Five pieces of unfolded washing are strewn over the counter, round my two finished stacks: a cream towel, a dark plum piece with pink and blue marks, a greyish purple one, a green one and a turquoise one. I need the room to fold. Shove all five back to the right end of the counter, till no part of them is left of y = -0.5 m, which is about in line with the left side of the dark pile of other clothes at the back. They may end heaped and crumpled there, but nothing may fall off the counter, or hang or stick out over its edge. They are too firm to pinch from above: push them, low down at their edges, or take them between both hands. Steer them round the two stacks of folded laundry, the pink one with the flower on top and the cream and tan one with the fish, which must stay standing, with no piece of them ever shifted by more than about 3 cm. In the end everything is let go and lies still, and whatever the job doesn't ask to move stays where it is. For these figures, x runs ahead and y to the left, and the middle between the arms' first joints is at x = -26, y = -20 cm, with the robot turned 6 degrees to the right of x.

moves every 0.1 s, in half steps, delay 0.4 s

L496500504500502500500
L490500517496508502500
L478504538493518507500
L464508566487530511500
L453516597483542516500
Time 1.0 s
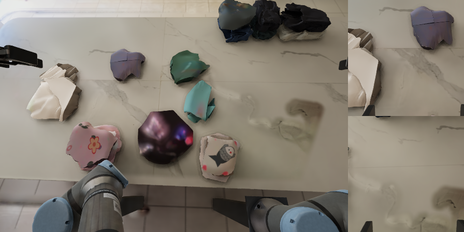C565 R609582318503586551600500493087 L401584327501587549600501497088

L444532628480554518500
L439552659476566520500
L440578689472574523500
L449608714470582525500
L463640733468588525500
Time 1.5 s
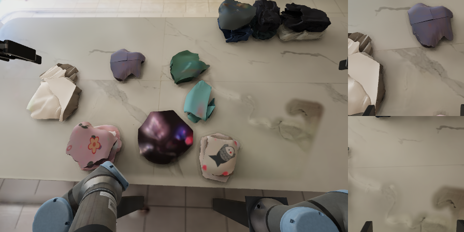C565 R609582318503586551600500493087 L396586336503590543598505483088

L476618683476570519500
L493642690476572519500
L507668692476576519500
L511638652481560514500
L524664658480566516500
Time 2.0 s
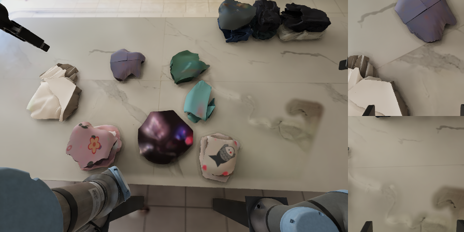C565 R609582318503586551600500493087 L389598362506595529585510449088

L538686659478568516500
L550708660478572516500
L545668624481556512500
L550670614483554510500
L550660596485548510500
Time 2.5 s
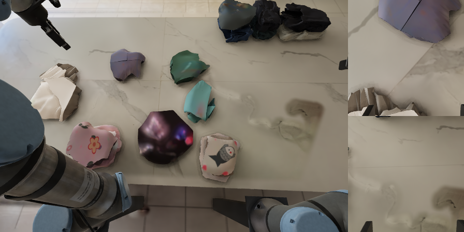C565 R609582318503586551600500493087 L389622390505599514558508419088

L548648582487544507500
L541620564489536507500
L530582541492524505500
L519550524496514502500
L509526513498508502500
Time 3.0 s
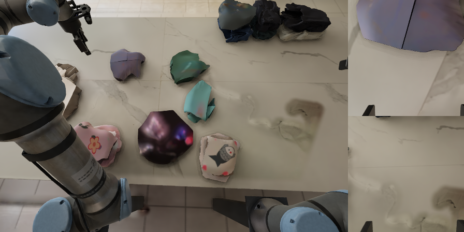C565 R609582318503586551600500493087 L396649408502600503532502405088

L505512508
L503506506
L502502504
hold
hold
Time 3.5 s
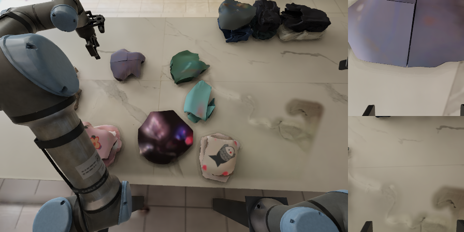C565 R609582318503586551600500493087 L400659413500600500522500402088

hold
R498498502
R493496513498504502500
R482490526497508506500
R470484545495514511500
R456478565493520515500
R440476586490526519500
R426474606488532523500
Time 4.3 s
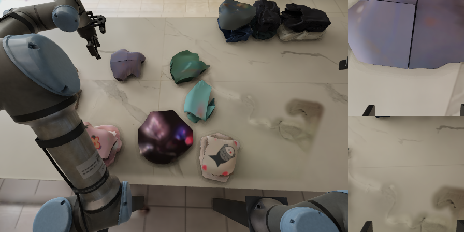C565 R609581319503586551600501492087 L400659413500600500521500402088

R410476626486538525500
R394482643485542528500
R377490659481548530500
R360502673479552530500
R345516682477556532500
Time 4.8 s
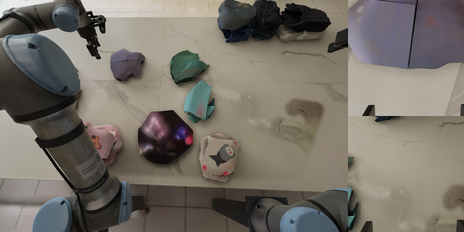C565 R601578331501588547597509480087 L400659413500600500521500402088

R330534690477560530500
R366532646482548524500
R356548649480550522500
R344564650480554520500
R321586663476560520500
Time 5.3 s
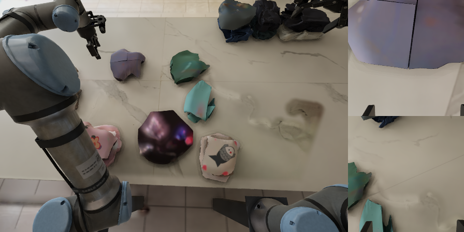C565 R581577356498593537586520454087 L400659413500600500521500402088

R354574627481548516500
R340594629480552516500
R330614628479556514500
R310638632477562514500
R347616602481550510500
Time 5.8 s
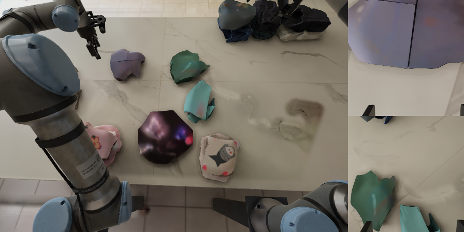C565 R561585377497596529569523432087 L400659413500600500521500402088

R341632598481552510500
R336648591481554508500
R324670588479558506500
R360638566482546504500
R359648558482546504500
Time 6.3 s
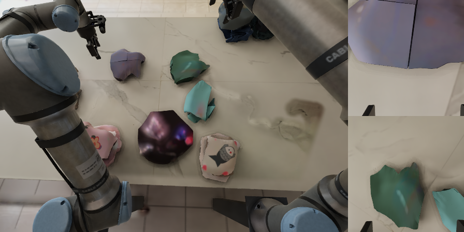C565 R534602397496598519543519412087 L400659413500600500521500402088

R362656548482546502500
R359668542482548502500
R361674536484550500500
R372670527484548500500
R387658517486542497500
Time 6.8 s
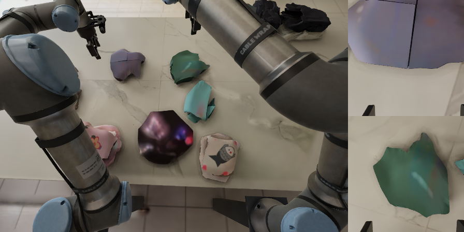C565 R511624408497599510518511402087 L400659413500600500521500402088

R405638512488536497500
R424612506492528497500
R446582501494520499500
R466554499496514498500
R480532500498508500500
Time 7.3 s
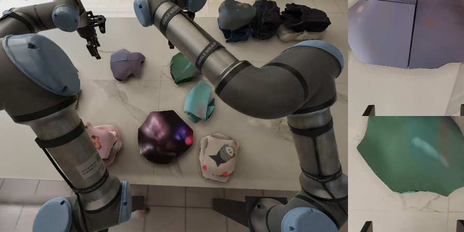C565 R492649413499600503494503400087 L400659413500600500521500402088

R488518499
R494510501
R496506500
R498504500
R498504500
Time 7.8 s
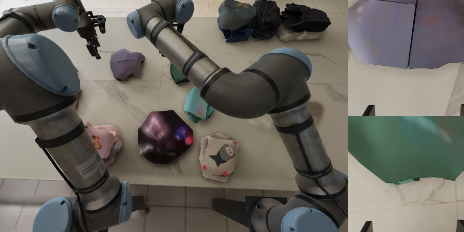C565 R486658413500600500486500401087 L400659413500600500521500402088

hold
hold
hold
hold
hold
hold
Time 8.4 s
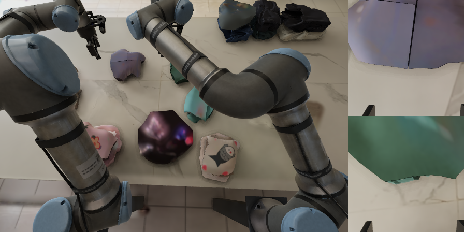C565 R486659413500600500485500401087 L400659413500600500521500402088

L496536502
L492616503
L490694499500502500500
L489714493
L493674493
L495616492
L497566494
L500534496
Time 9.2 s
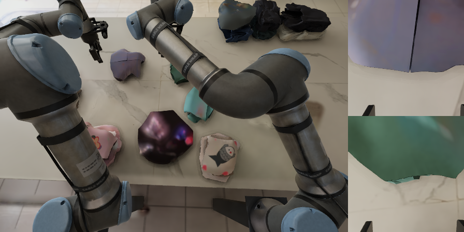C565 R485659413500600500485500401087 L400670414500600500521500402088

L500516496
L500508498
L500504498
hold
hold
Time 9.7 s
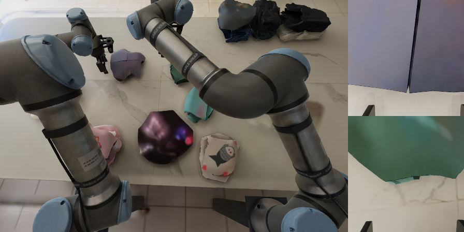C565 R486659413500600500485500401087 L399687413500600500520500402088

hold
L500500500
hold
L500502500
hold
L500504500
L500504500
L500504500
L500504500
L500506500
L500506500
L500506500
L500504500
L500504500
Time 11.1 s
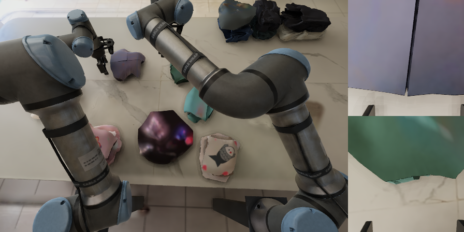C565 R486659413500600500485500401087 L399688413500600500520500402088

hold
L500504500
hold
hold
L500502500
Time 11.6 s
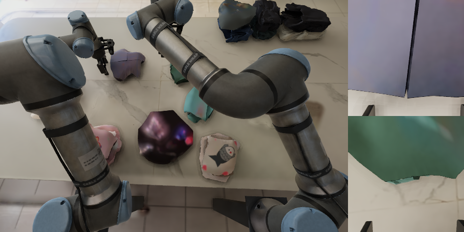C565 R486659413500600500485500401087 L399689413500600500520500402088

L500502500
L500504500
hold
L500504500
hold
L500504500
L500504500
L500500500
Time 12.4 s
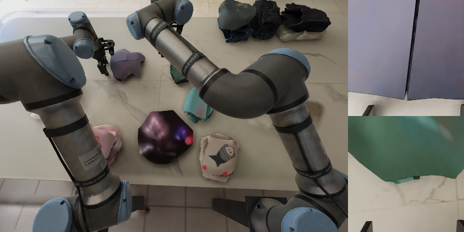C565 R486659413500600500485500401087 L399690413500600500520500402088

hold
L500498500
L500496498
L502494498
L502492498
L502490498
L502490498
L500492500
L500492500
L508494503
L523496506
L531498509
L527498509
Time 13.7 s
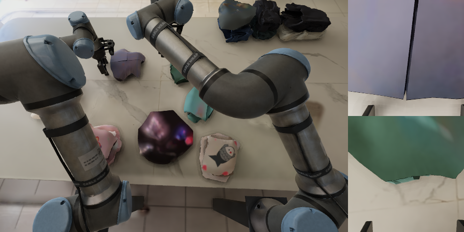C565 R486659413500600500485500401087 L399690413500600500520500402088

L521500506
L513500505
L506500503
L504500502
hold
hold
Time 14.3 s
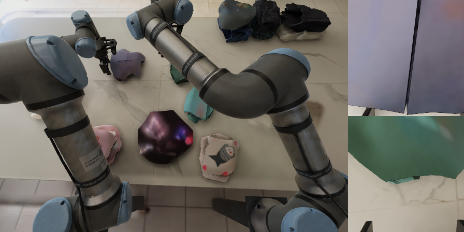C565 R486659413500600500485500401087 L402690413500600500521500402088

R498538500
R494620501500498500500
R495698494500496500500
R497722490
R501684488
R503624490
R503572492
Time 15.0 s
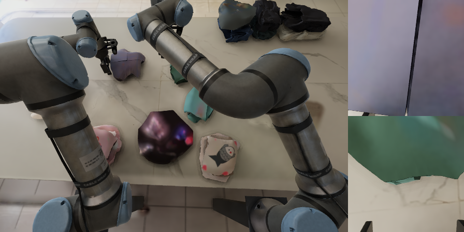C565 R485663414500600500485500401087 L403690414500600500520500402088

R501540494
R500522496
R500516498
R500510498
R500506498
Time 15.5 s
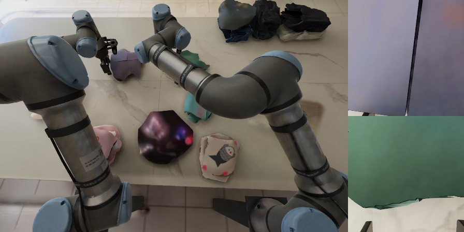C565 R485687412500600501487501401087 L403690414500600500520500402088

hold
hold
hold
hold
hold
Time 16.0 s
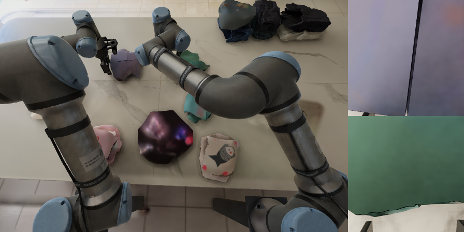C565 R485689412500600500487500401087 L403690414500600500520500402088

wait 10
R500500502
hold
R500504500
R500506500
R500506500
R502508500
R502508500
R502510500
R502512498
R502512498
R502514498
R502514498
R502514498
R502514498
R502516498
R502516498
R502512498
R502510498
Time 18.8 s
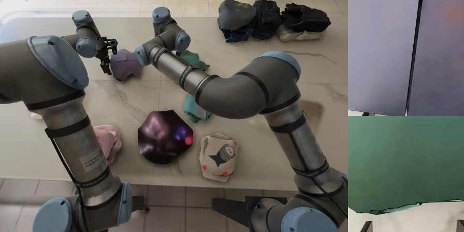C565 R485689412499600501487501401087 L403690414500600500520500402088

R502506500
R500504500
R500504500
hold
R500502500
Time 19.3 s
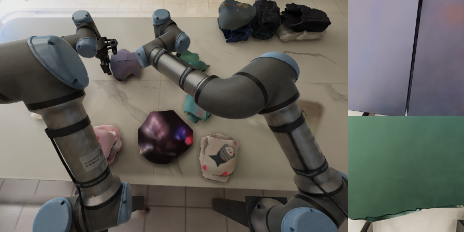C565 R485691412500600500487500401087 L403690414500600500520500402088

R500502500
R500502500
R500504500
hold
R500504500
R500500500
hold
R500498500
R502496500
R502494500
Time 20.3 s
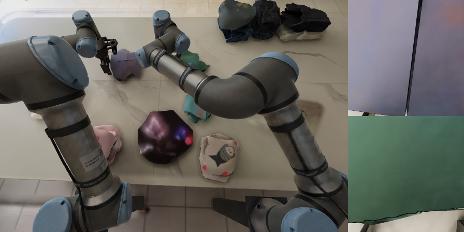C565 R485692412500600500487500401087 L403690414500600500520500402088

R502492500
R502490500
R500488500
R500488500
R500488502
R498488502
R506490501
R522494500
R530496497
R528498497
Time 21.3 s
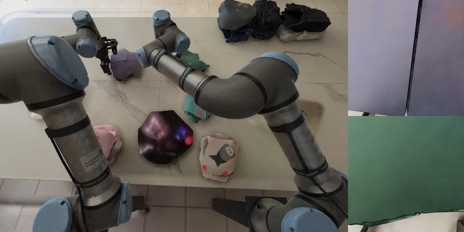C565 R485691412500600500487500401087 L403690414500600500520500402088

R520498498
R512496499
R506496499
R502496500
hold
hold
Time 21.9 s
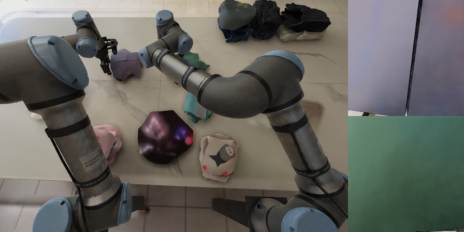C565 R489691411500600500487500401087 L403690414500600500520500402088

hold
hold
hold
R510500499500498500500 L506500501
R522500498 L512500503
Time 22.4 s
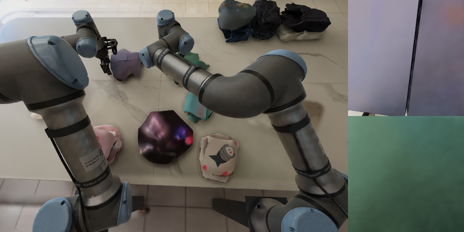C565 R489691411500600500487500401087 L403690414500600500520500402088

R534502497500494500500 L518500502
R544502496 L522500504
R548500495500494500500 L524500504
R550500493500494500500 L526500503
R552500493500494500500 L526502503
R542500494 L522502502
R542502498 L520502504
R542502500 L522504504
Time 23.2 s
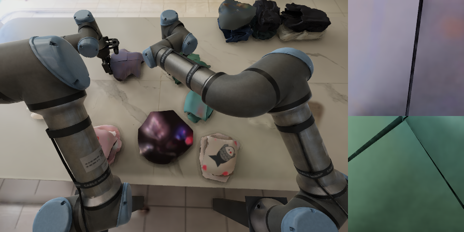C565 R494691411500600500489500401087 L405689414500600500521500402088

R546502501 L523504506
R549502503 L525504508498502500500
R551502505 L527504507
R553502505498502498500 L527504507500504500500
R553502505 L527504507
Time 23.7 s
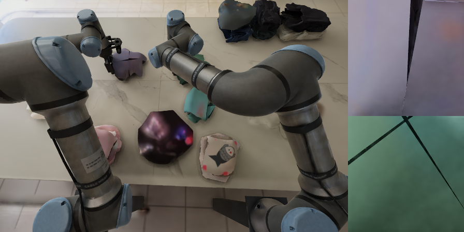C565 R500691411500600500491500400087 L408689414500600500521500402088

R543502504 L523504506
R543502504500504500500 L523504506
R543502504 L523506506500502498500
R547502503500506500500 L525506506498504498500
R549502505500508500500 L527506505
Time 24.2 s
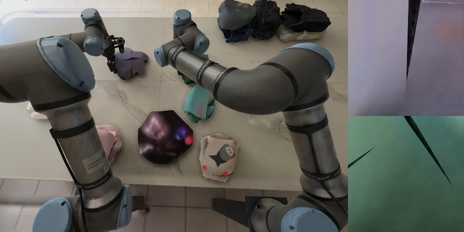C565 R508691411500600500491500400087 L412689416500600500519500402088

R551502505500508500500 L529506505
R553502505500508500500 L531506505
R553502505500508500500 L531506505500504500500
R541500504500506500500 L524506504
R540500502500506500500 L524506504
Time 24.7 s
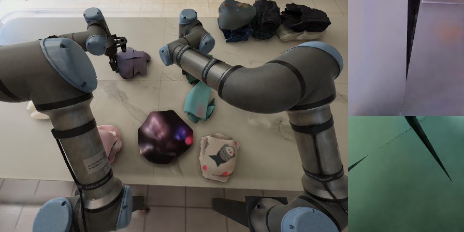C565 R514691412500600500488500401087 L415689417500600500518500402088

R542500502500506500500 L524506504
R546500499500506500500 L527506505498504500500
R550502499500508500500 L529506505
R552502499500508500500 L531508505
R552502497500508500500 L531508505498504498500
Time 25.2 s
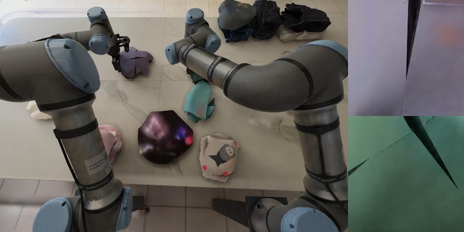C565 R521691413500600500485500401087 L419689418500600500517500401088

R552502497500508500500 L531508505
R542502498 L526508501
R542502496 L526508501
R542502494 L526508501500504498500
R546500493500504500500 L528508501
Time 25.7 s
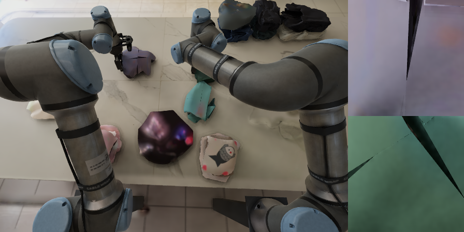C565 R527691413500600500481500402087 L422688419499600500515500401088

R547500491 L530508503
R549500491 L532508503
R549502491 L533508505498504500500
R549502491498504500500 L530508503
R542502494 L526510501
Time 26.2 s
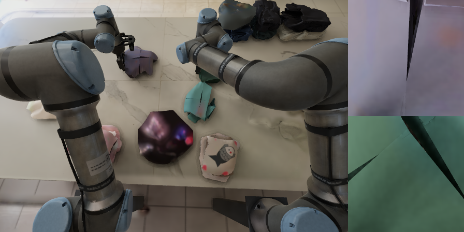C565 R534691412500600500479500402087 L425688419500600500514500401088

R539502492 L524510502
R535502492 L524510500
R533502493 L524510500
R531502493 L522510500
R529502493 L522510500500502498500
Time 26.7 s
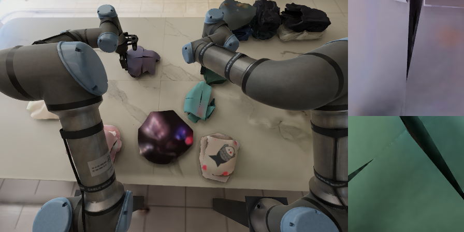C565 R540691411500600500477500403087 L429688420500600500513500401088

R527502493 L520508500
R525502493500502500500 L520508498
R523502494 L518508498
R521502494 L516508498
R520502496 L514510499498502500500
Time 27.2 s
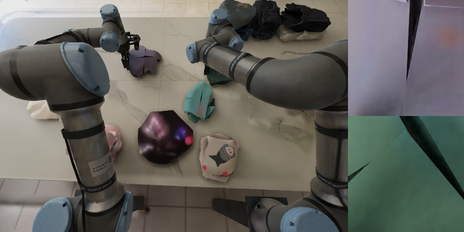C565 R545691410500600500477500403087 L431688421500600500512500401088

R518502496 L514510499
R518502496 L512508499
R516502496 L512508499
R514500497 L512508499
R514500497 L512508499
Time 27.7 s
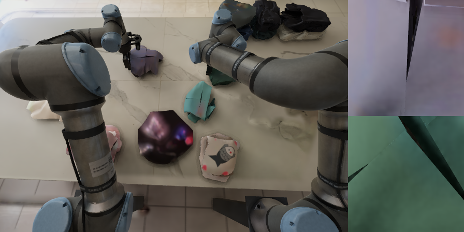C565 R548691410500600500476500403087 L433688421500600501512501401088

R512500497 L510508497
R512502497 L510508497
R512502497 L510508497
R510502497 L510508497
R512502497500502498500 L510508499
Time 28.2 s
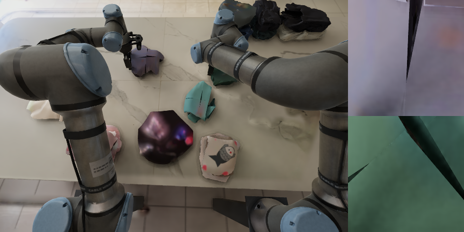C565 R549691409500600500476500403087 L434688421500600500511501401088

R512502497 L510508499
R512502497 L510508499
R512502497 L510508499
R510502497 L510508497498502498500
R508502497 L508508497
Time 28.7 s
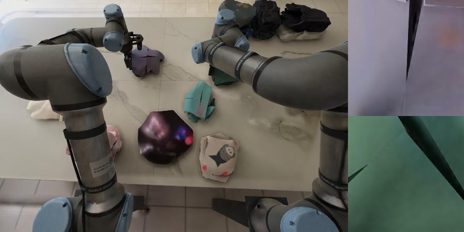C565 R551691409500600500476500403087 L434689421500600500511500401088

R506502497 L508508497
R506502497 L506508497
R504502498 L506508497
L506508497
L504508498
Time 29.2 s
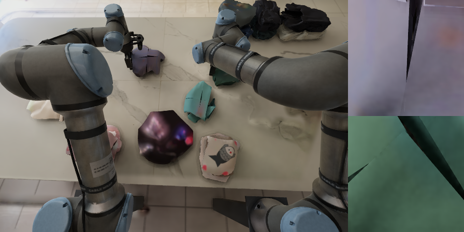C565 R552691409500600500475500403087 L435689421500600500511500401088

L504508498
L504508498
L504508498
R512500497 L500508496
R523500494 L496508496
R533500493 L492508497
R539498492500502502500 L487508495
R543498492 L485508495
R545498489 L483508496
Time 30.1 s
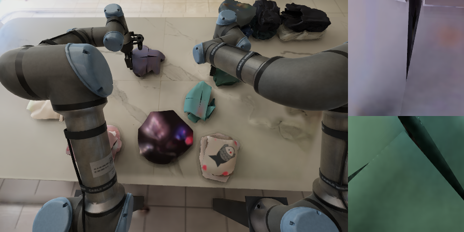C565 R553691408500600500475500403087 L435689421500600500510500401088

R545498489 L482506498
R535498492 L486504497
R535498492 L498502500
R535498492500502500500 L508502501
R539498490 L518500502
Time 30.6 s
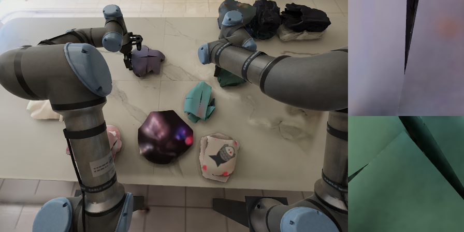C565 R560691407500600500474500403087 L433689421500600499510499401088

R543498490 L524500504
R545498489 L531500505500502500500
R545498489 L530502503
R547498489 L532504503
R535500492 L526506501
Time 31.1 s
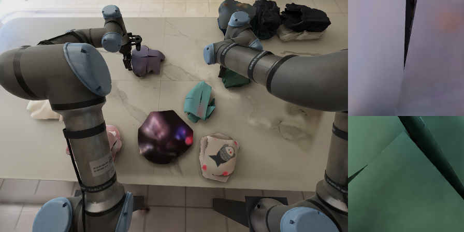C565 R565691406500600499474499403087 L433689421500600499510499401088

R535500492 L526506501
R535500492502502500500 L526506501
R539498490 L528506503500502500500
R543498490 L532506503
R545498489 L534506503
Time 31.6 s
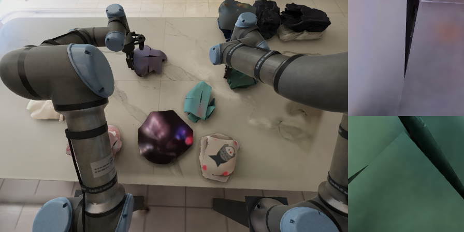C565 R572691404500600499473499404087 L438689422500600500510500400088

R545498489 L534506503500504500500
R547498489 L534508503
R535498490 L528508501
R535498490 L528508501
R537500490 L530508499
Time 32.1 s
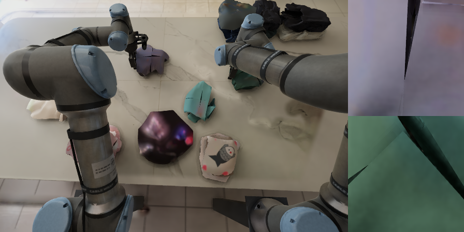C565 R579691402500600500473500404087 L441689422500600500509500400088

R539500490 L532508499
R543500490 L534508499498504500500
R545498489500502500500 L534508501
R547498489 L536510500
R547498489 L536510500
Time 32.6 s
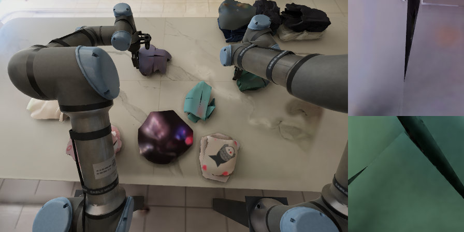C565 R585691400500600500473500404087 L445689423500600501508501400088

R535498492 L530510499
R535498490 L530510499
R535500490 L532510499
R539498490 L534510499498502498500
R543500490 L536510498
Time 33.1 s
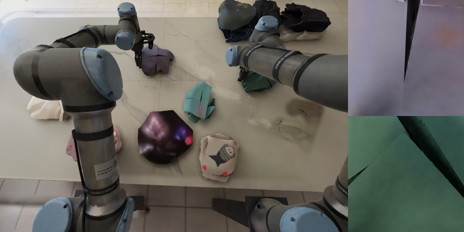C565 R591691399500600500472500404087 L449688424499600501507501400088

R545498487 L536510498
R545498487 L538510498
R547498487 L538510498498504498500
R535498490 L532510497
R535498492 L532510497
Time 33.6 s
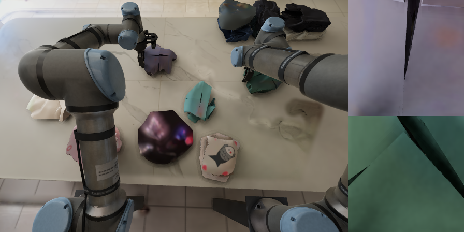C565 R597691397500600500472500404087 L453688424499600501506501400088

R537498492 L532510497
R539500490 L534510497
R543500490 L536510496
R545500487 L536510496
R545500487 L538510496
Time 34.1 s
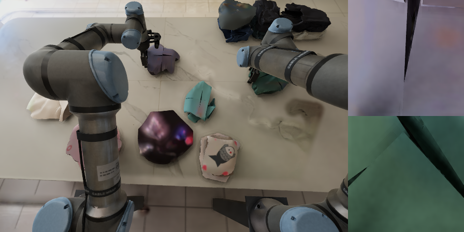C565 R604691395500600500472500404087 L457688425500600501505501400088

R547498487 L538510498
R535498490 L530510497
R535498490 L530512497
R537498492 L532512497498502500500
R539498490 L534512497
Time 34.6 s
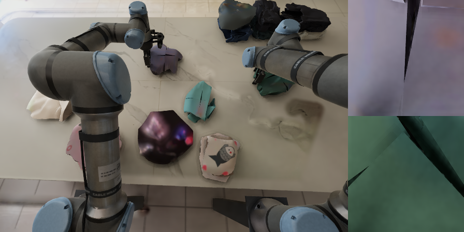C565 R611691393500600500472500404087 L462688425500600501505501400088

R543498490 L536512496
R545498489500502500500 L538512496
R545500487 L538512496
R547500487 L538512496
R537500490 L532512495
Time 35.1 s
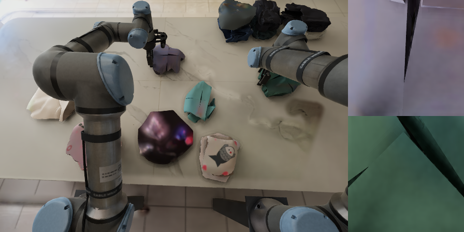C565 R617691391500600500472500404087 L465688425500600501504501400088

R537498490 L532512495498502498500
R537498490 L532512495
R539498490 L534512495
R543498490 L538510494
R545498489 L538512494
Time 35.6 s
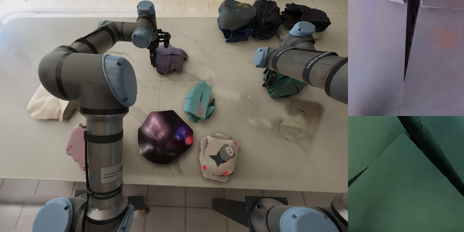C565 R623691389500600500471500404087 L469688426500600501504501400088

R545498489 L540512496
R547498487 L538512496498502500500
R535498490 L532512495
R535500490 L532512495
R537500490 L532512495
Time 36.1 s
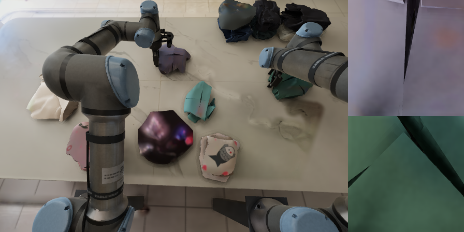C565 R630691387500600500471500404087 L474688426500600501504501400088

R539500490 L534512495
R543498490 L536512494
R545498489 L538512494
R547498489 L538512494
R547498487 L538512494
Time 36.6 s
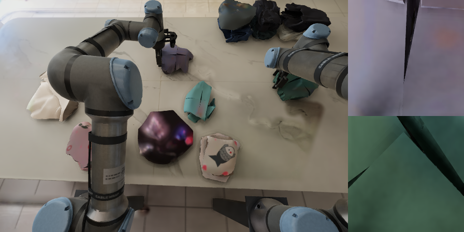C565 R636691385500600500471500404087 L477688426500600501503501400088

R535498492 L532512495
R537498492 L532512495
R537500492 L532512495
R541500490 L534512495
R543500490 L536512494
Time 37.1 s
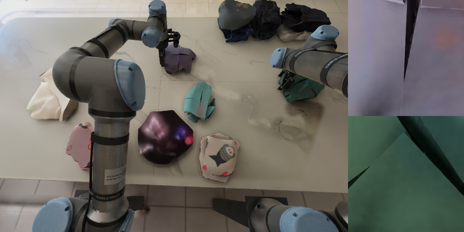C565 R642691383500600500471500404087 L481688426500600501503501400088

R545500489 L538512494
R545500489 L538512494
R545502487 L540512494
R535502490 L532512495
R535504490 L531512493
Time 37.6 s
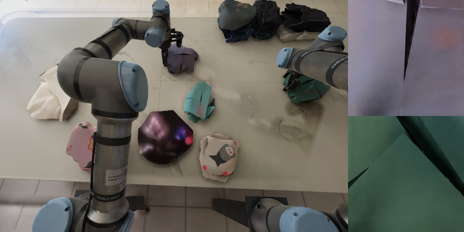C565 R649690381500600500471500404087 L486688426500600501503501400088

R537504490 L531512493
R541504490 L534512495
R543504490 L536512494
R545504487 L538512494
R547502487 L538512494
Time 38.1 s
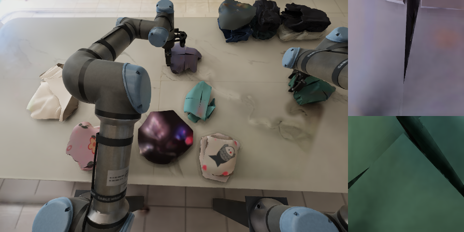C565 R654690380500600500471500404087 L489688426500600501503501400088

R547502487 L538512494
R537502490 L531512493
R537504490 L531512493
R537504490 L531512493
R539504490500502500500 L534512495
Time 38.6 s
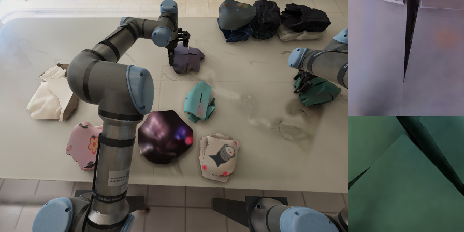C565 R661690378500600500471500404087 L494688426500600501503501400088

R543504490 L536512494
R545504487 L538512494
R547502487 L538512494
R547502487 L538512494
R537502490 L529512493
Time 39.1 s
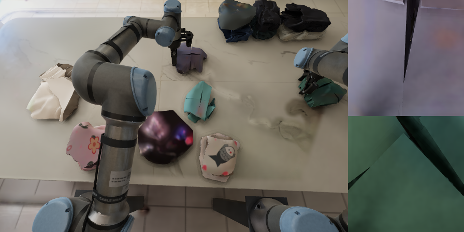C565 R667690376500600500470500404087 L498688426500600501503501400088

R498474502 L495482492
R461444514 L461452492
R436402522 L437412492
R421366530 L419372496
R407360533 L403364498
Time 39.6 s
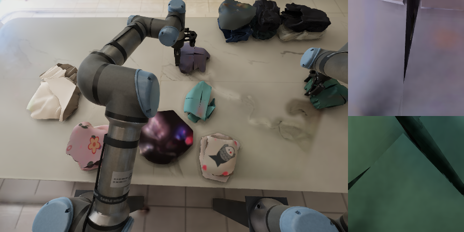C565 R673690374500600500470500405087 L502688426500600501503501400088

R397362536 L393366497
R387370537 L383374498
R381378540 L377382496
R379382540 L375386496
R377382540 L373388495
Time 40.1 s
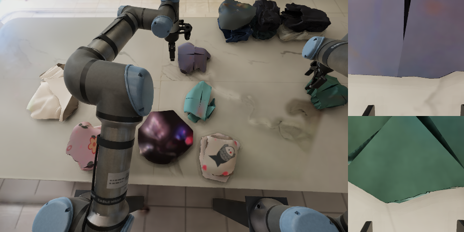C565 R664674377500600500470500405087 L492673426500600500503500400088

R377384540 L373388495
R375384541 L373388495
R405410532 L403414496
R434438523 L433442497
R461462514 L462466500
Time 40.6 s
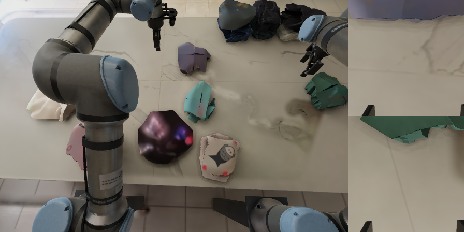C565 R646657383500600500470500405087 L473655425500600500503500400088

R479480508 L482482500
R488488505 L492490501
R494494505 L496494500
hold
hold
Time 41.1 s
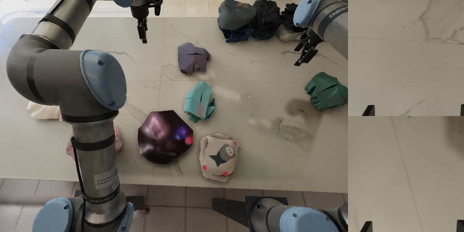C565 R635646386500600500470500405087 L462645425500600500503500400088

hold
R502504498
R502504498
R502504498
R502504498
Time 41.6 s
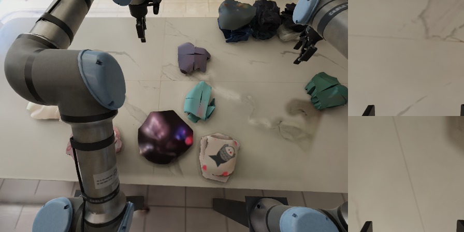C565 R634645387500600500470500405087 L461644425500600500503500400088

R502504498
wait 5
L504500496
L511492485500498500500
L523482466500492500500
L536466442500484500500
L550452415500476500500
L563440385500468500500
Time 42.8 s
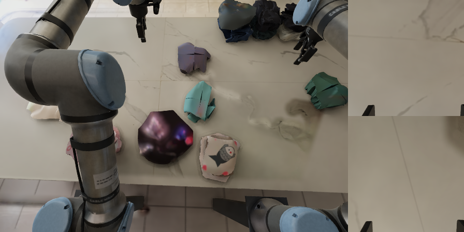C565 R634646386500600500470500405087 L462645425500600500503500400088

L572432358500462500500
L577426329500456500500
L581426303500450500500
L580430277500446500500
L576438253500440500500
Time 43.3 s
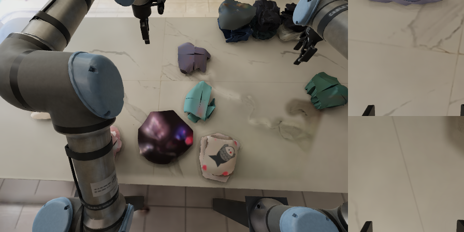C565 R634646386500600500470500405087 L467639415500600500512500401088

L555456304500454500500
L547464290500452500500
L540474275500448500500
L535484243500442500500
L523490293500454500500
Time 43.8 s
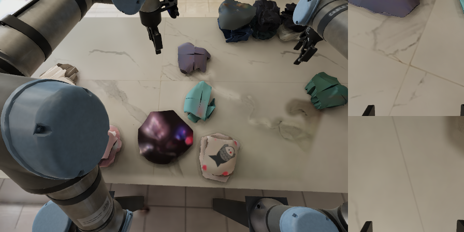C565 R634646386500600500470500405087 L481628382500600500540500408088

L516502277500450500500
L507516266500448500500
L497530245500444500500
L494528296500456500500
L487538290500454500500
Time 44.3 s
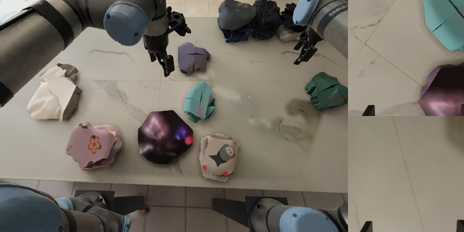C565 R634646386500600500470500405087 L486625349500600500562500422088

L479550291500452500500
L470564280500448500500
L464574279500448500500
L459582289500450500500
L457584307500454500500
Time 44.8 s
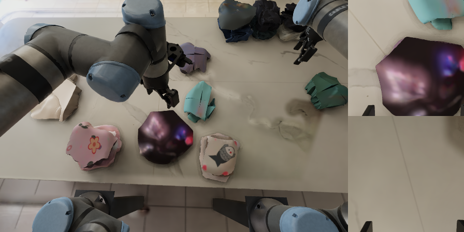C565 R634646386500600500470500405087 L486628316500600500580500440088

L457582331500458500500
L462574359500464500500
L467562391500470500500
L476548422500478500500
L483532451500486500500
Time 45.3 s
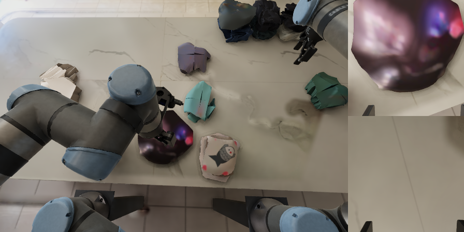C565 R634646386500600500470500405087 L480639285500600500593500462088

L491518471500492500500
L494510484
L497504492
L500502496
hold
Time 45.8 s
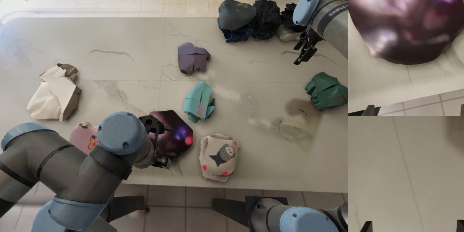C565 R634646386500600500470500405087 L476647271500600500597500474088

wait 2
R486502503
R449506511
R390514521500502500500
R318524528500504500500
R248534529500506500500
R285528521
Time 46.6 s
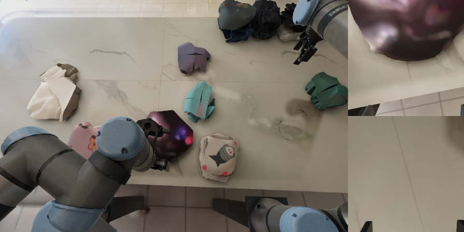C565 R634646387500600500470500405087 L476648270500600500597500475088

R240532512500506500500
R200538494500508500500
R254530488
R211536467500506500500
R288526469
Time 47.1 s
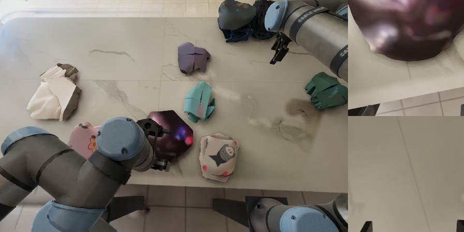C565 R608649391500600500468500405087 L476648270500600500597500475088

R245532447500506500500
R217536422500506500500
R268528431
R250532408500506500500
R254532394500506500500
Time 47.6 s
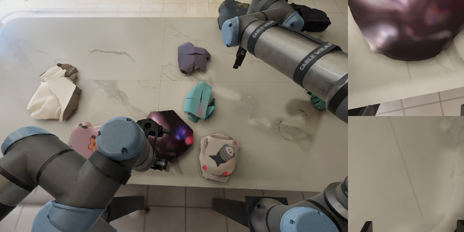C565 R566655388500600500465500406087 L476648270500600500597500475088

R308524413
R316522406
R342520411500504502500
R372516424
R412510444
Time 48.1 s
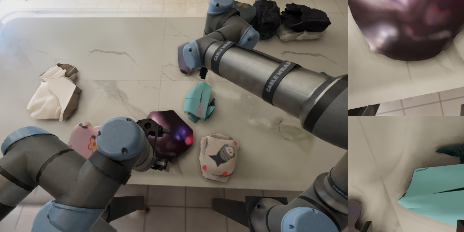C565 R528660376500600500462500408087 L476648270500600500597500475088

R446504465
R472500481
R485498489
R493496495
R496496496
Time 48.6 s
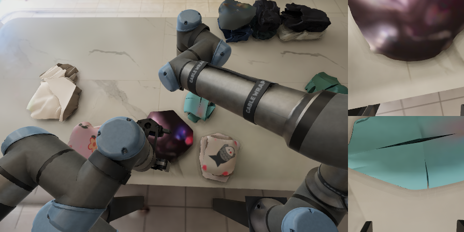C565 R508663365500600500460500408087 L476648270500600500597500475088

R498496498
hold
hold
hold
hold
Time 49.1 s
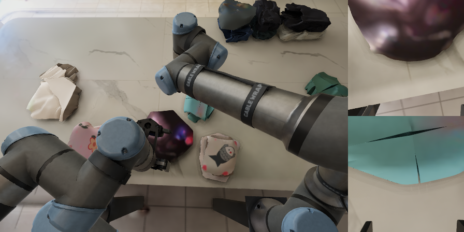C565 R507663363500600500460500408087 L476648270500600500597500475088

hold
R500512498 L498510500
R498524496500498498500 L498520500
R495534492 L498528500
R493544491500496498500 L498536500
R493544491 L498534500
R493546491500494500500 L498536500500502500500
R493548491 L498536498
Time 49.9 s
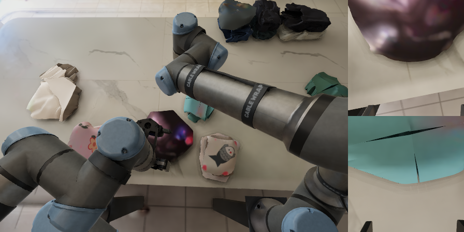C565 R506664363500600500461500408087 L476649270500600500597500475088

R493550489500494500500 L498538498
R493552489 L498540498
R493548489500494498500 L498536498
R497548492 L498534498
R499550494 L498530498
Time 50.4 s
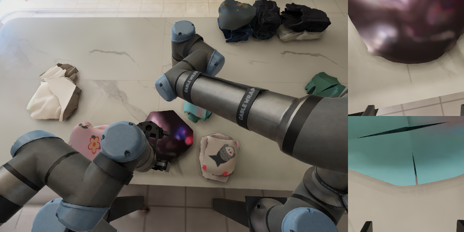C565 R505670362500600500463500407087 L476654271500600500597500475088

R502552496 L498530500
R502554498 L498528500
R502554498 L498528500498502500500
R502554498 L498528498
R502554498 L498528498
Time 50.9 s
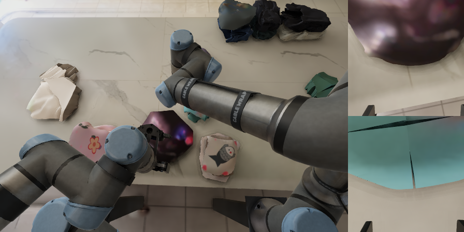C565 R504676361500600500465500406087 L476658271500600501597500475088

R502544498 L498522498
R506540497 L498528498
R510536497 L498534498
R514534495 L498542498
R514532495 L498540498
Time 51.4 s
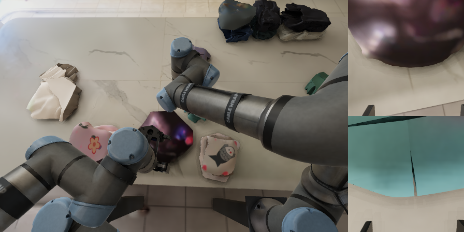C565 R505684360500600500465501406087 L475662271500600500597500474088

R518528494 L498544498500502500500
R521524492 L498546498
R525520491 L496548498
R525516491 L496544498
R529512487498496500500 L496540498
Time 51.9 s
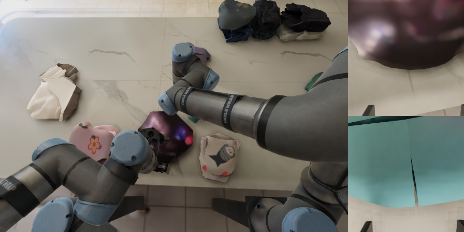C565 R506688360500600500465501406087 L475667271500600500596500474088

R535506484500492500500 L498538498
R538502482500488500500 L498536498
R542502480500486500500 L498534498
R544502478500484500500 L498534498500502500500
R540502480500486500500 L498530498
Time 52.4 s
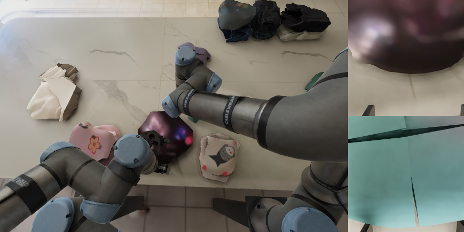C565 R510691358500600500466500406087 L475673271500600500596500473088

R540500482500484500500 L498530498
R543500484500484500500 L498528498
R545500485500482500500 L498528498
R547500485500482500500 L498530498
R547500485500482500500 L498530498
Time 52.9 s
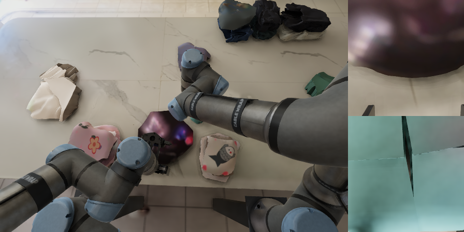C565 R516691355500600500473500404087 L475678271500600500596500473088

R549500485500482500500 L498530498
R541500488500484500500 L498526498
R541500490500486500500 L498522498
R543500492500490500500 L498518498
R546502493500490500500 L498516498
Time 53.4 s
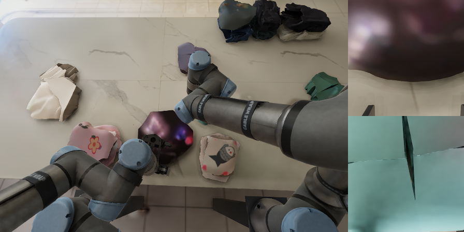C565 R522691353500600500482500402087 L475682271500600500596500472088

R548502493500492500500 L498514498
R550502493500492500500 L498514498
R550500495500492500500 L500514498
R548500495500492500500 L500512498
R540500496500494500500 L500512498
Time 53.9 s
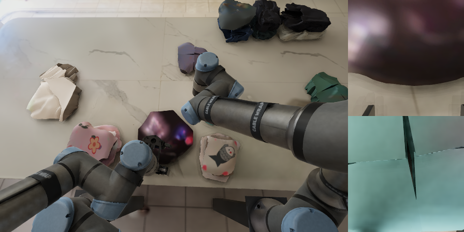C565 R529691352500600500488500401087 L474685271500600500596500472088

R538500496 L500510498
R536500496 L500508498
R534500499 L500506498
R532500499 L498506498
R528500499 L498506498
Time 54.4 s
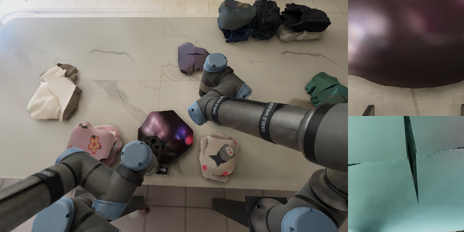C565 R535691351500600500492500400087 L474687271500600500596500472088

R526500499500502500500 L498504498
R524502500 L500504498
R522502500
R520502500
R518500498
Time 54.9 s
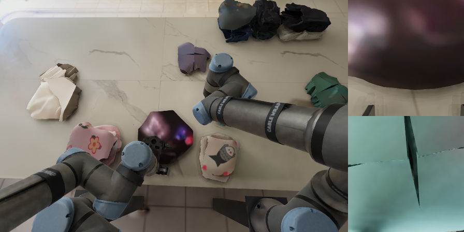C565 R540691350500600500493500400087 L474687271500600500596500472088

R516500498 L500502498
R516500498
R514500499
R512500501
R512500501
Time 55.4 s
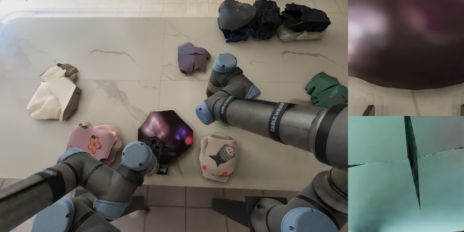C565 R543691350500600500492500400087 L474688271500600500596500472088

R510500501500502500500
R510500501 L500500502
R510500499 L500502502
R510500499
R510502499
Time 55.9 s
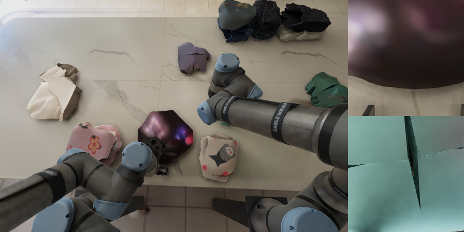C565 R545691350500600500492500400087 L474688271500600500596500472088

R510502499
R508502499
R510500499
R508500499
R506500499
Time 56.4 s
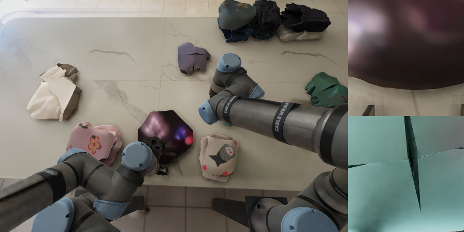C565 R546691350500600500491500400087 L474688271500600500596500472088

R504500502
hold
hold
hold
hold
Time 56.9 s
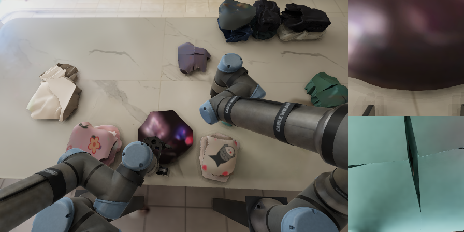C565 R547691350500600500491500400087 L474688271500600500596500472088

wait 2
L500502500
hold
L500504500
hold
L500504500
L500504500
L500504500
L500504500
L500504500
hold
L500504500
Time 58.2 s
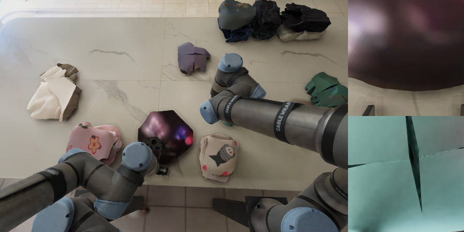C565 R547691350500600500491500400087 L474689271500600500596500472088

hold
L500504500
L500504500
L500504500
hold
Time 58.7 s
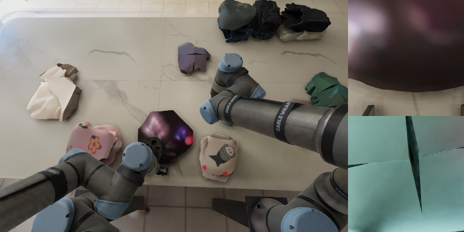C565 R547691350500600500491500400087 L474689271500600500596500472088

L500504500
hold
L500504500
hold
L500504500
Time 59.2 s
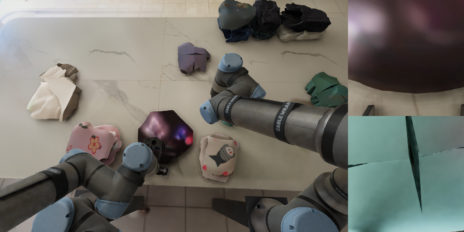C565 R547691350500600500491500400087 L474690271500600500596500472088

hold
L500504500
hold
L500500500
hold
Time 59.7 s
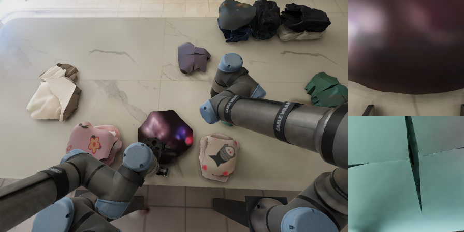C565 R547691350500600500491500400087 L474691271500600500596500472088

L500498500
L500496500
L498494500
L498492500
L500492502
L500494502
L500496502
L503498510
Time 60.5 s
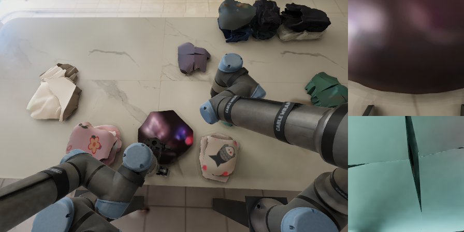C565 R547691350500600500491500400087 L474691271500600500596500472088

L508498523
L511500531
L509500527
L508500521
L503500512
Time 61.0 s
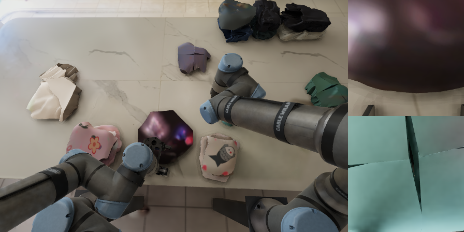C565 R547691350500600500491500400087 L474690271500600500596500472088

L503500508
L502498504
hold
hold
hold
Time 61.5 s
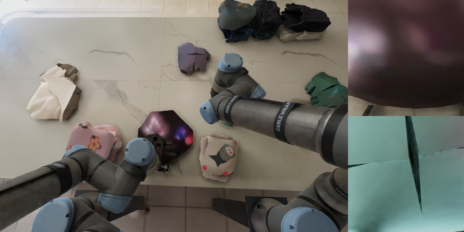C565 R547691350500600500491500400087 L475690274500600500596500472088

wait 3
R512500499500504500500 L499500510500504500500
R524500500500506500500 L498500524
R536500498500508500500 L499500534500508500500
R544500500500510500500 L498500542500508500500
R548500499500510500500 L499500548500508500500
R550500499500510500500 L499500550500508500500
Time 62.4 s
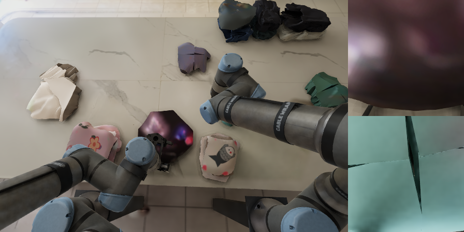C565 R548691350500600500491500400087 L475690275500600500596500472088

R550500499500510500500 L499500550500508500500
R542500500500508500500 L498500542500506500500
R542500498500508500500 L498500540500508500500
R542500498500510500500 L496500543500510500500
R544500498500510500500 L494500545500512500500
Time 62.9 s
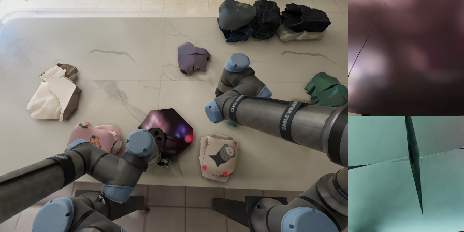C565 R554691350500600500486500401087 L475690281500600500595500468088

R548500497500512500500 L495500547500514500500
R550500497500512500500 L493500549500516500500
R550500497500512500500 L493502551500516500500
R550500495500512500500 L493502551500516500500
R540500496500508500500 L494502541500512500500
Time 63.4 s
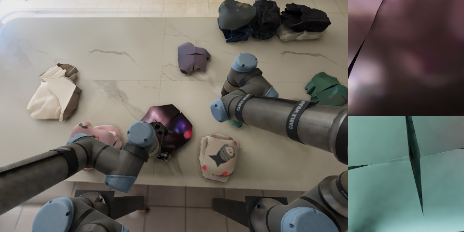C565 R560691350500600500481500402087 L475690287500600500593500464088

R540500496500508500500 L496500539500512500500
R542500494500508500500 L498500538500514500500
R544500494500510500500 L498500540500514500500
R548500493500510500500 L498500542500516500500
R549500491500512500500 L496500543500516500500
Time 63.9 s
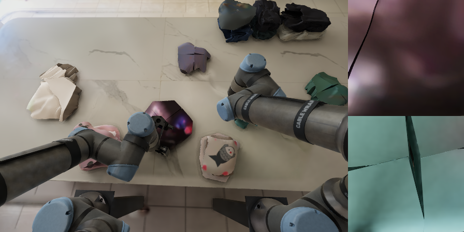C565 R568691350500600500475500403087 L474690294500600499590500456088

R549500491500512500500 L496502543500516500500
R549500491500512500500 L496502545500516500500
R540500494500508500500 L497502534500514500500
R539500492500508500500 L499500534500514500500
R541500492500508500500 L501500534500514500500
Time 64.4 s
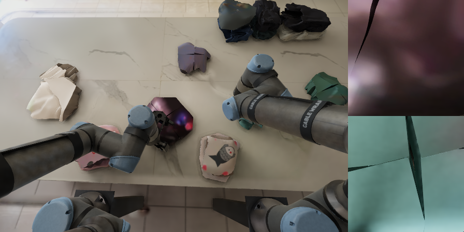C565 R574691349500600500470500404087 L474690300500600500586500449088

R543500490500508500500 L502500538500516500500
R547500487500508500500 L502502540500516500500
R547500487500510500500 L502502542500516500500
R547500487500510500500 L502502542500516500500
R547500487500510500500 L502502540500516500500
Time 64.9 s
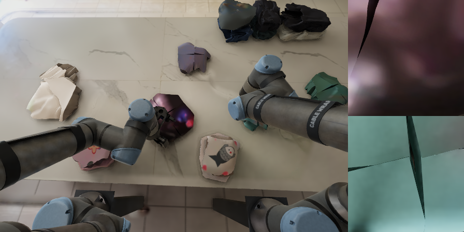C565 R581691347500600500466500406087 L474690306500600500582500443088

R539500488500508500500 L501500534500514500500
R537500488500506500500 L503500530500512500500
R533500489 L503500528500512500500
R531500489500504500500 L505502526500510500500
R529500489 L505502526500510500500
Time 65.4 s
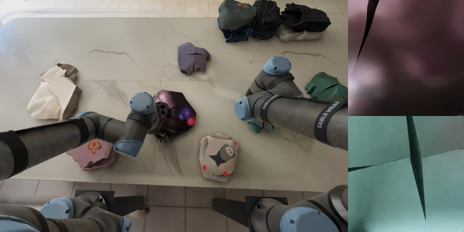C565 R587691346500600500462500408087 L474690311500600500577500436088

R527500489 L504502524500510500500
R525500491500504500500 L502502522500508500500
R523500492 L502502520500508500500
R521500492 L502500518500508500500
R519500492 L502500516500506500500
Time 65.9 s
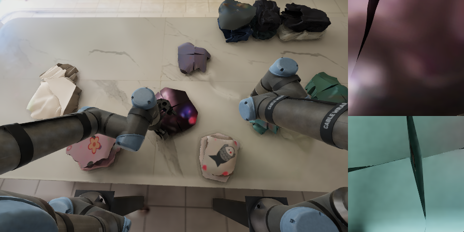C565 R592691344500600500459500409087 L475690316500600500573500432088

R518500494 L501500514
R516500494500502500500 L501502512500504500500
R514500495 L501502512500504500500
R512500495 L501502510
R512500495 L501502510500504500500
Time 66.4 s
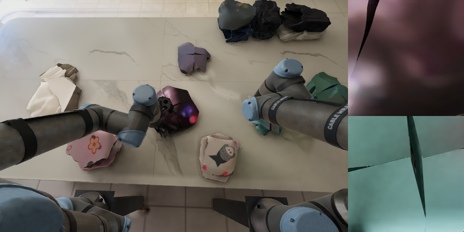C565 R595691343500600500458500409087 L476690318500600500570500429088

R510500495 L501502510
R510500495500502500500 L501502508500504500500
R510500497 L501502508
R510500497 L501500508
R508500497 L501500508500504500500
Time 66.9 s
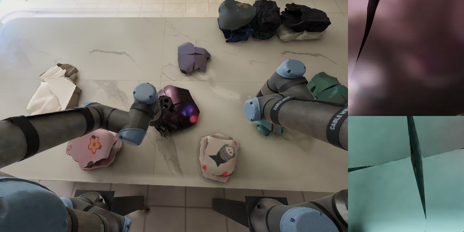C565 R597691342500600500457500409087 L476690320500600500569500427088

R508500497 L501500508
R508500497 L501502508
R508500495 L499502508
R510500495500502500500 L499502508500504500500
R510500495 L499502506
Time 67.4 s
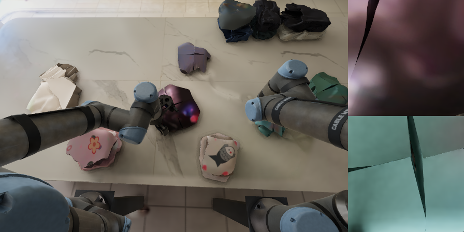C565 R598691342500600500457500410087 L476690321500600500568500426088

R508500497 L501502506
R504500498 L500502504
hold
hold
hold
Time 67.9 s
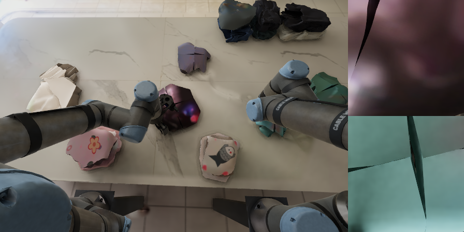C565 R599691341500600500456500410087 L476690322500600500566500425088

hold
R512500495 L503500510500504500500
R523500490 L506500520500508500500
R533500487500502500500 L509500527500512500500
R538500482 L511500533500514500500
R542500480500504500500 L514500535500516500500
R544500480 L514500537500516500500
R544500480 L514500537500516500500
R537500484 L511500529500514500500
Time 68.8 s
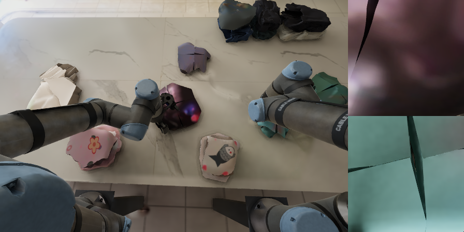C565 R603691340500600500456500410087 L477690325500600500563500423088

R536500482 L513500529500514500500
R536500482 L515498529500514500500
R538500480 L517498532500514502500
R540500478 L520498534500516502500
R542500478 L522500536500516502500
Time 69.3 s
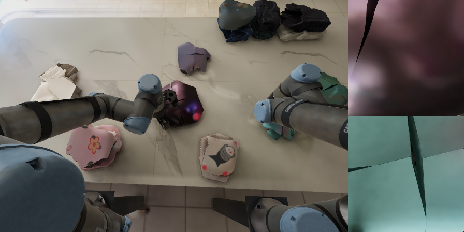C565 R608691337500600500454500411087 L479690330500600500557500418088

R544500478 L522500536500516500500
R544500476 L522500536500516500500
R536500480 L517500528500514500500
R534500480 L519500526500514500500
R536500480 L521500526500514500500
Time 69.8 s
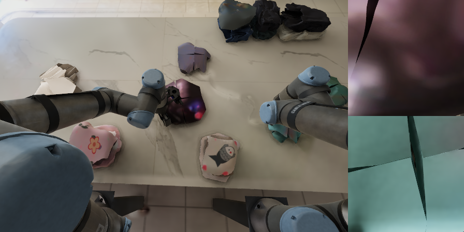C565 R615691334500600500454500411087 L482690335500600500550500414088

R538500478 L523500528500516500500
R540500478500498500500 L525500532500516500500
R542500476 L525500534500516500500
R544500476500496500500 L527500533500516500500
R544500476 L527500533498516500500
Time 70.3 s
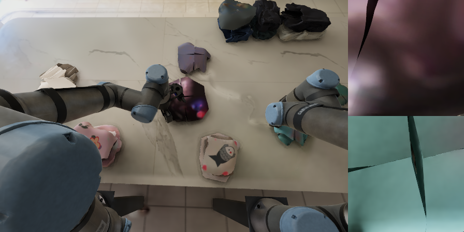C565 R620691331500600500454500411087 L485690340500600500544500410088

R534500480 L523500526498514500500
R534500480500496500500 L523500526498514500500
R534500480 L524500524500514500500
R538500478500494500500 L527500525500516500500
R540500478500494500500 L531500527500516500500
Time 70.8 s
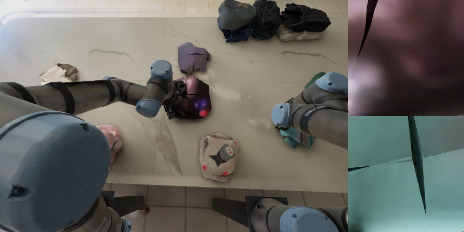C565 R627691327500600500455500411087 L489690345500600500536500407088

R542500476500494500500 L531500529500516500500
R544500476500494500500 L533500529500516500500
R544500476 L533500529500516500500
R536500480 L526500523500514500500
R536500480500496500500 L526500523500514500500
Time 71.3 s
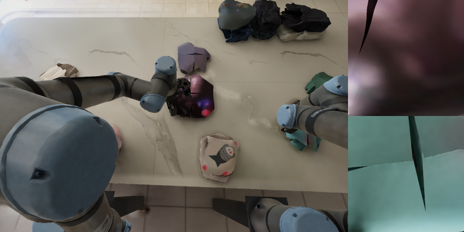C565 R632691324500600500457500410087 L492690349500600500529500404088

R536500482500494500500 L528500521500514500500
R538500480500494500500 L532500523500516500500
R540500480500494500500 L535498525500516500500
R542500478500494500500 L537498524500516500500
R544500478500494500500 L537500524500516500500
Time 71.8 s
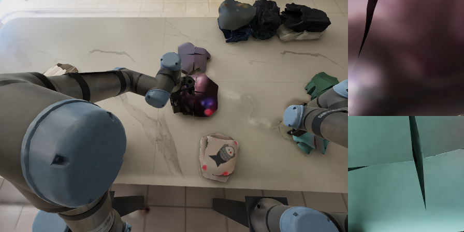C565 R638690321500600500459500409087 L497690353500600500521500402088

R544500478500494500500 L537500524500516500500
R536500482 L530500519500514500500
R537500484 L532500519500514500500
R537500486498496500500 L534500519500514500500
R541502484 L536500519500516500500
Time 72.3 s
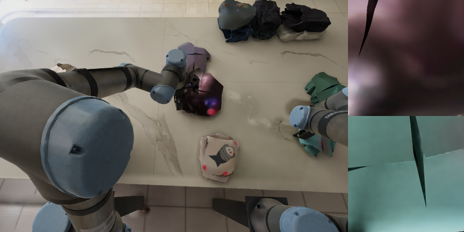C565 R644690317500600500462500407087 L502690357500600500513500401088

R543502484 L540500518500516500500
R546502481500496500500 L540500520500516500500
R546502481 L542500520500516500500
R546502481 L542500520498516500500
R537502486 L534500515498514500500
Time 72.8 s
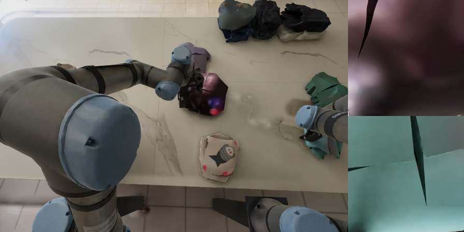C565 R650690315500600500464500407087 L507690360500600500505500400088

R537502488500498500500 L536500515498514500500
R539502488 L537500512500514500500
R543502488 L540500514500516500500
R545502485 L544500514500516500500
R547502483 L546500514500516500500
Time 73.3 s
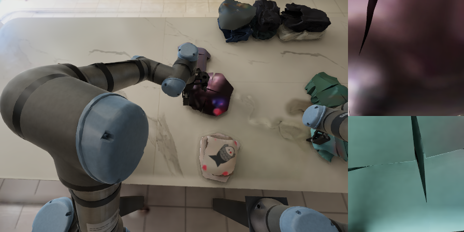C565 R656690312500600500465500406087 L513690363500600500497500400088

R547502483 L546500514500516500500
R547502483498498500500 L546500514500516500500
R537502488 L537500510500514500500
R520492494 L537500508500514500500
R502484500 L539500508500514500500
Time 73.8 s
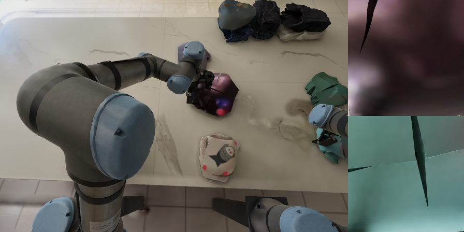C565 R662690310500600501465500406087 L518690365500600500490500401088

R488476505 L543500508500516500500
R479470508 L547500507500516500500
R473466513 L549500507500516500500
R471466513 L549500507500516500500
R469464513 L549500507500516500500
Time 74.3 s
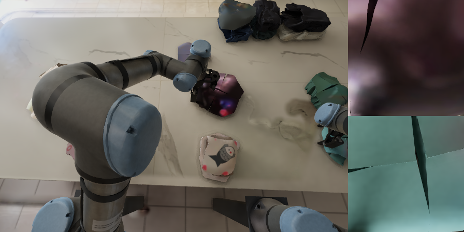C565 R666689309500600500466500406087 L525690367500600500482500402088

R475472511 L539500506500514500500
R479468508 L539500504500514500500
R481466508 L538500502500514500500
R481462508 L542500500500514500500
R481458510 L544500500500514500500
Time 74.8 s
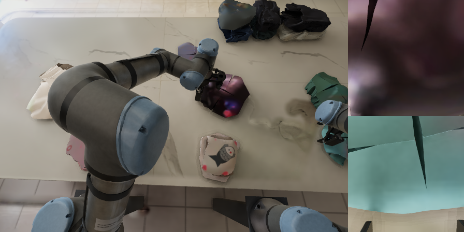C565 R662685310500600500466500406087 L532690368500600500473500404088

R481456510 L546500499500514502500
R481454510 L546500499500514502500
R481454510 L546500501500514502500
R481456508 L544500500498514500500
R489458507 L542500500498514500500
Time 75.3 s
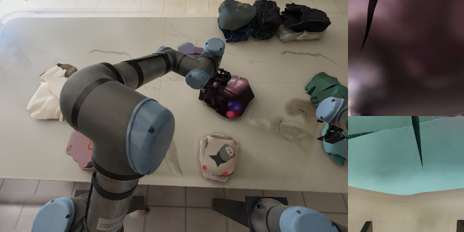C565 R659679311500600500466500406087 L538690369500600500467500406088

R495460507 L538500498498514500500
R500464504 L536500496500512500500
R504466504 L532500495500510500500
R506470503 L530500495500510500500
R506472503 L526500495500508500500
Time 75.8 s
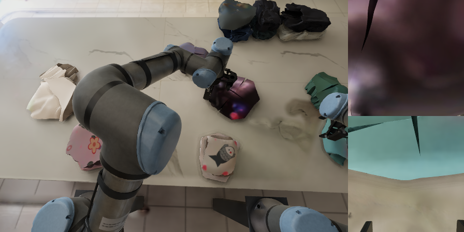C565 R657673312500600500466500406087 L544690369500600500461500408088

R508474503 L524500496500508500500
R506476503 L522502496500506500500
R506478501 L520502496500506500500
R506480501 L518502496
R506482501 L516500496500506500500
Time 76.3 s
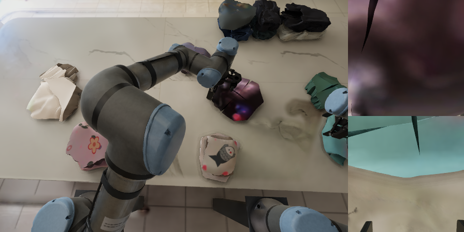C565 R657668313500600500466500406087 L549690369500600500455500411088

R506484501 L516500496
R504486502 L514500497
R504488502 L512500497
R504488502 L512500497500504500500
R504490502 L510500497
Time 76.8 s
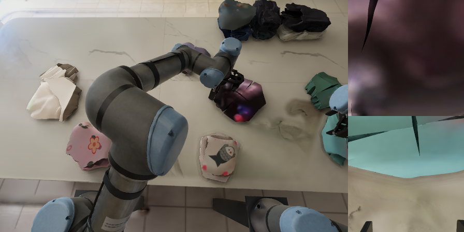C565 R658665313500600500466500406087 L551690369500600500453500412088

R504490502 L510500497
R502490502 L508500497
R502490502 L508500497
R502490502 L508500497500502500500
R502490502 L508500497
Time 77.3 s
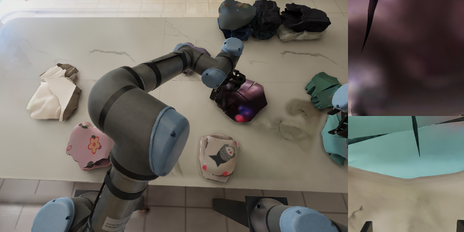C565 R659664313500600500466500406087 L553690368500600500451500413088

R504490502 L510500497498504500500
R504490502 L510500497
R504490502 L510500497
R502492502 L508500497
R502494502 L506502497
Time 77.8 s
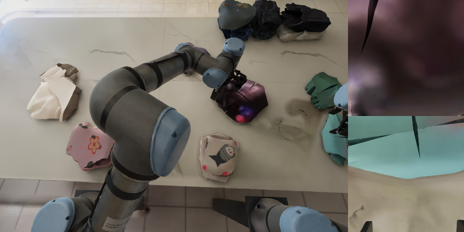C565 R659663313500600500466500406087 L554690368500600500450500413088

R502496502 L504502498
hold
hold
hold
hold
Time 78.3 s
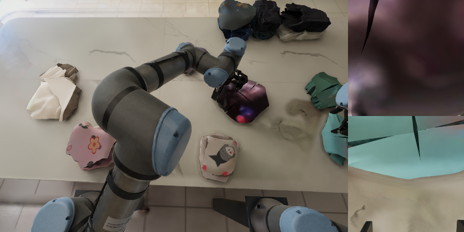C565 R659662313500600500466500406087 L555690368500600500449500414088

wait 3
R500498504 L510498501502506500500
R503494508 L522498502502512500500
R503490512 L534498503502516500500
R503488514 L543498504500520500500
R506488516 L547500505500522500500
R505488514 L545500504500520500500
R505488514 L544500502500520500500
R505488514 L546500499500520500500
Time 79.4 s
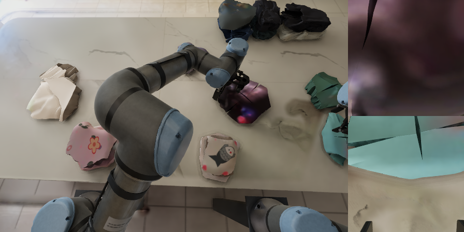C565 R660660314500600500466500406087 L558690368500600500445500416088

R506488516 L548500497500520500500
R506488516 L550498495500520500500
R506488516 L550498493500520500500
R506486516 L550498493500520500500
R503490512 L540498494500516500500
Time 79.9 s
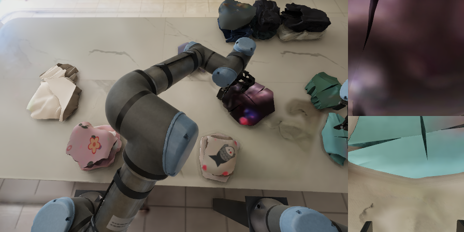C565 R661658316500600500466500406087 L565690368500600500437500423088

R503490512 L539500492500516500500
R503490512 L539500488500516500500
R503490512 L541500484500516500500
R503490512 L542500482500516500500
R503490512 L544500480500516500500
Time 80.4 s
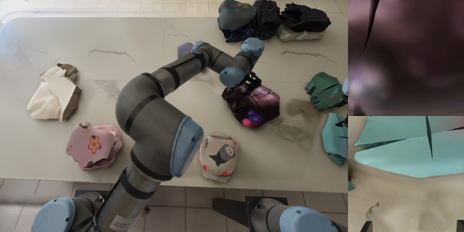C565 R662656318500600500466500406087 L572690367500600499429500429088

R505490514 L544498480500516500500
R505490514 L546498479500516500500
R503492512 L538498482502514500500
R503492512 L536500480502512500500
R503492510 L534500477502510500500
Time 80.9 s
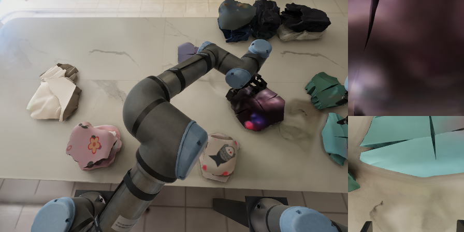C565 R662655320500600500466500406087 L578690365500600499424500435088

R503490512 L533500473500508500500
R503490512 L535500468500508500500
R505490512 L535500466500508500500
R505490512 L537500466500508500500
R505490512 L537500466500508500500
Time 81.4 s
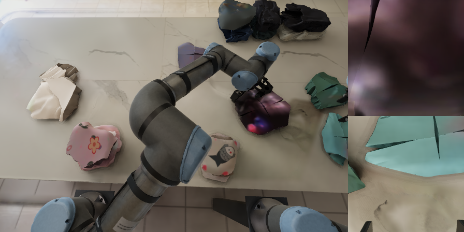C565 R663654322500600500466500406087 L583690362500600500420500440088

R503490512 L531500471500508500500
R503490512 L529500469
R503490512 L525498465
R503490512 L524498461
R505490512 L524498459
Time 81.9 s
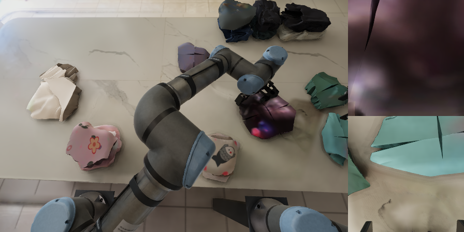C565 R664652324500600500466500406087 L589690356500600500418500443088

R505490512 L524498457
R505490512 L524496457500498500500
R505490514 L524496455
R503492512 L520496462
R503492512 L518496460500496500500
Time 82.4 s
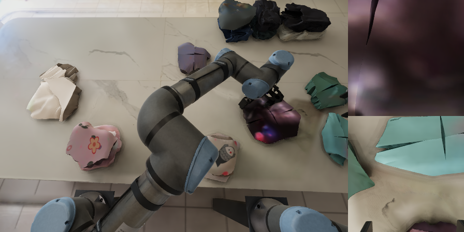C565 R664650325500600500466500406087 L593691351500600500417499445088

R503492512 L516496460502494500500
R503492512 L516496456502490500500
R503490512 L516496454502490498500
R503490512 L513496452500488498500
R503490512 L513496452500488498500
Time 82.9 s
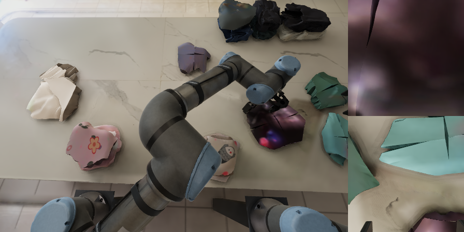C565 R665648327500600500466500406087 L596691345499600499417499444088

R505490512 L513496452500488500500
R503492512 L512496459500490500500
R503490512 L512496459500488500500
R505490512 L512496459500486500500
R505490514 L512496457500484500500
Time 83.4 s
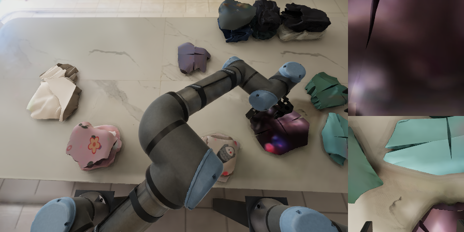C565 R666647329500600500466500406087 L598691338500600500420500440088

R505490514 L513496452500482500500
R505488514 L513496452502482500500
R505488514 L513496452502482500500
R505490514 L512496455502484498500
R502464522 L489466487500488498500
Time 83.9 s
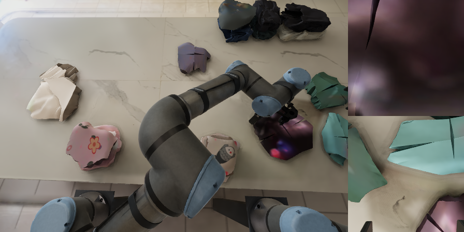C565 R667645331500600500466500406087 L599691331499600499425499434088

R501440530 L466436518500492498500
R498416538 L450394539
R496400545 L439364554
R497392549 L434348561
R495388549 L430344563
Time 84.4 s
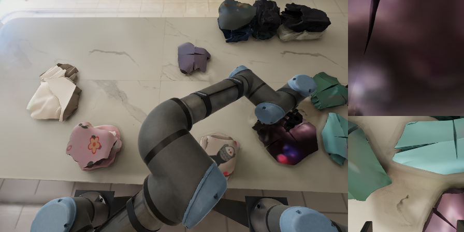C565 R667642333500600500466500406087 L600689325500600500431500428088

R496414539 L447378550
R496412539 L445378552
R496410539 L443376554
R496402543 L438364560
R497394547 L432354565
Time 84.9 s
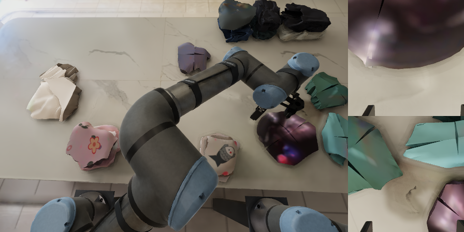C565 R667627340500600500466500406087 L591670334500600499432499427088

R496418537 L447384552
R496444524 L462418538
R497468514 L478450522
R499484508 L489472513
R498494504 L495484507
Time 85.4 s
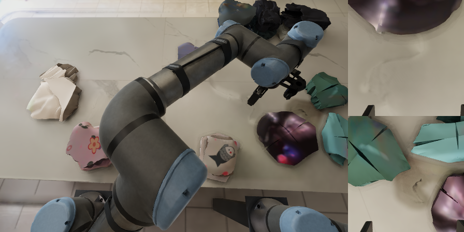C565 R667612346500600500466500406087 L582651342500600499432499427088

L496490504
L500496502
hold
hold
L502504498
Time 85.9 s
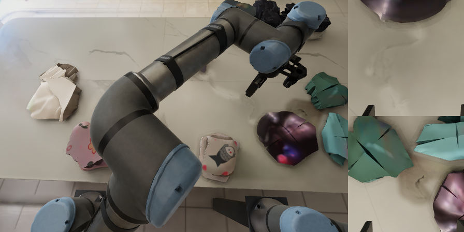C565 R667608348500600500466500406087 L579646344500600499432500427088

L502504498
L502504498
L502504498
L500504498
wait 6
L493500511
L470502539500498500500
L436504581500494500500
L387508632500490500500
L333510683500486500500
L355504655500488500500
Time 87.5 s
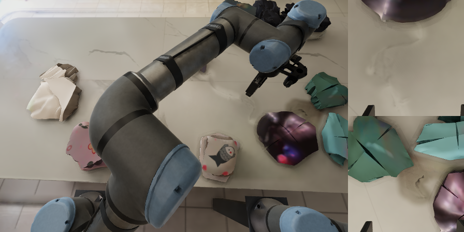C565 R666609348500600500466500406087 L579645345500600500432500427088

L310506686502484500500
L353504637502488500500
L296506671502484500500
L338504631502488500500
L268508668500484500500
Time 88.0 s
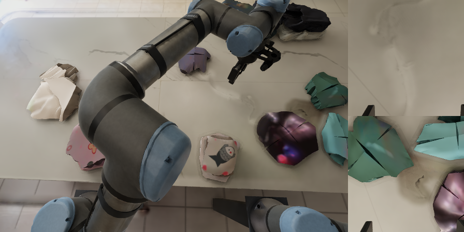C565 R666609348500600500466500406087 L563647364500600499435499424088

L314504629500488500500
L235508659500482500500
L289506620500486500500
L207510642502482500500
L267506606502486500500
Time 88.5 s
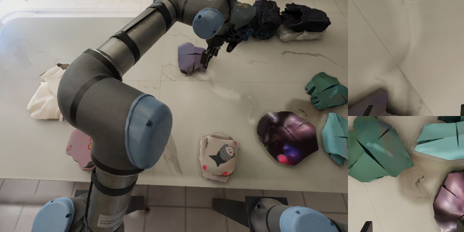C565 R666609348500600500466500406087 L532649389500600499442499419088

L182510618502480500500
L249506587500484500500
L163510590500480500500
L237508564500484500500
L303504544502488500500
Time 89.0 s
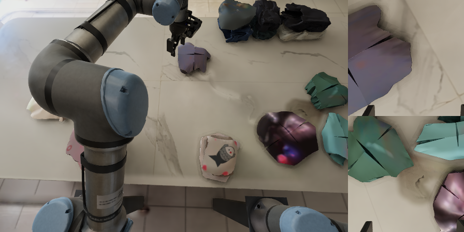C565 R666609348500600500466500406087 L499651407500600499448499415088

L231508539502484500500
L289504525502488500500
L182510518502482500500
L244508510500486500500
L161512490500480500500
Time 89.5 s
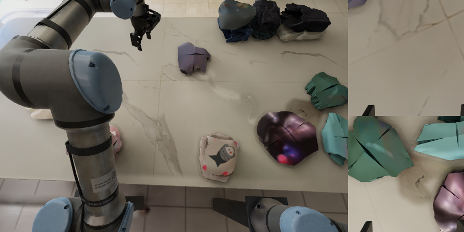C565 R666609348500600500466500406087 L456653420500600499456499410088

L237508486500484500500
L168512457500480500500
L245508461502484500500
L185510429502480500500
L261506439502486500500
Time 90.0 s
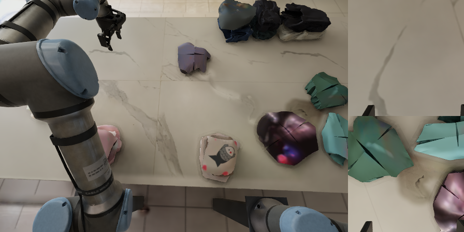C565 R666609348500600500466500406087 L413655422500600499464499407088

L211510408502482500500
L281506425500486500500
L240510393500482500500
L305506415500486500500
L273508384500484500500
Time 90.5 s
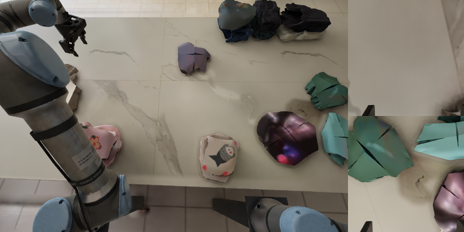C565 R666609348500600500466500406087 L371657414500600500472500404088

L259508363502484500500
L308506385502486500500
L306506373502486502500
L327506375500488502500
L346506383500488502500
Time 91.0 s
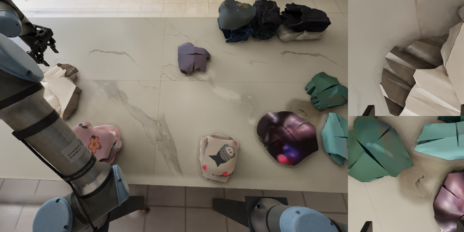C565 R666609348500600500466500406087 L336659399501600499480499402088

L378504404500490500500
L419500434500494500500
L452498461
L474496479
L487496489
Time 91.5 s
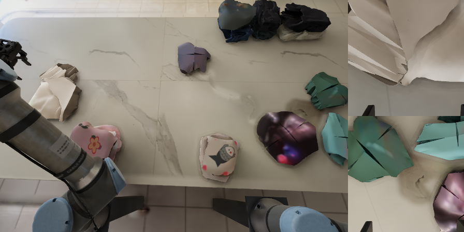C565 R666609348500600500466500406087 L309661381500600500487500401088

L493496495
L498496498
hold
hold
hold
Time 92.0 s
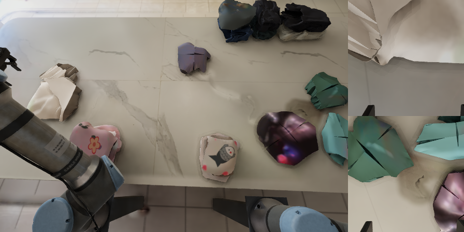C565 R666609348500600500466500406087 L303661376501600499488500401088

hold
R491502515
R466510558500496500500
R420522625500490500500
R357540697500484500500
R371536676500486500500
R309554722500482500500
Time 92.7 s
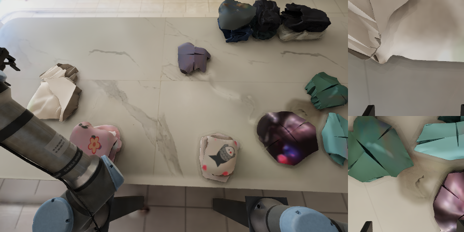C565 R666609348500600500466500406087 L303660376500600500488500401088

R348544668500486500500
R272568710500480500500
R317556661500484500500
R228582698500480500500
R282568650500484500500
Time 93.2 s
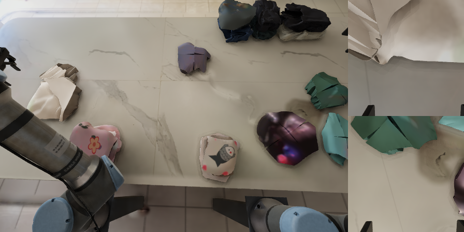C565 R646614375500600500473500404087 L303660376500600500488500401088

R330552609500488500500
R251578627500484500500
R301564596500486500500
R189600622500480500500
R246582592500484500500
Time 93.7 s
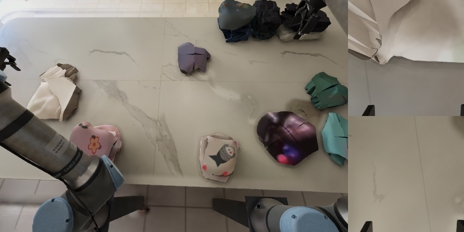C565 R614623401500600500482500402087 L303660376500600500488500401088

R304564566500488500500
R229590563500484500500
R287572543500488500500
R193606541500482500500
R255586526500486500500
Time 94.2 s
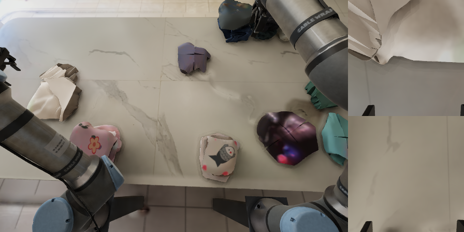C565 R578634417500600500490500400087 L303660376500600500488500401088

R196610512500482498500
R269586503500488498500
R239598488500486498500
R306574485500490500500
R303578476500490500500
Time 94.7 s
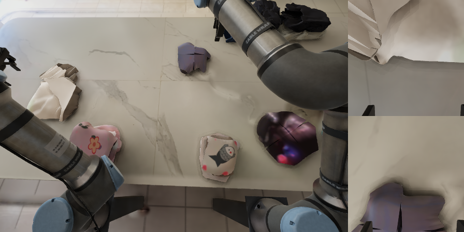C565 R541647423500600500498500400087 L303660376500600500488500401088

R337564476500490500500
R381548480500494500500
R422532486
R457520492
R480512496
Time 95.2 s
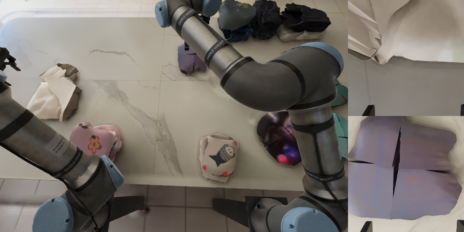C565 R508659421500600500504500400087 L303660376500600500488500401088

R490508499
R494506499
R498504500
R498504500
hold
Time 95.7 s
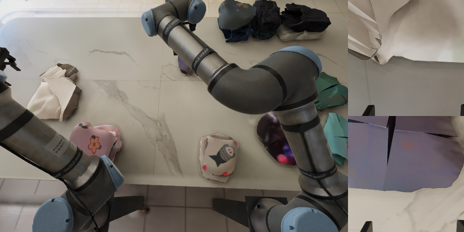C565 R499662420500600500505500400087 L303660376500600500488500401088

hold
hold
hold
hold
R501508508 L500510496
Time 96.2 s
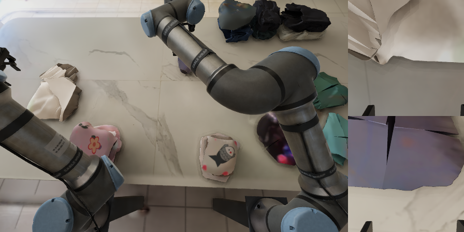C565 R498663420500600500506500400087 L303660376500600500488500401088

R497516514500502500500 L499518492
R496526522 L499528490
R495532527498504500500 L499536486
R495536529498506500500 L501540486500502500500
R495536529 L501540486
R495536529500506500500 L501540486
R495536529 L500542484500504500500
R495536529500506500500 L498542484
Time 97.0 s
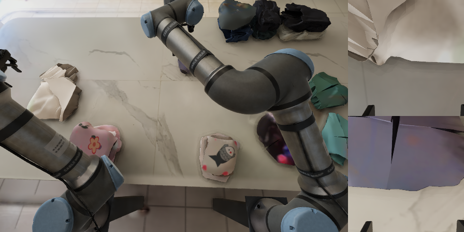C565 R497666422500600500505500400087 L303663375500600500488500401088

R495538531500506500500 L498542484
R495538531500506500500 L498542484
R495536529500506500500 L500542484
R496540522 L501544488
R499544514 L501546492
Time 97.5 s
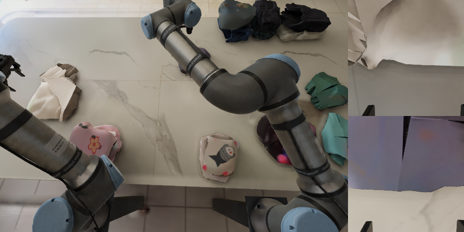C565 R496671426500600500502500400087 L303669373500600500487500401088

R501546508 L501548494
R502548504 L502550496
R504550502 L504552498
R504554500 L504554498
R504554500 L504554498
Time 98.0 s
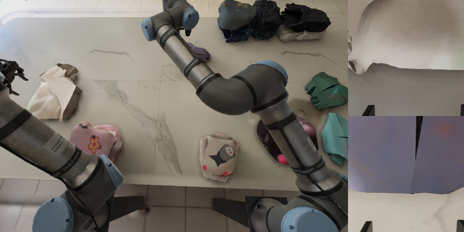C565 R495677430500600500499500400087 L303675371500600500486500401088

R504542500 L502542500
R508540499 L508540499
R512538499 L512538499
R512536499 L516536498
R516530498 L526532495
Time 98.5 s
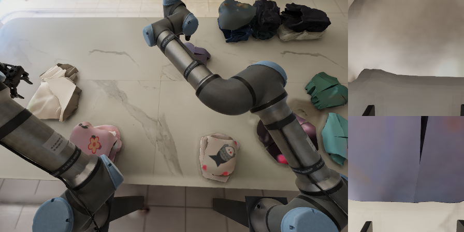C565 R496684431500600500499500400087 L303683370500600500486500401088

R518522500 L532528495
R518512500 L532520495
R524504504500504500500 L535514490
R531500505500508500500 L537506488500494500500
R539496508500510500500 L541502484500492500500
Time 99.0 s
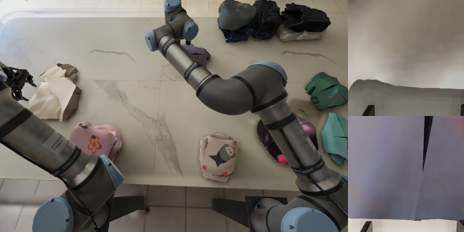C565 R497691430500600500499500400087 L305688370500600500486500401088

R543496510500512500500 L542500482500488500500
R547496509500514500500 L544500480500486500500
R547496509500514500500 L546500479500486500500
R545496510500514500500 L542500480500486500500
R545496508500514500500 L542500482500486500500
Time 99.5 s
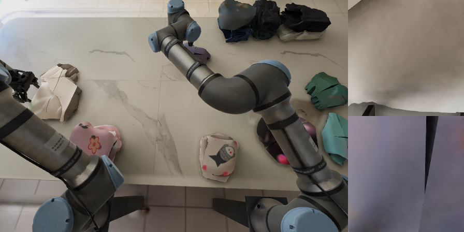C565 R501692431500600500496500400087 L311689368500600500489500401088

R547496505500514500500 L544498481500486502500
R500500500500500500500 L500500500500500500500
L500500500500500500500
R492498499 L492500503
R492498499 L494502503
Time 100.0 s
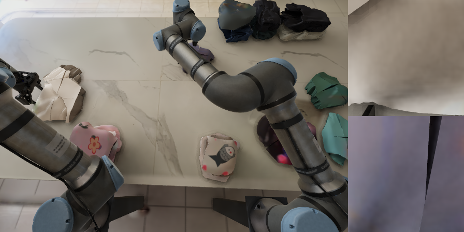C565 R506692432500600500491500400087 L317690365501600499496499400088

R494500499
hold
hold
hold
hold
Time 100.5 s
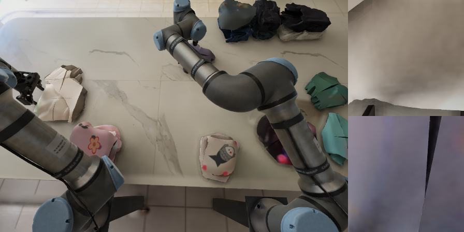C565 R506691432500600500491500400087 L317689365500600499496499400088

hold
R498500500
R496496502
R494496503500502500500
R496496502
R498496502
R498498500
hold
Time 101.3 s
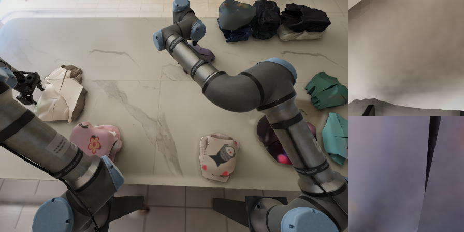C565 R506691432500600500491500400087 L317690366501600499496499400088

hold
hold
L500498500
L502498500
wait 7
R512498501500504500500 L512500495500496500500
R524498502500506500500 L523500490500492500500
R536498502500508500500 L533500487502488502500
R545494504500510500500 L539500484502486502500
R549494503500512500500 L543500484502484502500
R551494503500512500500 L545500483500484500500
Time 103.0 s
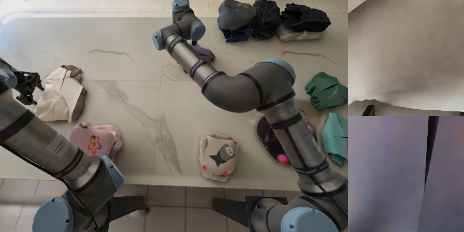C565 R506691432500600500490500401087 L318689365501600499496499400088

R550496501502512500500 L545500483500482500500
R540496502502510500500 L535500486500486500500
R540494500502510500500 L537500490500488500500
R540494498500508500500 L537500492500488500500
R544494496500508500500 L542500494500488500500
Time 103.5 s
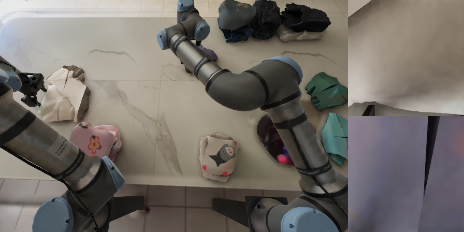C565 R513691432500600499484499401087 L324689363500600500505500400088

R546494495500508500500 L546500495500488500500
R548496495500508500500 L548500495500486500500
R550496495500508500500 L548502495500486500500
R550496495500508500500 L548502495500486500500
R542496496500508500500 L538502496500490500500
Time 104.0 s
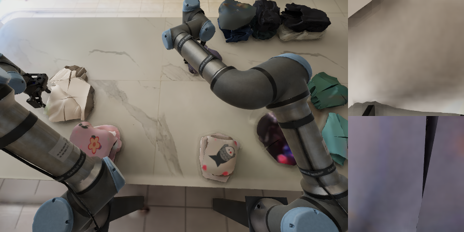C565 R519691432500600500480500402087 L330689361500600500511500401088

R539496492 L538500500500492500500
R541496490502502500500 L541500504500492500500
R543496488 L543500506500494500500
R545496487 L547500507502494500500
R547496485 L547500509502494500500
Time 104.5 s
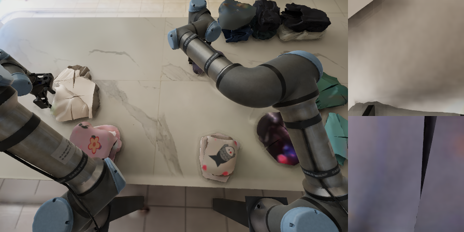C565 R525691431500600499476499403087 L337689360500600499518499402088

R547496485 L547500509502494500500
R547496485 L545500510500494500500
R541496488 L539500508
R537496488500498500500 L535500509
R533496489500496500500 L533500509
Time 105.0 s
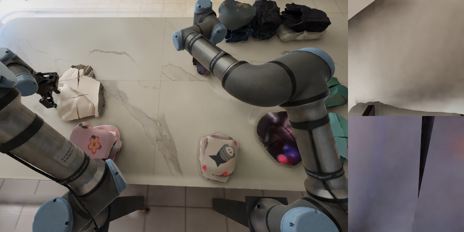C565 R532691429500600500476500403087 L344689361500600500521500402088

R531496489 L531500511
R529496489500494500500 L529500511
R527496491 L527500509
R525496491 L523500510
R523496494500496502500 L521500508
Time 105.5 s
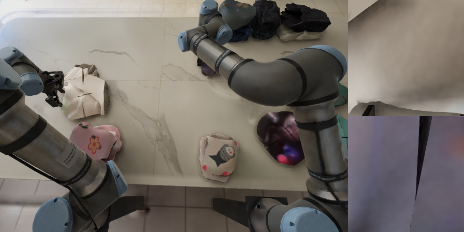C565 R537691427500600500477500403087 L349689362501600499523499403088

R521496494 L519500508
R520496494 L517500508
R518496494500496500500 L515500507
R516496494 L515502507
R516496494 L513502507
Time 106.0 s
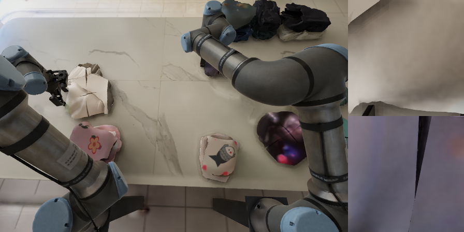C565 R540691426500600500479500402087 L353689363500600499523499403088

R514496497 L513500507
R514496497 L511500505
R512496497 L509500505
R510496497 L508500503
R510496497500498500500 L508500503
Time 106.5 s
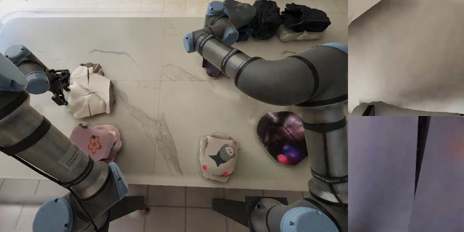C565 R543691424500600500481500402087 L355689364500600499523499403088

R510496499 L508500503
R510496499 L506500503
R510496499 L507500505
R510496497 L507500505
R510496497 L507500505
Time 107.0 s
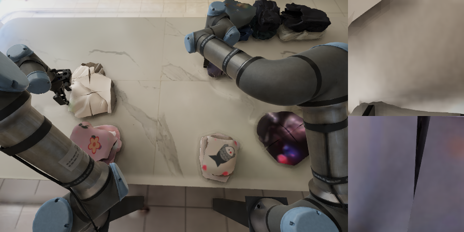C565 R544691424500600500482500402087 L357689365500600499523499403088

R510496497500498500500 L507500505
R510496497 L507500505
R506496499 L504500504
R504496500 L504500504
R504496500
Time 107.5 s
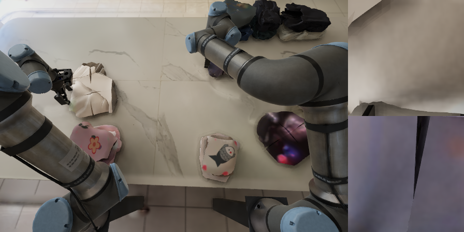C565 R545691424500600499482500402087 L358689365500600499523499403088

R502496502
R502496502
hold
hold
hold
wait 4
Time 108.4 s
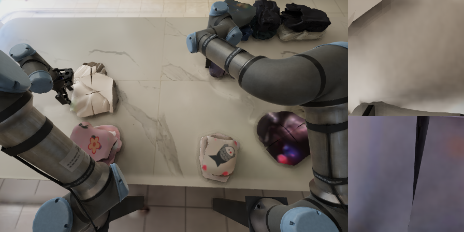C565 R546691423500600499483499401087 L359689366500600500523499403088

hold
R512502495500498500500 L510502503500502500500
R521502492500496500500 L521502508
R533500487500494500500 L533502511500504500500
R541500486500492500500 L541502512
R545500483500490500500 L546502514500506500500
R547500483500490500500 L548502513
R547500483500490500500 L548502513
R539502486500492500500 L539500510
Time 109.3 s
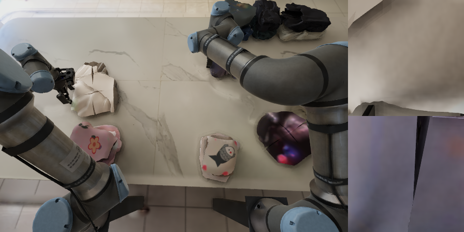C565 R549691423500600500485500401087 L361689367500600500522500402088

R539502488500492500500 L541500510500504500500
R541502488500492500500 L541500510
R543502488500492500500 L545500512
R547502487500492500500 L547500511500504500500
R547502489500492500500 L547500511
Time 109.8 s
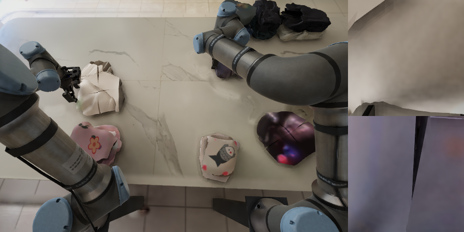C565 R555690420500600500490500401087 L368689369500600500520500402088

R549502489500492500500 L549500511500504500500
R549500489500492500500 L549500511
R539500490500494500500 L541500510500504500500
R539500490500494500500 L541500510
R541502492500494500500 L541500510500504500500
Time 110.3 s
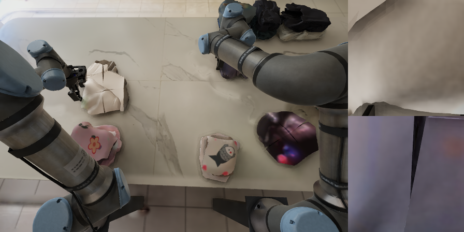C565 R562691419500600500494500400087 L374690371500600500518500402088

R543502492500492500500 L543500510
R547502491500492500500 L545500510500504500500
R549502491500492500500 L547500511
R550502493500492500500 L549500511500506500500
R550502493500492500500 L549500511
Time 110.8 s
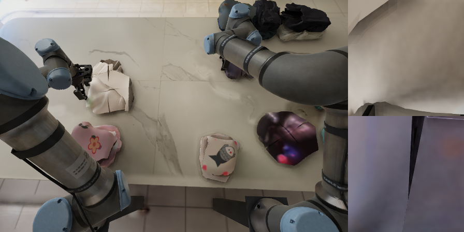C565 R568690418500600500497500400087 L381690373500600500516500401088

R540502494 L541500510
R540502494 L541500510
R542502494500494500500 L541502510500504500500
R544502496 L543502510
R548500495500494500500 L547502509
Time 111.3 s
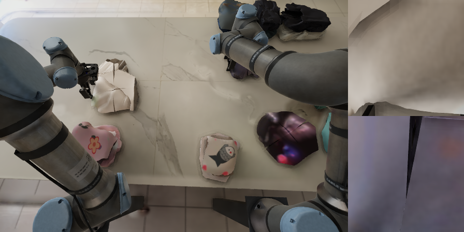C565 R575690417500600500501500400087 L388689374500600500514500401088

R548500495500494500500 L547502509500504500500
R550500495500494500500 L549502509
R550502495500494500500 L549500509500504500500
R542502496 L541500508
R542502498500494500500 L541500508500504500500
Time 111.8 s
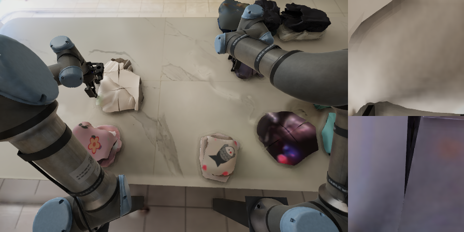C565 R581690416500600500504500400087 L394689376500600500512500401088

R542502498 L541500506
R544502500 L545502508498504500500
R546502499500496500500 L547502507
R548502499500494500500 L549502507498504500500
R548502499 L549502507
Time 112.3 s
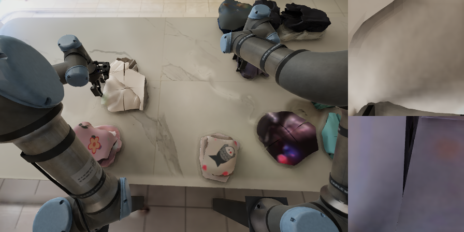C565 R587690416500600500507500400087 L400689377500600501511501401088

R550502501 L549502507500504500500
R540502500 L541502504
R540502502500496500500 L541502504
R542502502 L543500504500504500500
R544504502 L545500506
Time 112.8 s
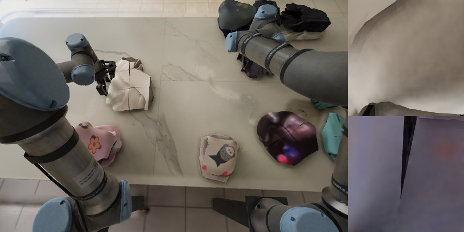C565 R595690415500600500509500400087 L408689379500600500509500400088

R546506501 L547500507
R548508501500496500500 L549500505500504500500
R548508501 L549502505
R550508501 L551502505
R542508502 L541502504498504500500
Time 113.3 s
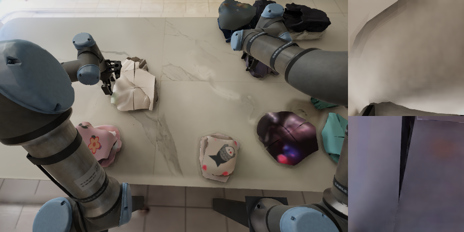C565 R601690416500600500511500401087 L414689380500600500507500400088

R544510502 L543502504
R544510502 L543502504
R546510501 L545502504
R550510501 L547502503500504500500
R553512503 L549502503
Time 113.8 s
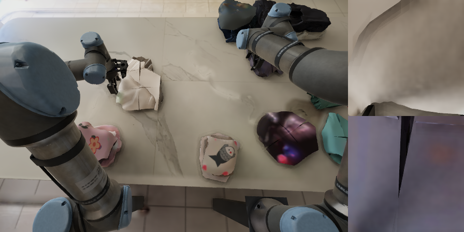C565 R608689417500600501512501401087 L421689381500600500505500400088

R555512503 L551502503
R555512503 L551500503
R546514499 L541500504
R546514499 L540500502500502500500
R546514499 L542502502498504500500
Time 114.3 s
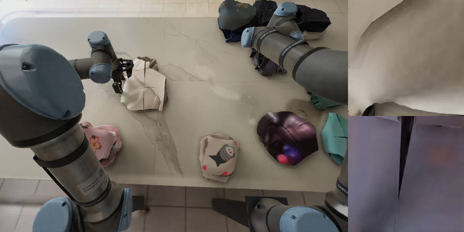C565 R614689418500600501512501401087 L428690381500600500504500400088

R550514501 L544502502
R553514503496502498500 L548502501
R555514503 L549502503500504500500
R555514503496504498500 L551502503
R557514502 L551502503
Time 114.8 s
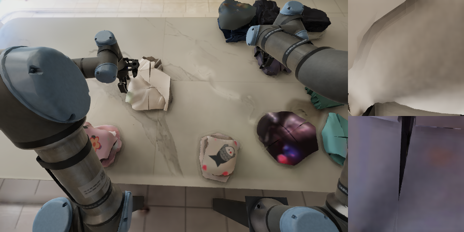C565 R620689419500600501513501401088 L434689382500600500502500400088

R546516499 L540502502
R548516499498504500500 L540500502500502498500
R548516499 L542500502
R550516501498506500500 L544500502498504500500
R552516501498506500500 L548502501
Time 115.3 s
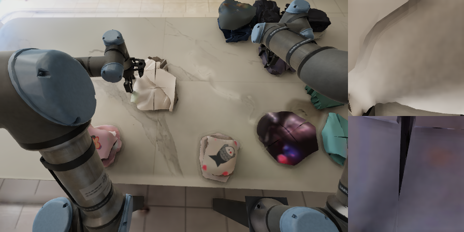C565 R627688420500600501511501401087 L441690383500600500501500400088

R554516501498506500500 L548502501
R500500500500500500500 L500500500500500500500
R500500500 L500500500
R490500499 L492500499
R490500497 L494500499
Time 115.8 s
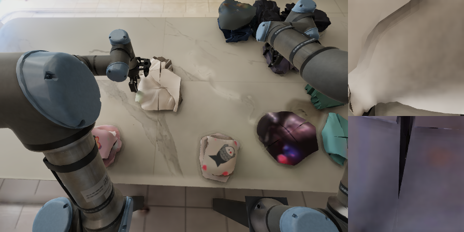C565 R632688421500600501510501400087 L447689383500600500500500400088

R492498499
R496498498
hold
hold
hold
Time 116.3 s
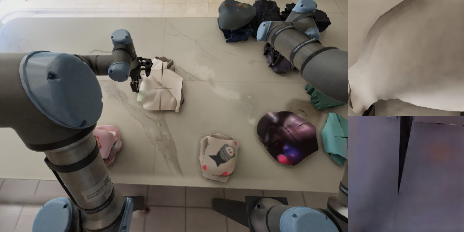C565 R633688421500600501510501400087 L448690383500600500500500400088

hold
hold
hold
L502502502
hold
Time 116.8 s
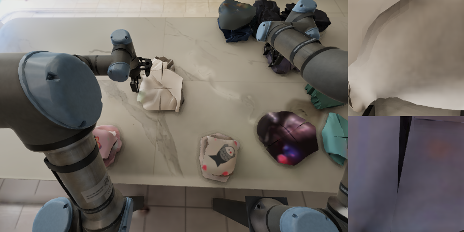C565 R632688421500600501510501401087 L448690383500600500500500400088

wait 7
R492492501 L512500499
R484484500 L524498500500502500500
R478476498 L536498500
R472468499 L542500500
R470466497 L548500501
R467466495 L548500501498502500500
R467466495 L550500501
R471472495 L542500500
R474468497 L542500500500502500500
R476466496 L542500500
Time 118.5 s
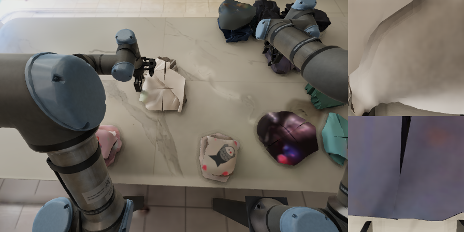C565 R629684421500600501510501401087 L454690383500600500499500400088

R478462496 L544500500
R478458496 L546500499500502500500
R478454496 L548500499
R478452498 L548500499
R478452498 L548500499
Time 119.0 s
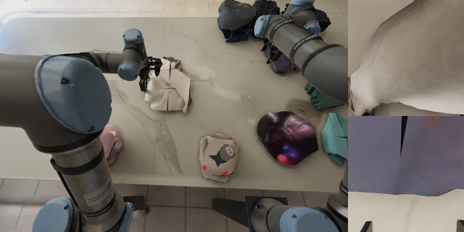C565 R625680421500600501510501400087 L461690384500600500498500400088

R478456498 L544500500500502500500
R485458491 L544500498
R492460483 L544500498
R498460476500502500500 L546500497
R503462470 L548500497
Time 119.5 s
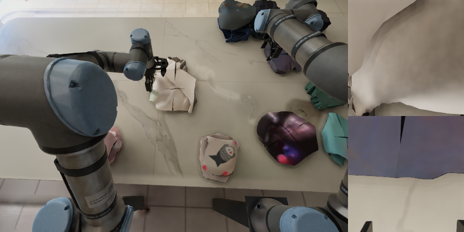C565 R622673420500600501510501400087 L468690384500600500497500400088

R505464465 L548500497
R507464465500502498500 L548500497
R509464465 L548500497
R509466465 L546500497
R509466465500504498500 L546500497
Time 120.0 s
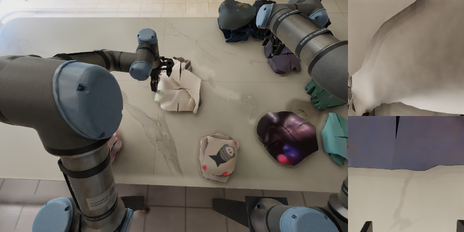C565 R621667417500600501509501400087 L474690383500600500497500400088

R509466465 L546500497
R507466465 L546500497
R507464465 L546500495
R506464463 L546500495
R508464463 L548500495
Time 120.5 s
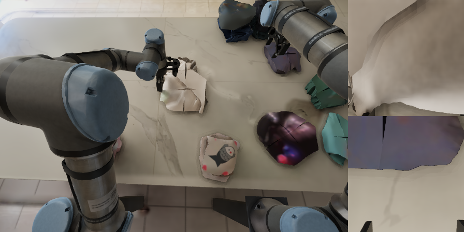C565 R622662413501600501508501400087 L481690383500600500497500400088

R508464463500502500500 L548500495
R509466465 L546500495
R509466465498504500500 L546500495500498500500
R509466465 L546500495
R509466465 L546500495
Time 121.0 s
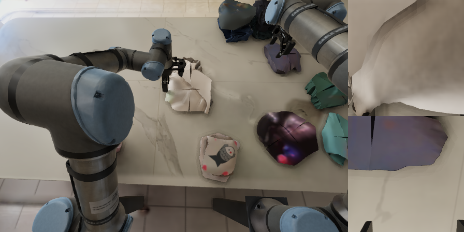C565 R623657407501600501507501400087 L488690383500600500497500400088

R509466465 L546500495500496500500
R509466465500502498500 L546500497
R507464465 L546500497
R506464463 L546500497
R507466465 L546500495
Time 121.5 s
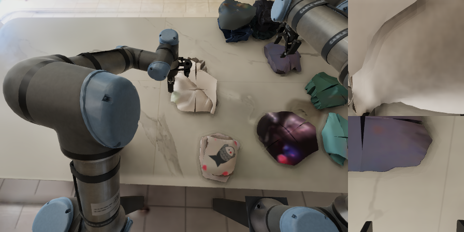C565 R624651403501600501506501400087 L495690382500600500498500400088

R509466465500502498500 L546500495500498498500
R509466465 L546500495
R509466465500504498500 L546500495500496498500
R508466463 L548500495
R508466463 L548500495
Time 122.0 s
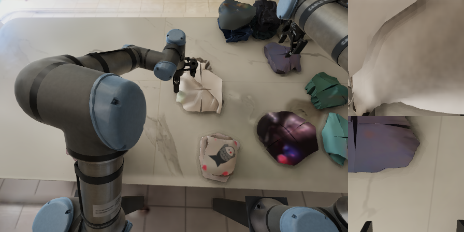C565 R625646398502600501505501400087 L502690382500600500499500400088

R508466463 L548500495
R509466465 L548500495500496500500
R507466465500502500500 L546500495
R507468467 L542500496
R507470469 L540500498
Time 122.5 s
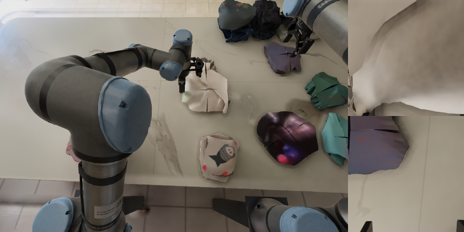C565 R627641393503600501504501400087 L509690381500600500500500400088

R505474471498502500500 L536500498
R505476473 L532500497498498500500
R506478477 L530500497
R504480480500502500500 L526500497
R504482481 L524500498
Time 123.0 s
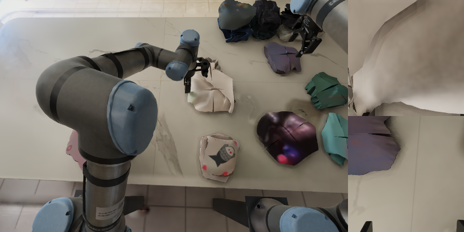C565 R628636388503600501503501400087 L515690381500600500502500400088

R504484481 L522500498
R502486484 L520500498
R502488484500502498500 L518500498500498500500
R503490486 L516500498
R503490488 L516500498
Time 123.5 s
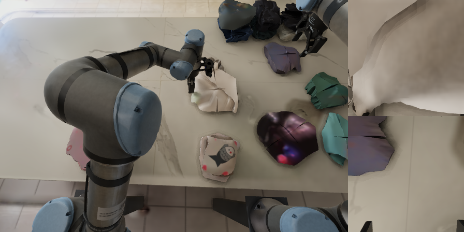C565 R628633385503600501503501400087 L519690380500600500503500400088

R503492488 L514500499
R501492490 L512500499
R501494490 L510500499
R501494492 L510500499
R501494492 L508500499
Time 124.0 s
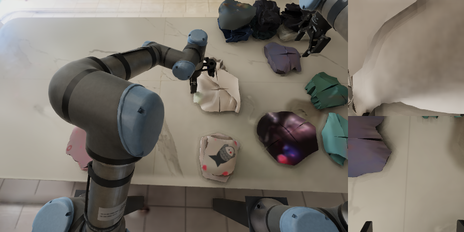C565 R629631383503600501502501400087 L522690380500600500503500400088

R501494492 L508500499
R501496492 L508500499
R501496492 L508500499
R501496492 L508500499
R501496492 L508500499
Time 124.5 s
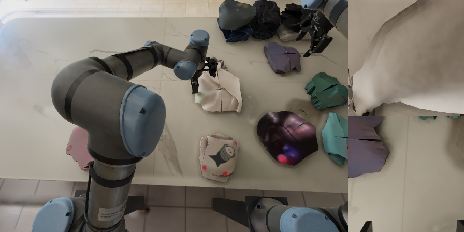C565 R629630382503600501502501400087 L523690380500600500503500400088

R501496492 L508500499
R501494492 L508500499500498500500
R501496492 L508500499
R501496494 L506500499
R502498496 L504500500
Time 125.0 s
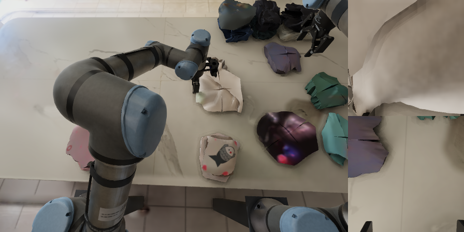C565 R629629381503600501502501400087 L524690380500600500503500400088

hold
hold
hold
hold
R501492490500502500500 L512500499
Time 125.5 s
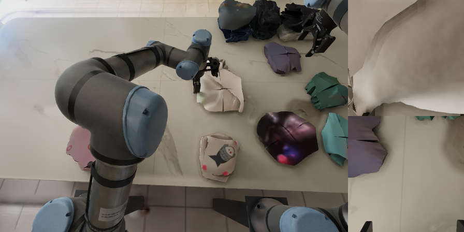C565 R629628381503600501502501400087 L525690380500600500504500400088

R502484482 L522500498
R506476475 L534500499500498500500
R507470469 L540500498
R507468467498504500500 L544500498
R507466467 L546500497500496500500
R507466467 L546500497
R507466469 L544500498
R507466469500502498500 L544500498500496500500
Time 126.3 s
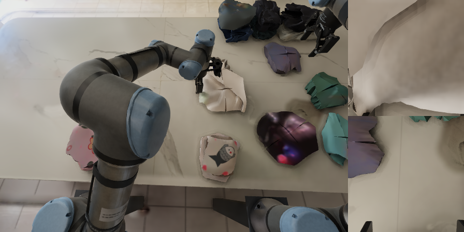C565 R630625378503600501501501400087 L529690380500600500505500400088

R507466469 L544500500
R507466467 L546500499
R509466465 L546500499500496500500
R509466465500502498500 L548500499
R509464465 L548500499
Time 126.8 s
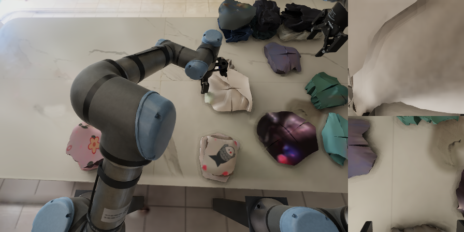C565 R631620373504600500500500400087 L535690380500600500507500400088

R509464467 L548500499500496500500
R507466467500504500500 L544500500
R507466469 L544500500
R507466469 L544500500500496500500
R507466467 L546500499
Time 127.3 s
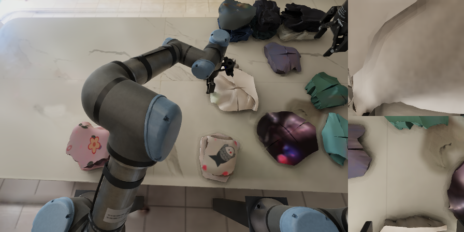C565 R632614368505600500499500400087 L543690380500600500508500400088

R507464467500502500500 L546500499500496500500
R507464467 L546500499
R507464467500502498500 L546500499500496500500
R507464467 L546500499
R507464469 L546500499500496500500
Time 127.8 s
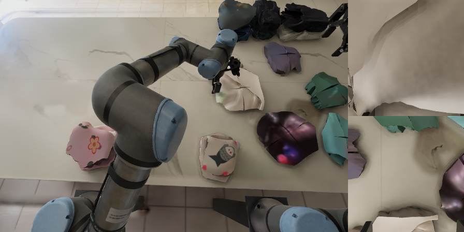C565 R634609363505600500497500400087 L550690380500600500510500401088

R507464469500504498500 L546500499500494500500
R507464469 L546500499
R507464469 L546500499
R509464469 L546500499500496500500
R509462469 L546500499
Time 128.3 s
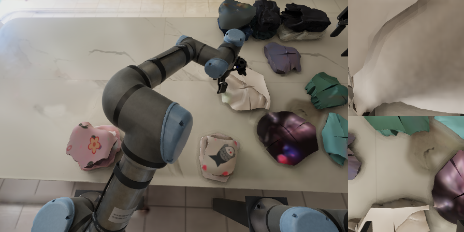C565 R635604357505600500497500400087 L557690379500600500512500401088

R509462467 L546500499500496500500
R509462467500502500500 L546500499500494500500
R507464469 L544500500
R507464469500504498500 L544500500
R507464469 L544500502500494500500
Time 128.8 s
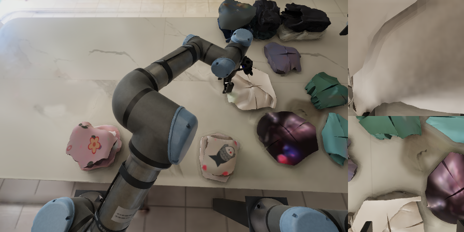C565 R636599353506600499495500400087 L564690379500600500515500401088

R507464469 L546500501
R507464469 L546500501
R507464467 L546500501500494500500
R507464467 L546500501
R509462467502502500500 L546500501
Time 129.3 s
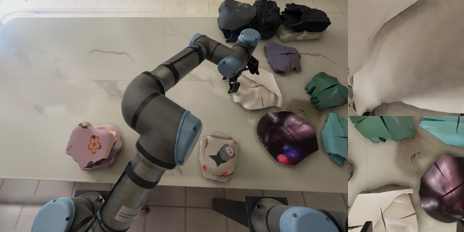C565 R637594348506600499494499400087 L570690379500600500517500401088

R507464469 L544500500500494500500
R506444477 L507470493
R505426485 L469442487
R501408492 L440402484
R502396498 L424366483
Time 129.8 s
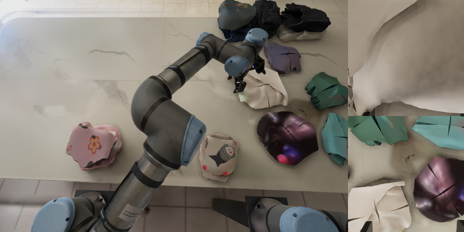C565 R638588343507600499493500400087 L577690380499600500520500402088

R500392500 L422350486
R500388502 L428344487
R500386502 L432344487
R500386502 L436344486
R500386502 L439346488
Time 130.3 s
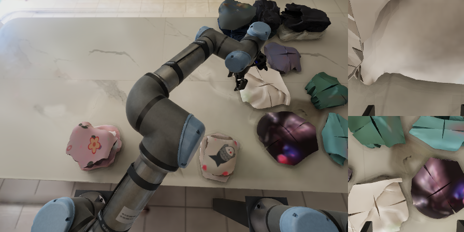C565 R638576341507600500493500400087 L572678378499600500521500402088

R500386502 L439346488
R500414502 L453382491
R500442502 L467418493
R500470502 L480452498
R500486502 L490472499
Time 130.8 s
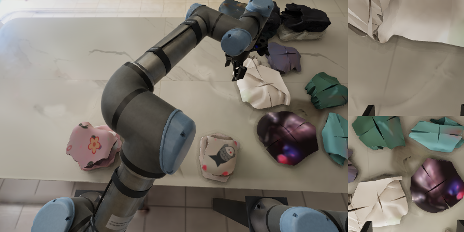C565 R639558341507600500493500400087 L563655376499600500521500402088

R498496502 L494486501
R498502502
R498506502 L502504502
R498508502 L504508502
R500508502 L504510502
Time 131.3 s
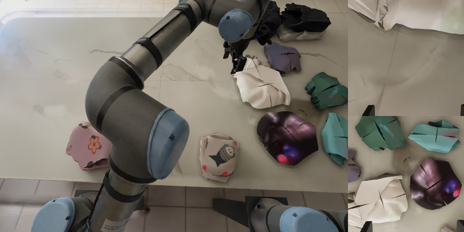C565 R639550340507600500493500400087 L558644375499600500521500402088

R500506502 L504510502
L504510502
L502508500
L502504498
R500496498
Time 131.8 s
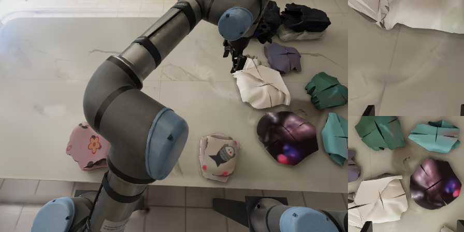C565 R639551341507600499493500400087 L558644375500600500521500402088

hold
hold
hold
hold
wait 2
L498496500
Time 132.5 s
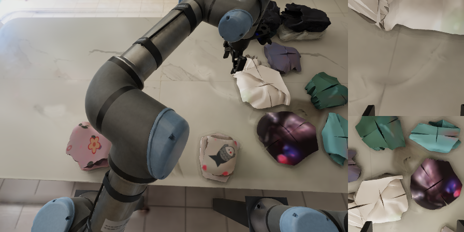C565 R638551341507600500493500400087 L559645375499600500521500402088

hold
hold
hold
hold
hold
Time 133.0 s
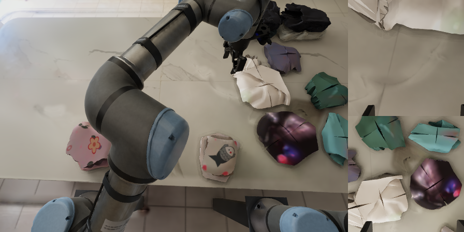C565 R638550341507600500493500400087 L558645375499600500521500402088

hold
hold
hold
hold
hold
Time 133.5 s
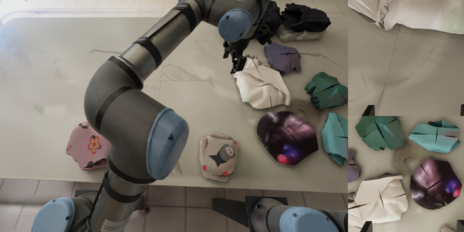C565 R638551341507600500493500400087 L558645375500600500521500402088

hold
hold
hold
hold
hold
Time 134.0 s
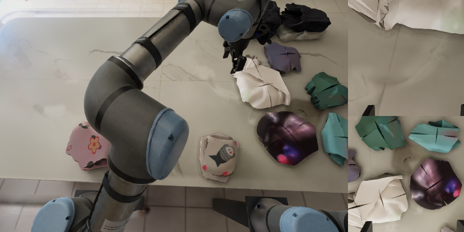C565 R638551341507600500493500400087 L558645375500600500521500402088

hold
hold
hold
hold
hold
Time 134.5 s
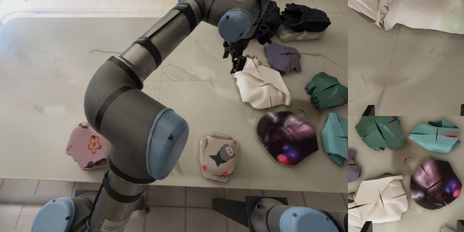C565 R638551341507600500493500400087 L558645375500600500521500402088

done
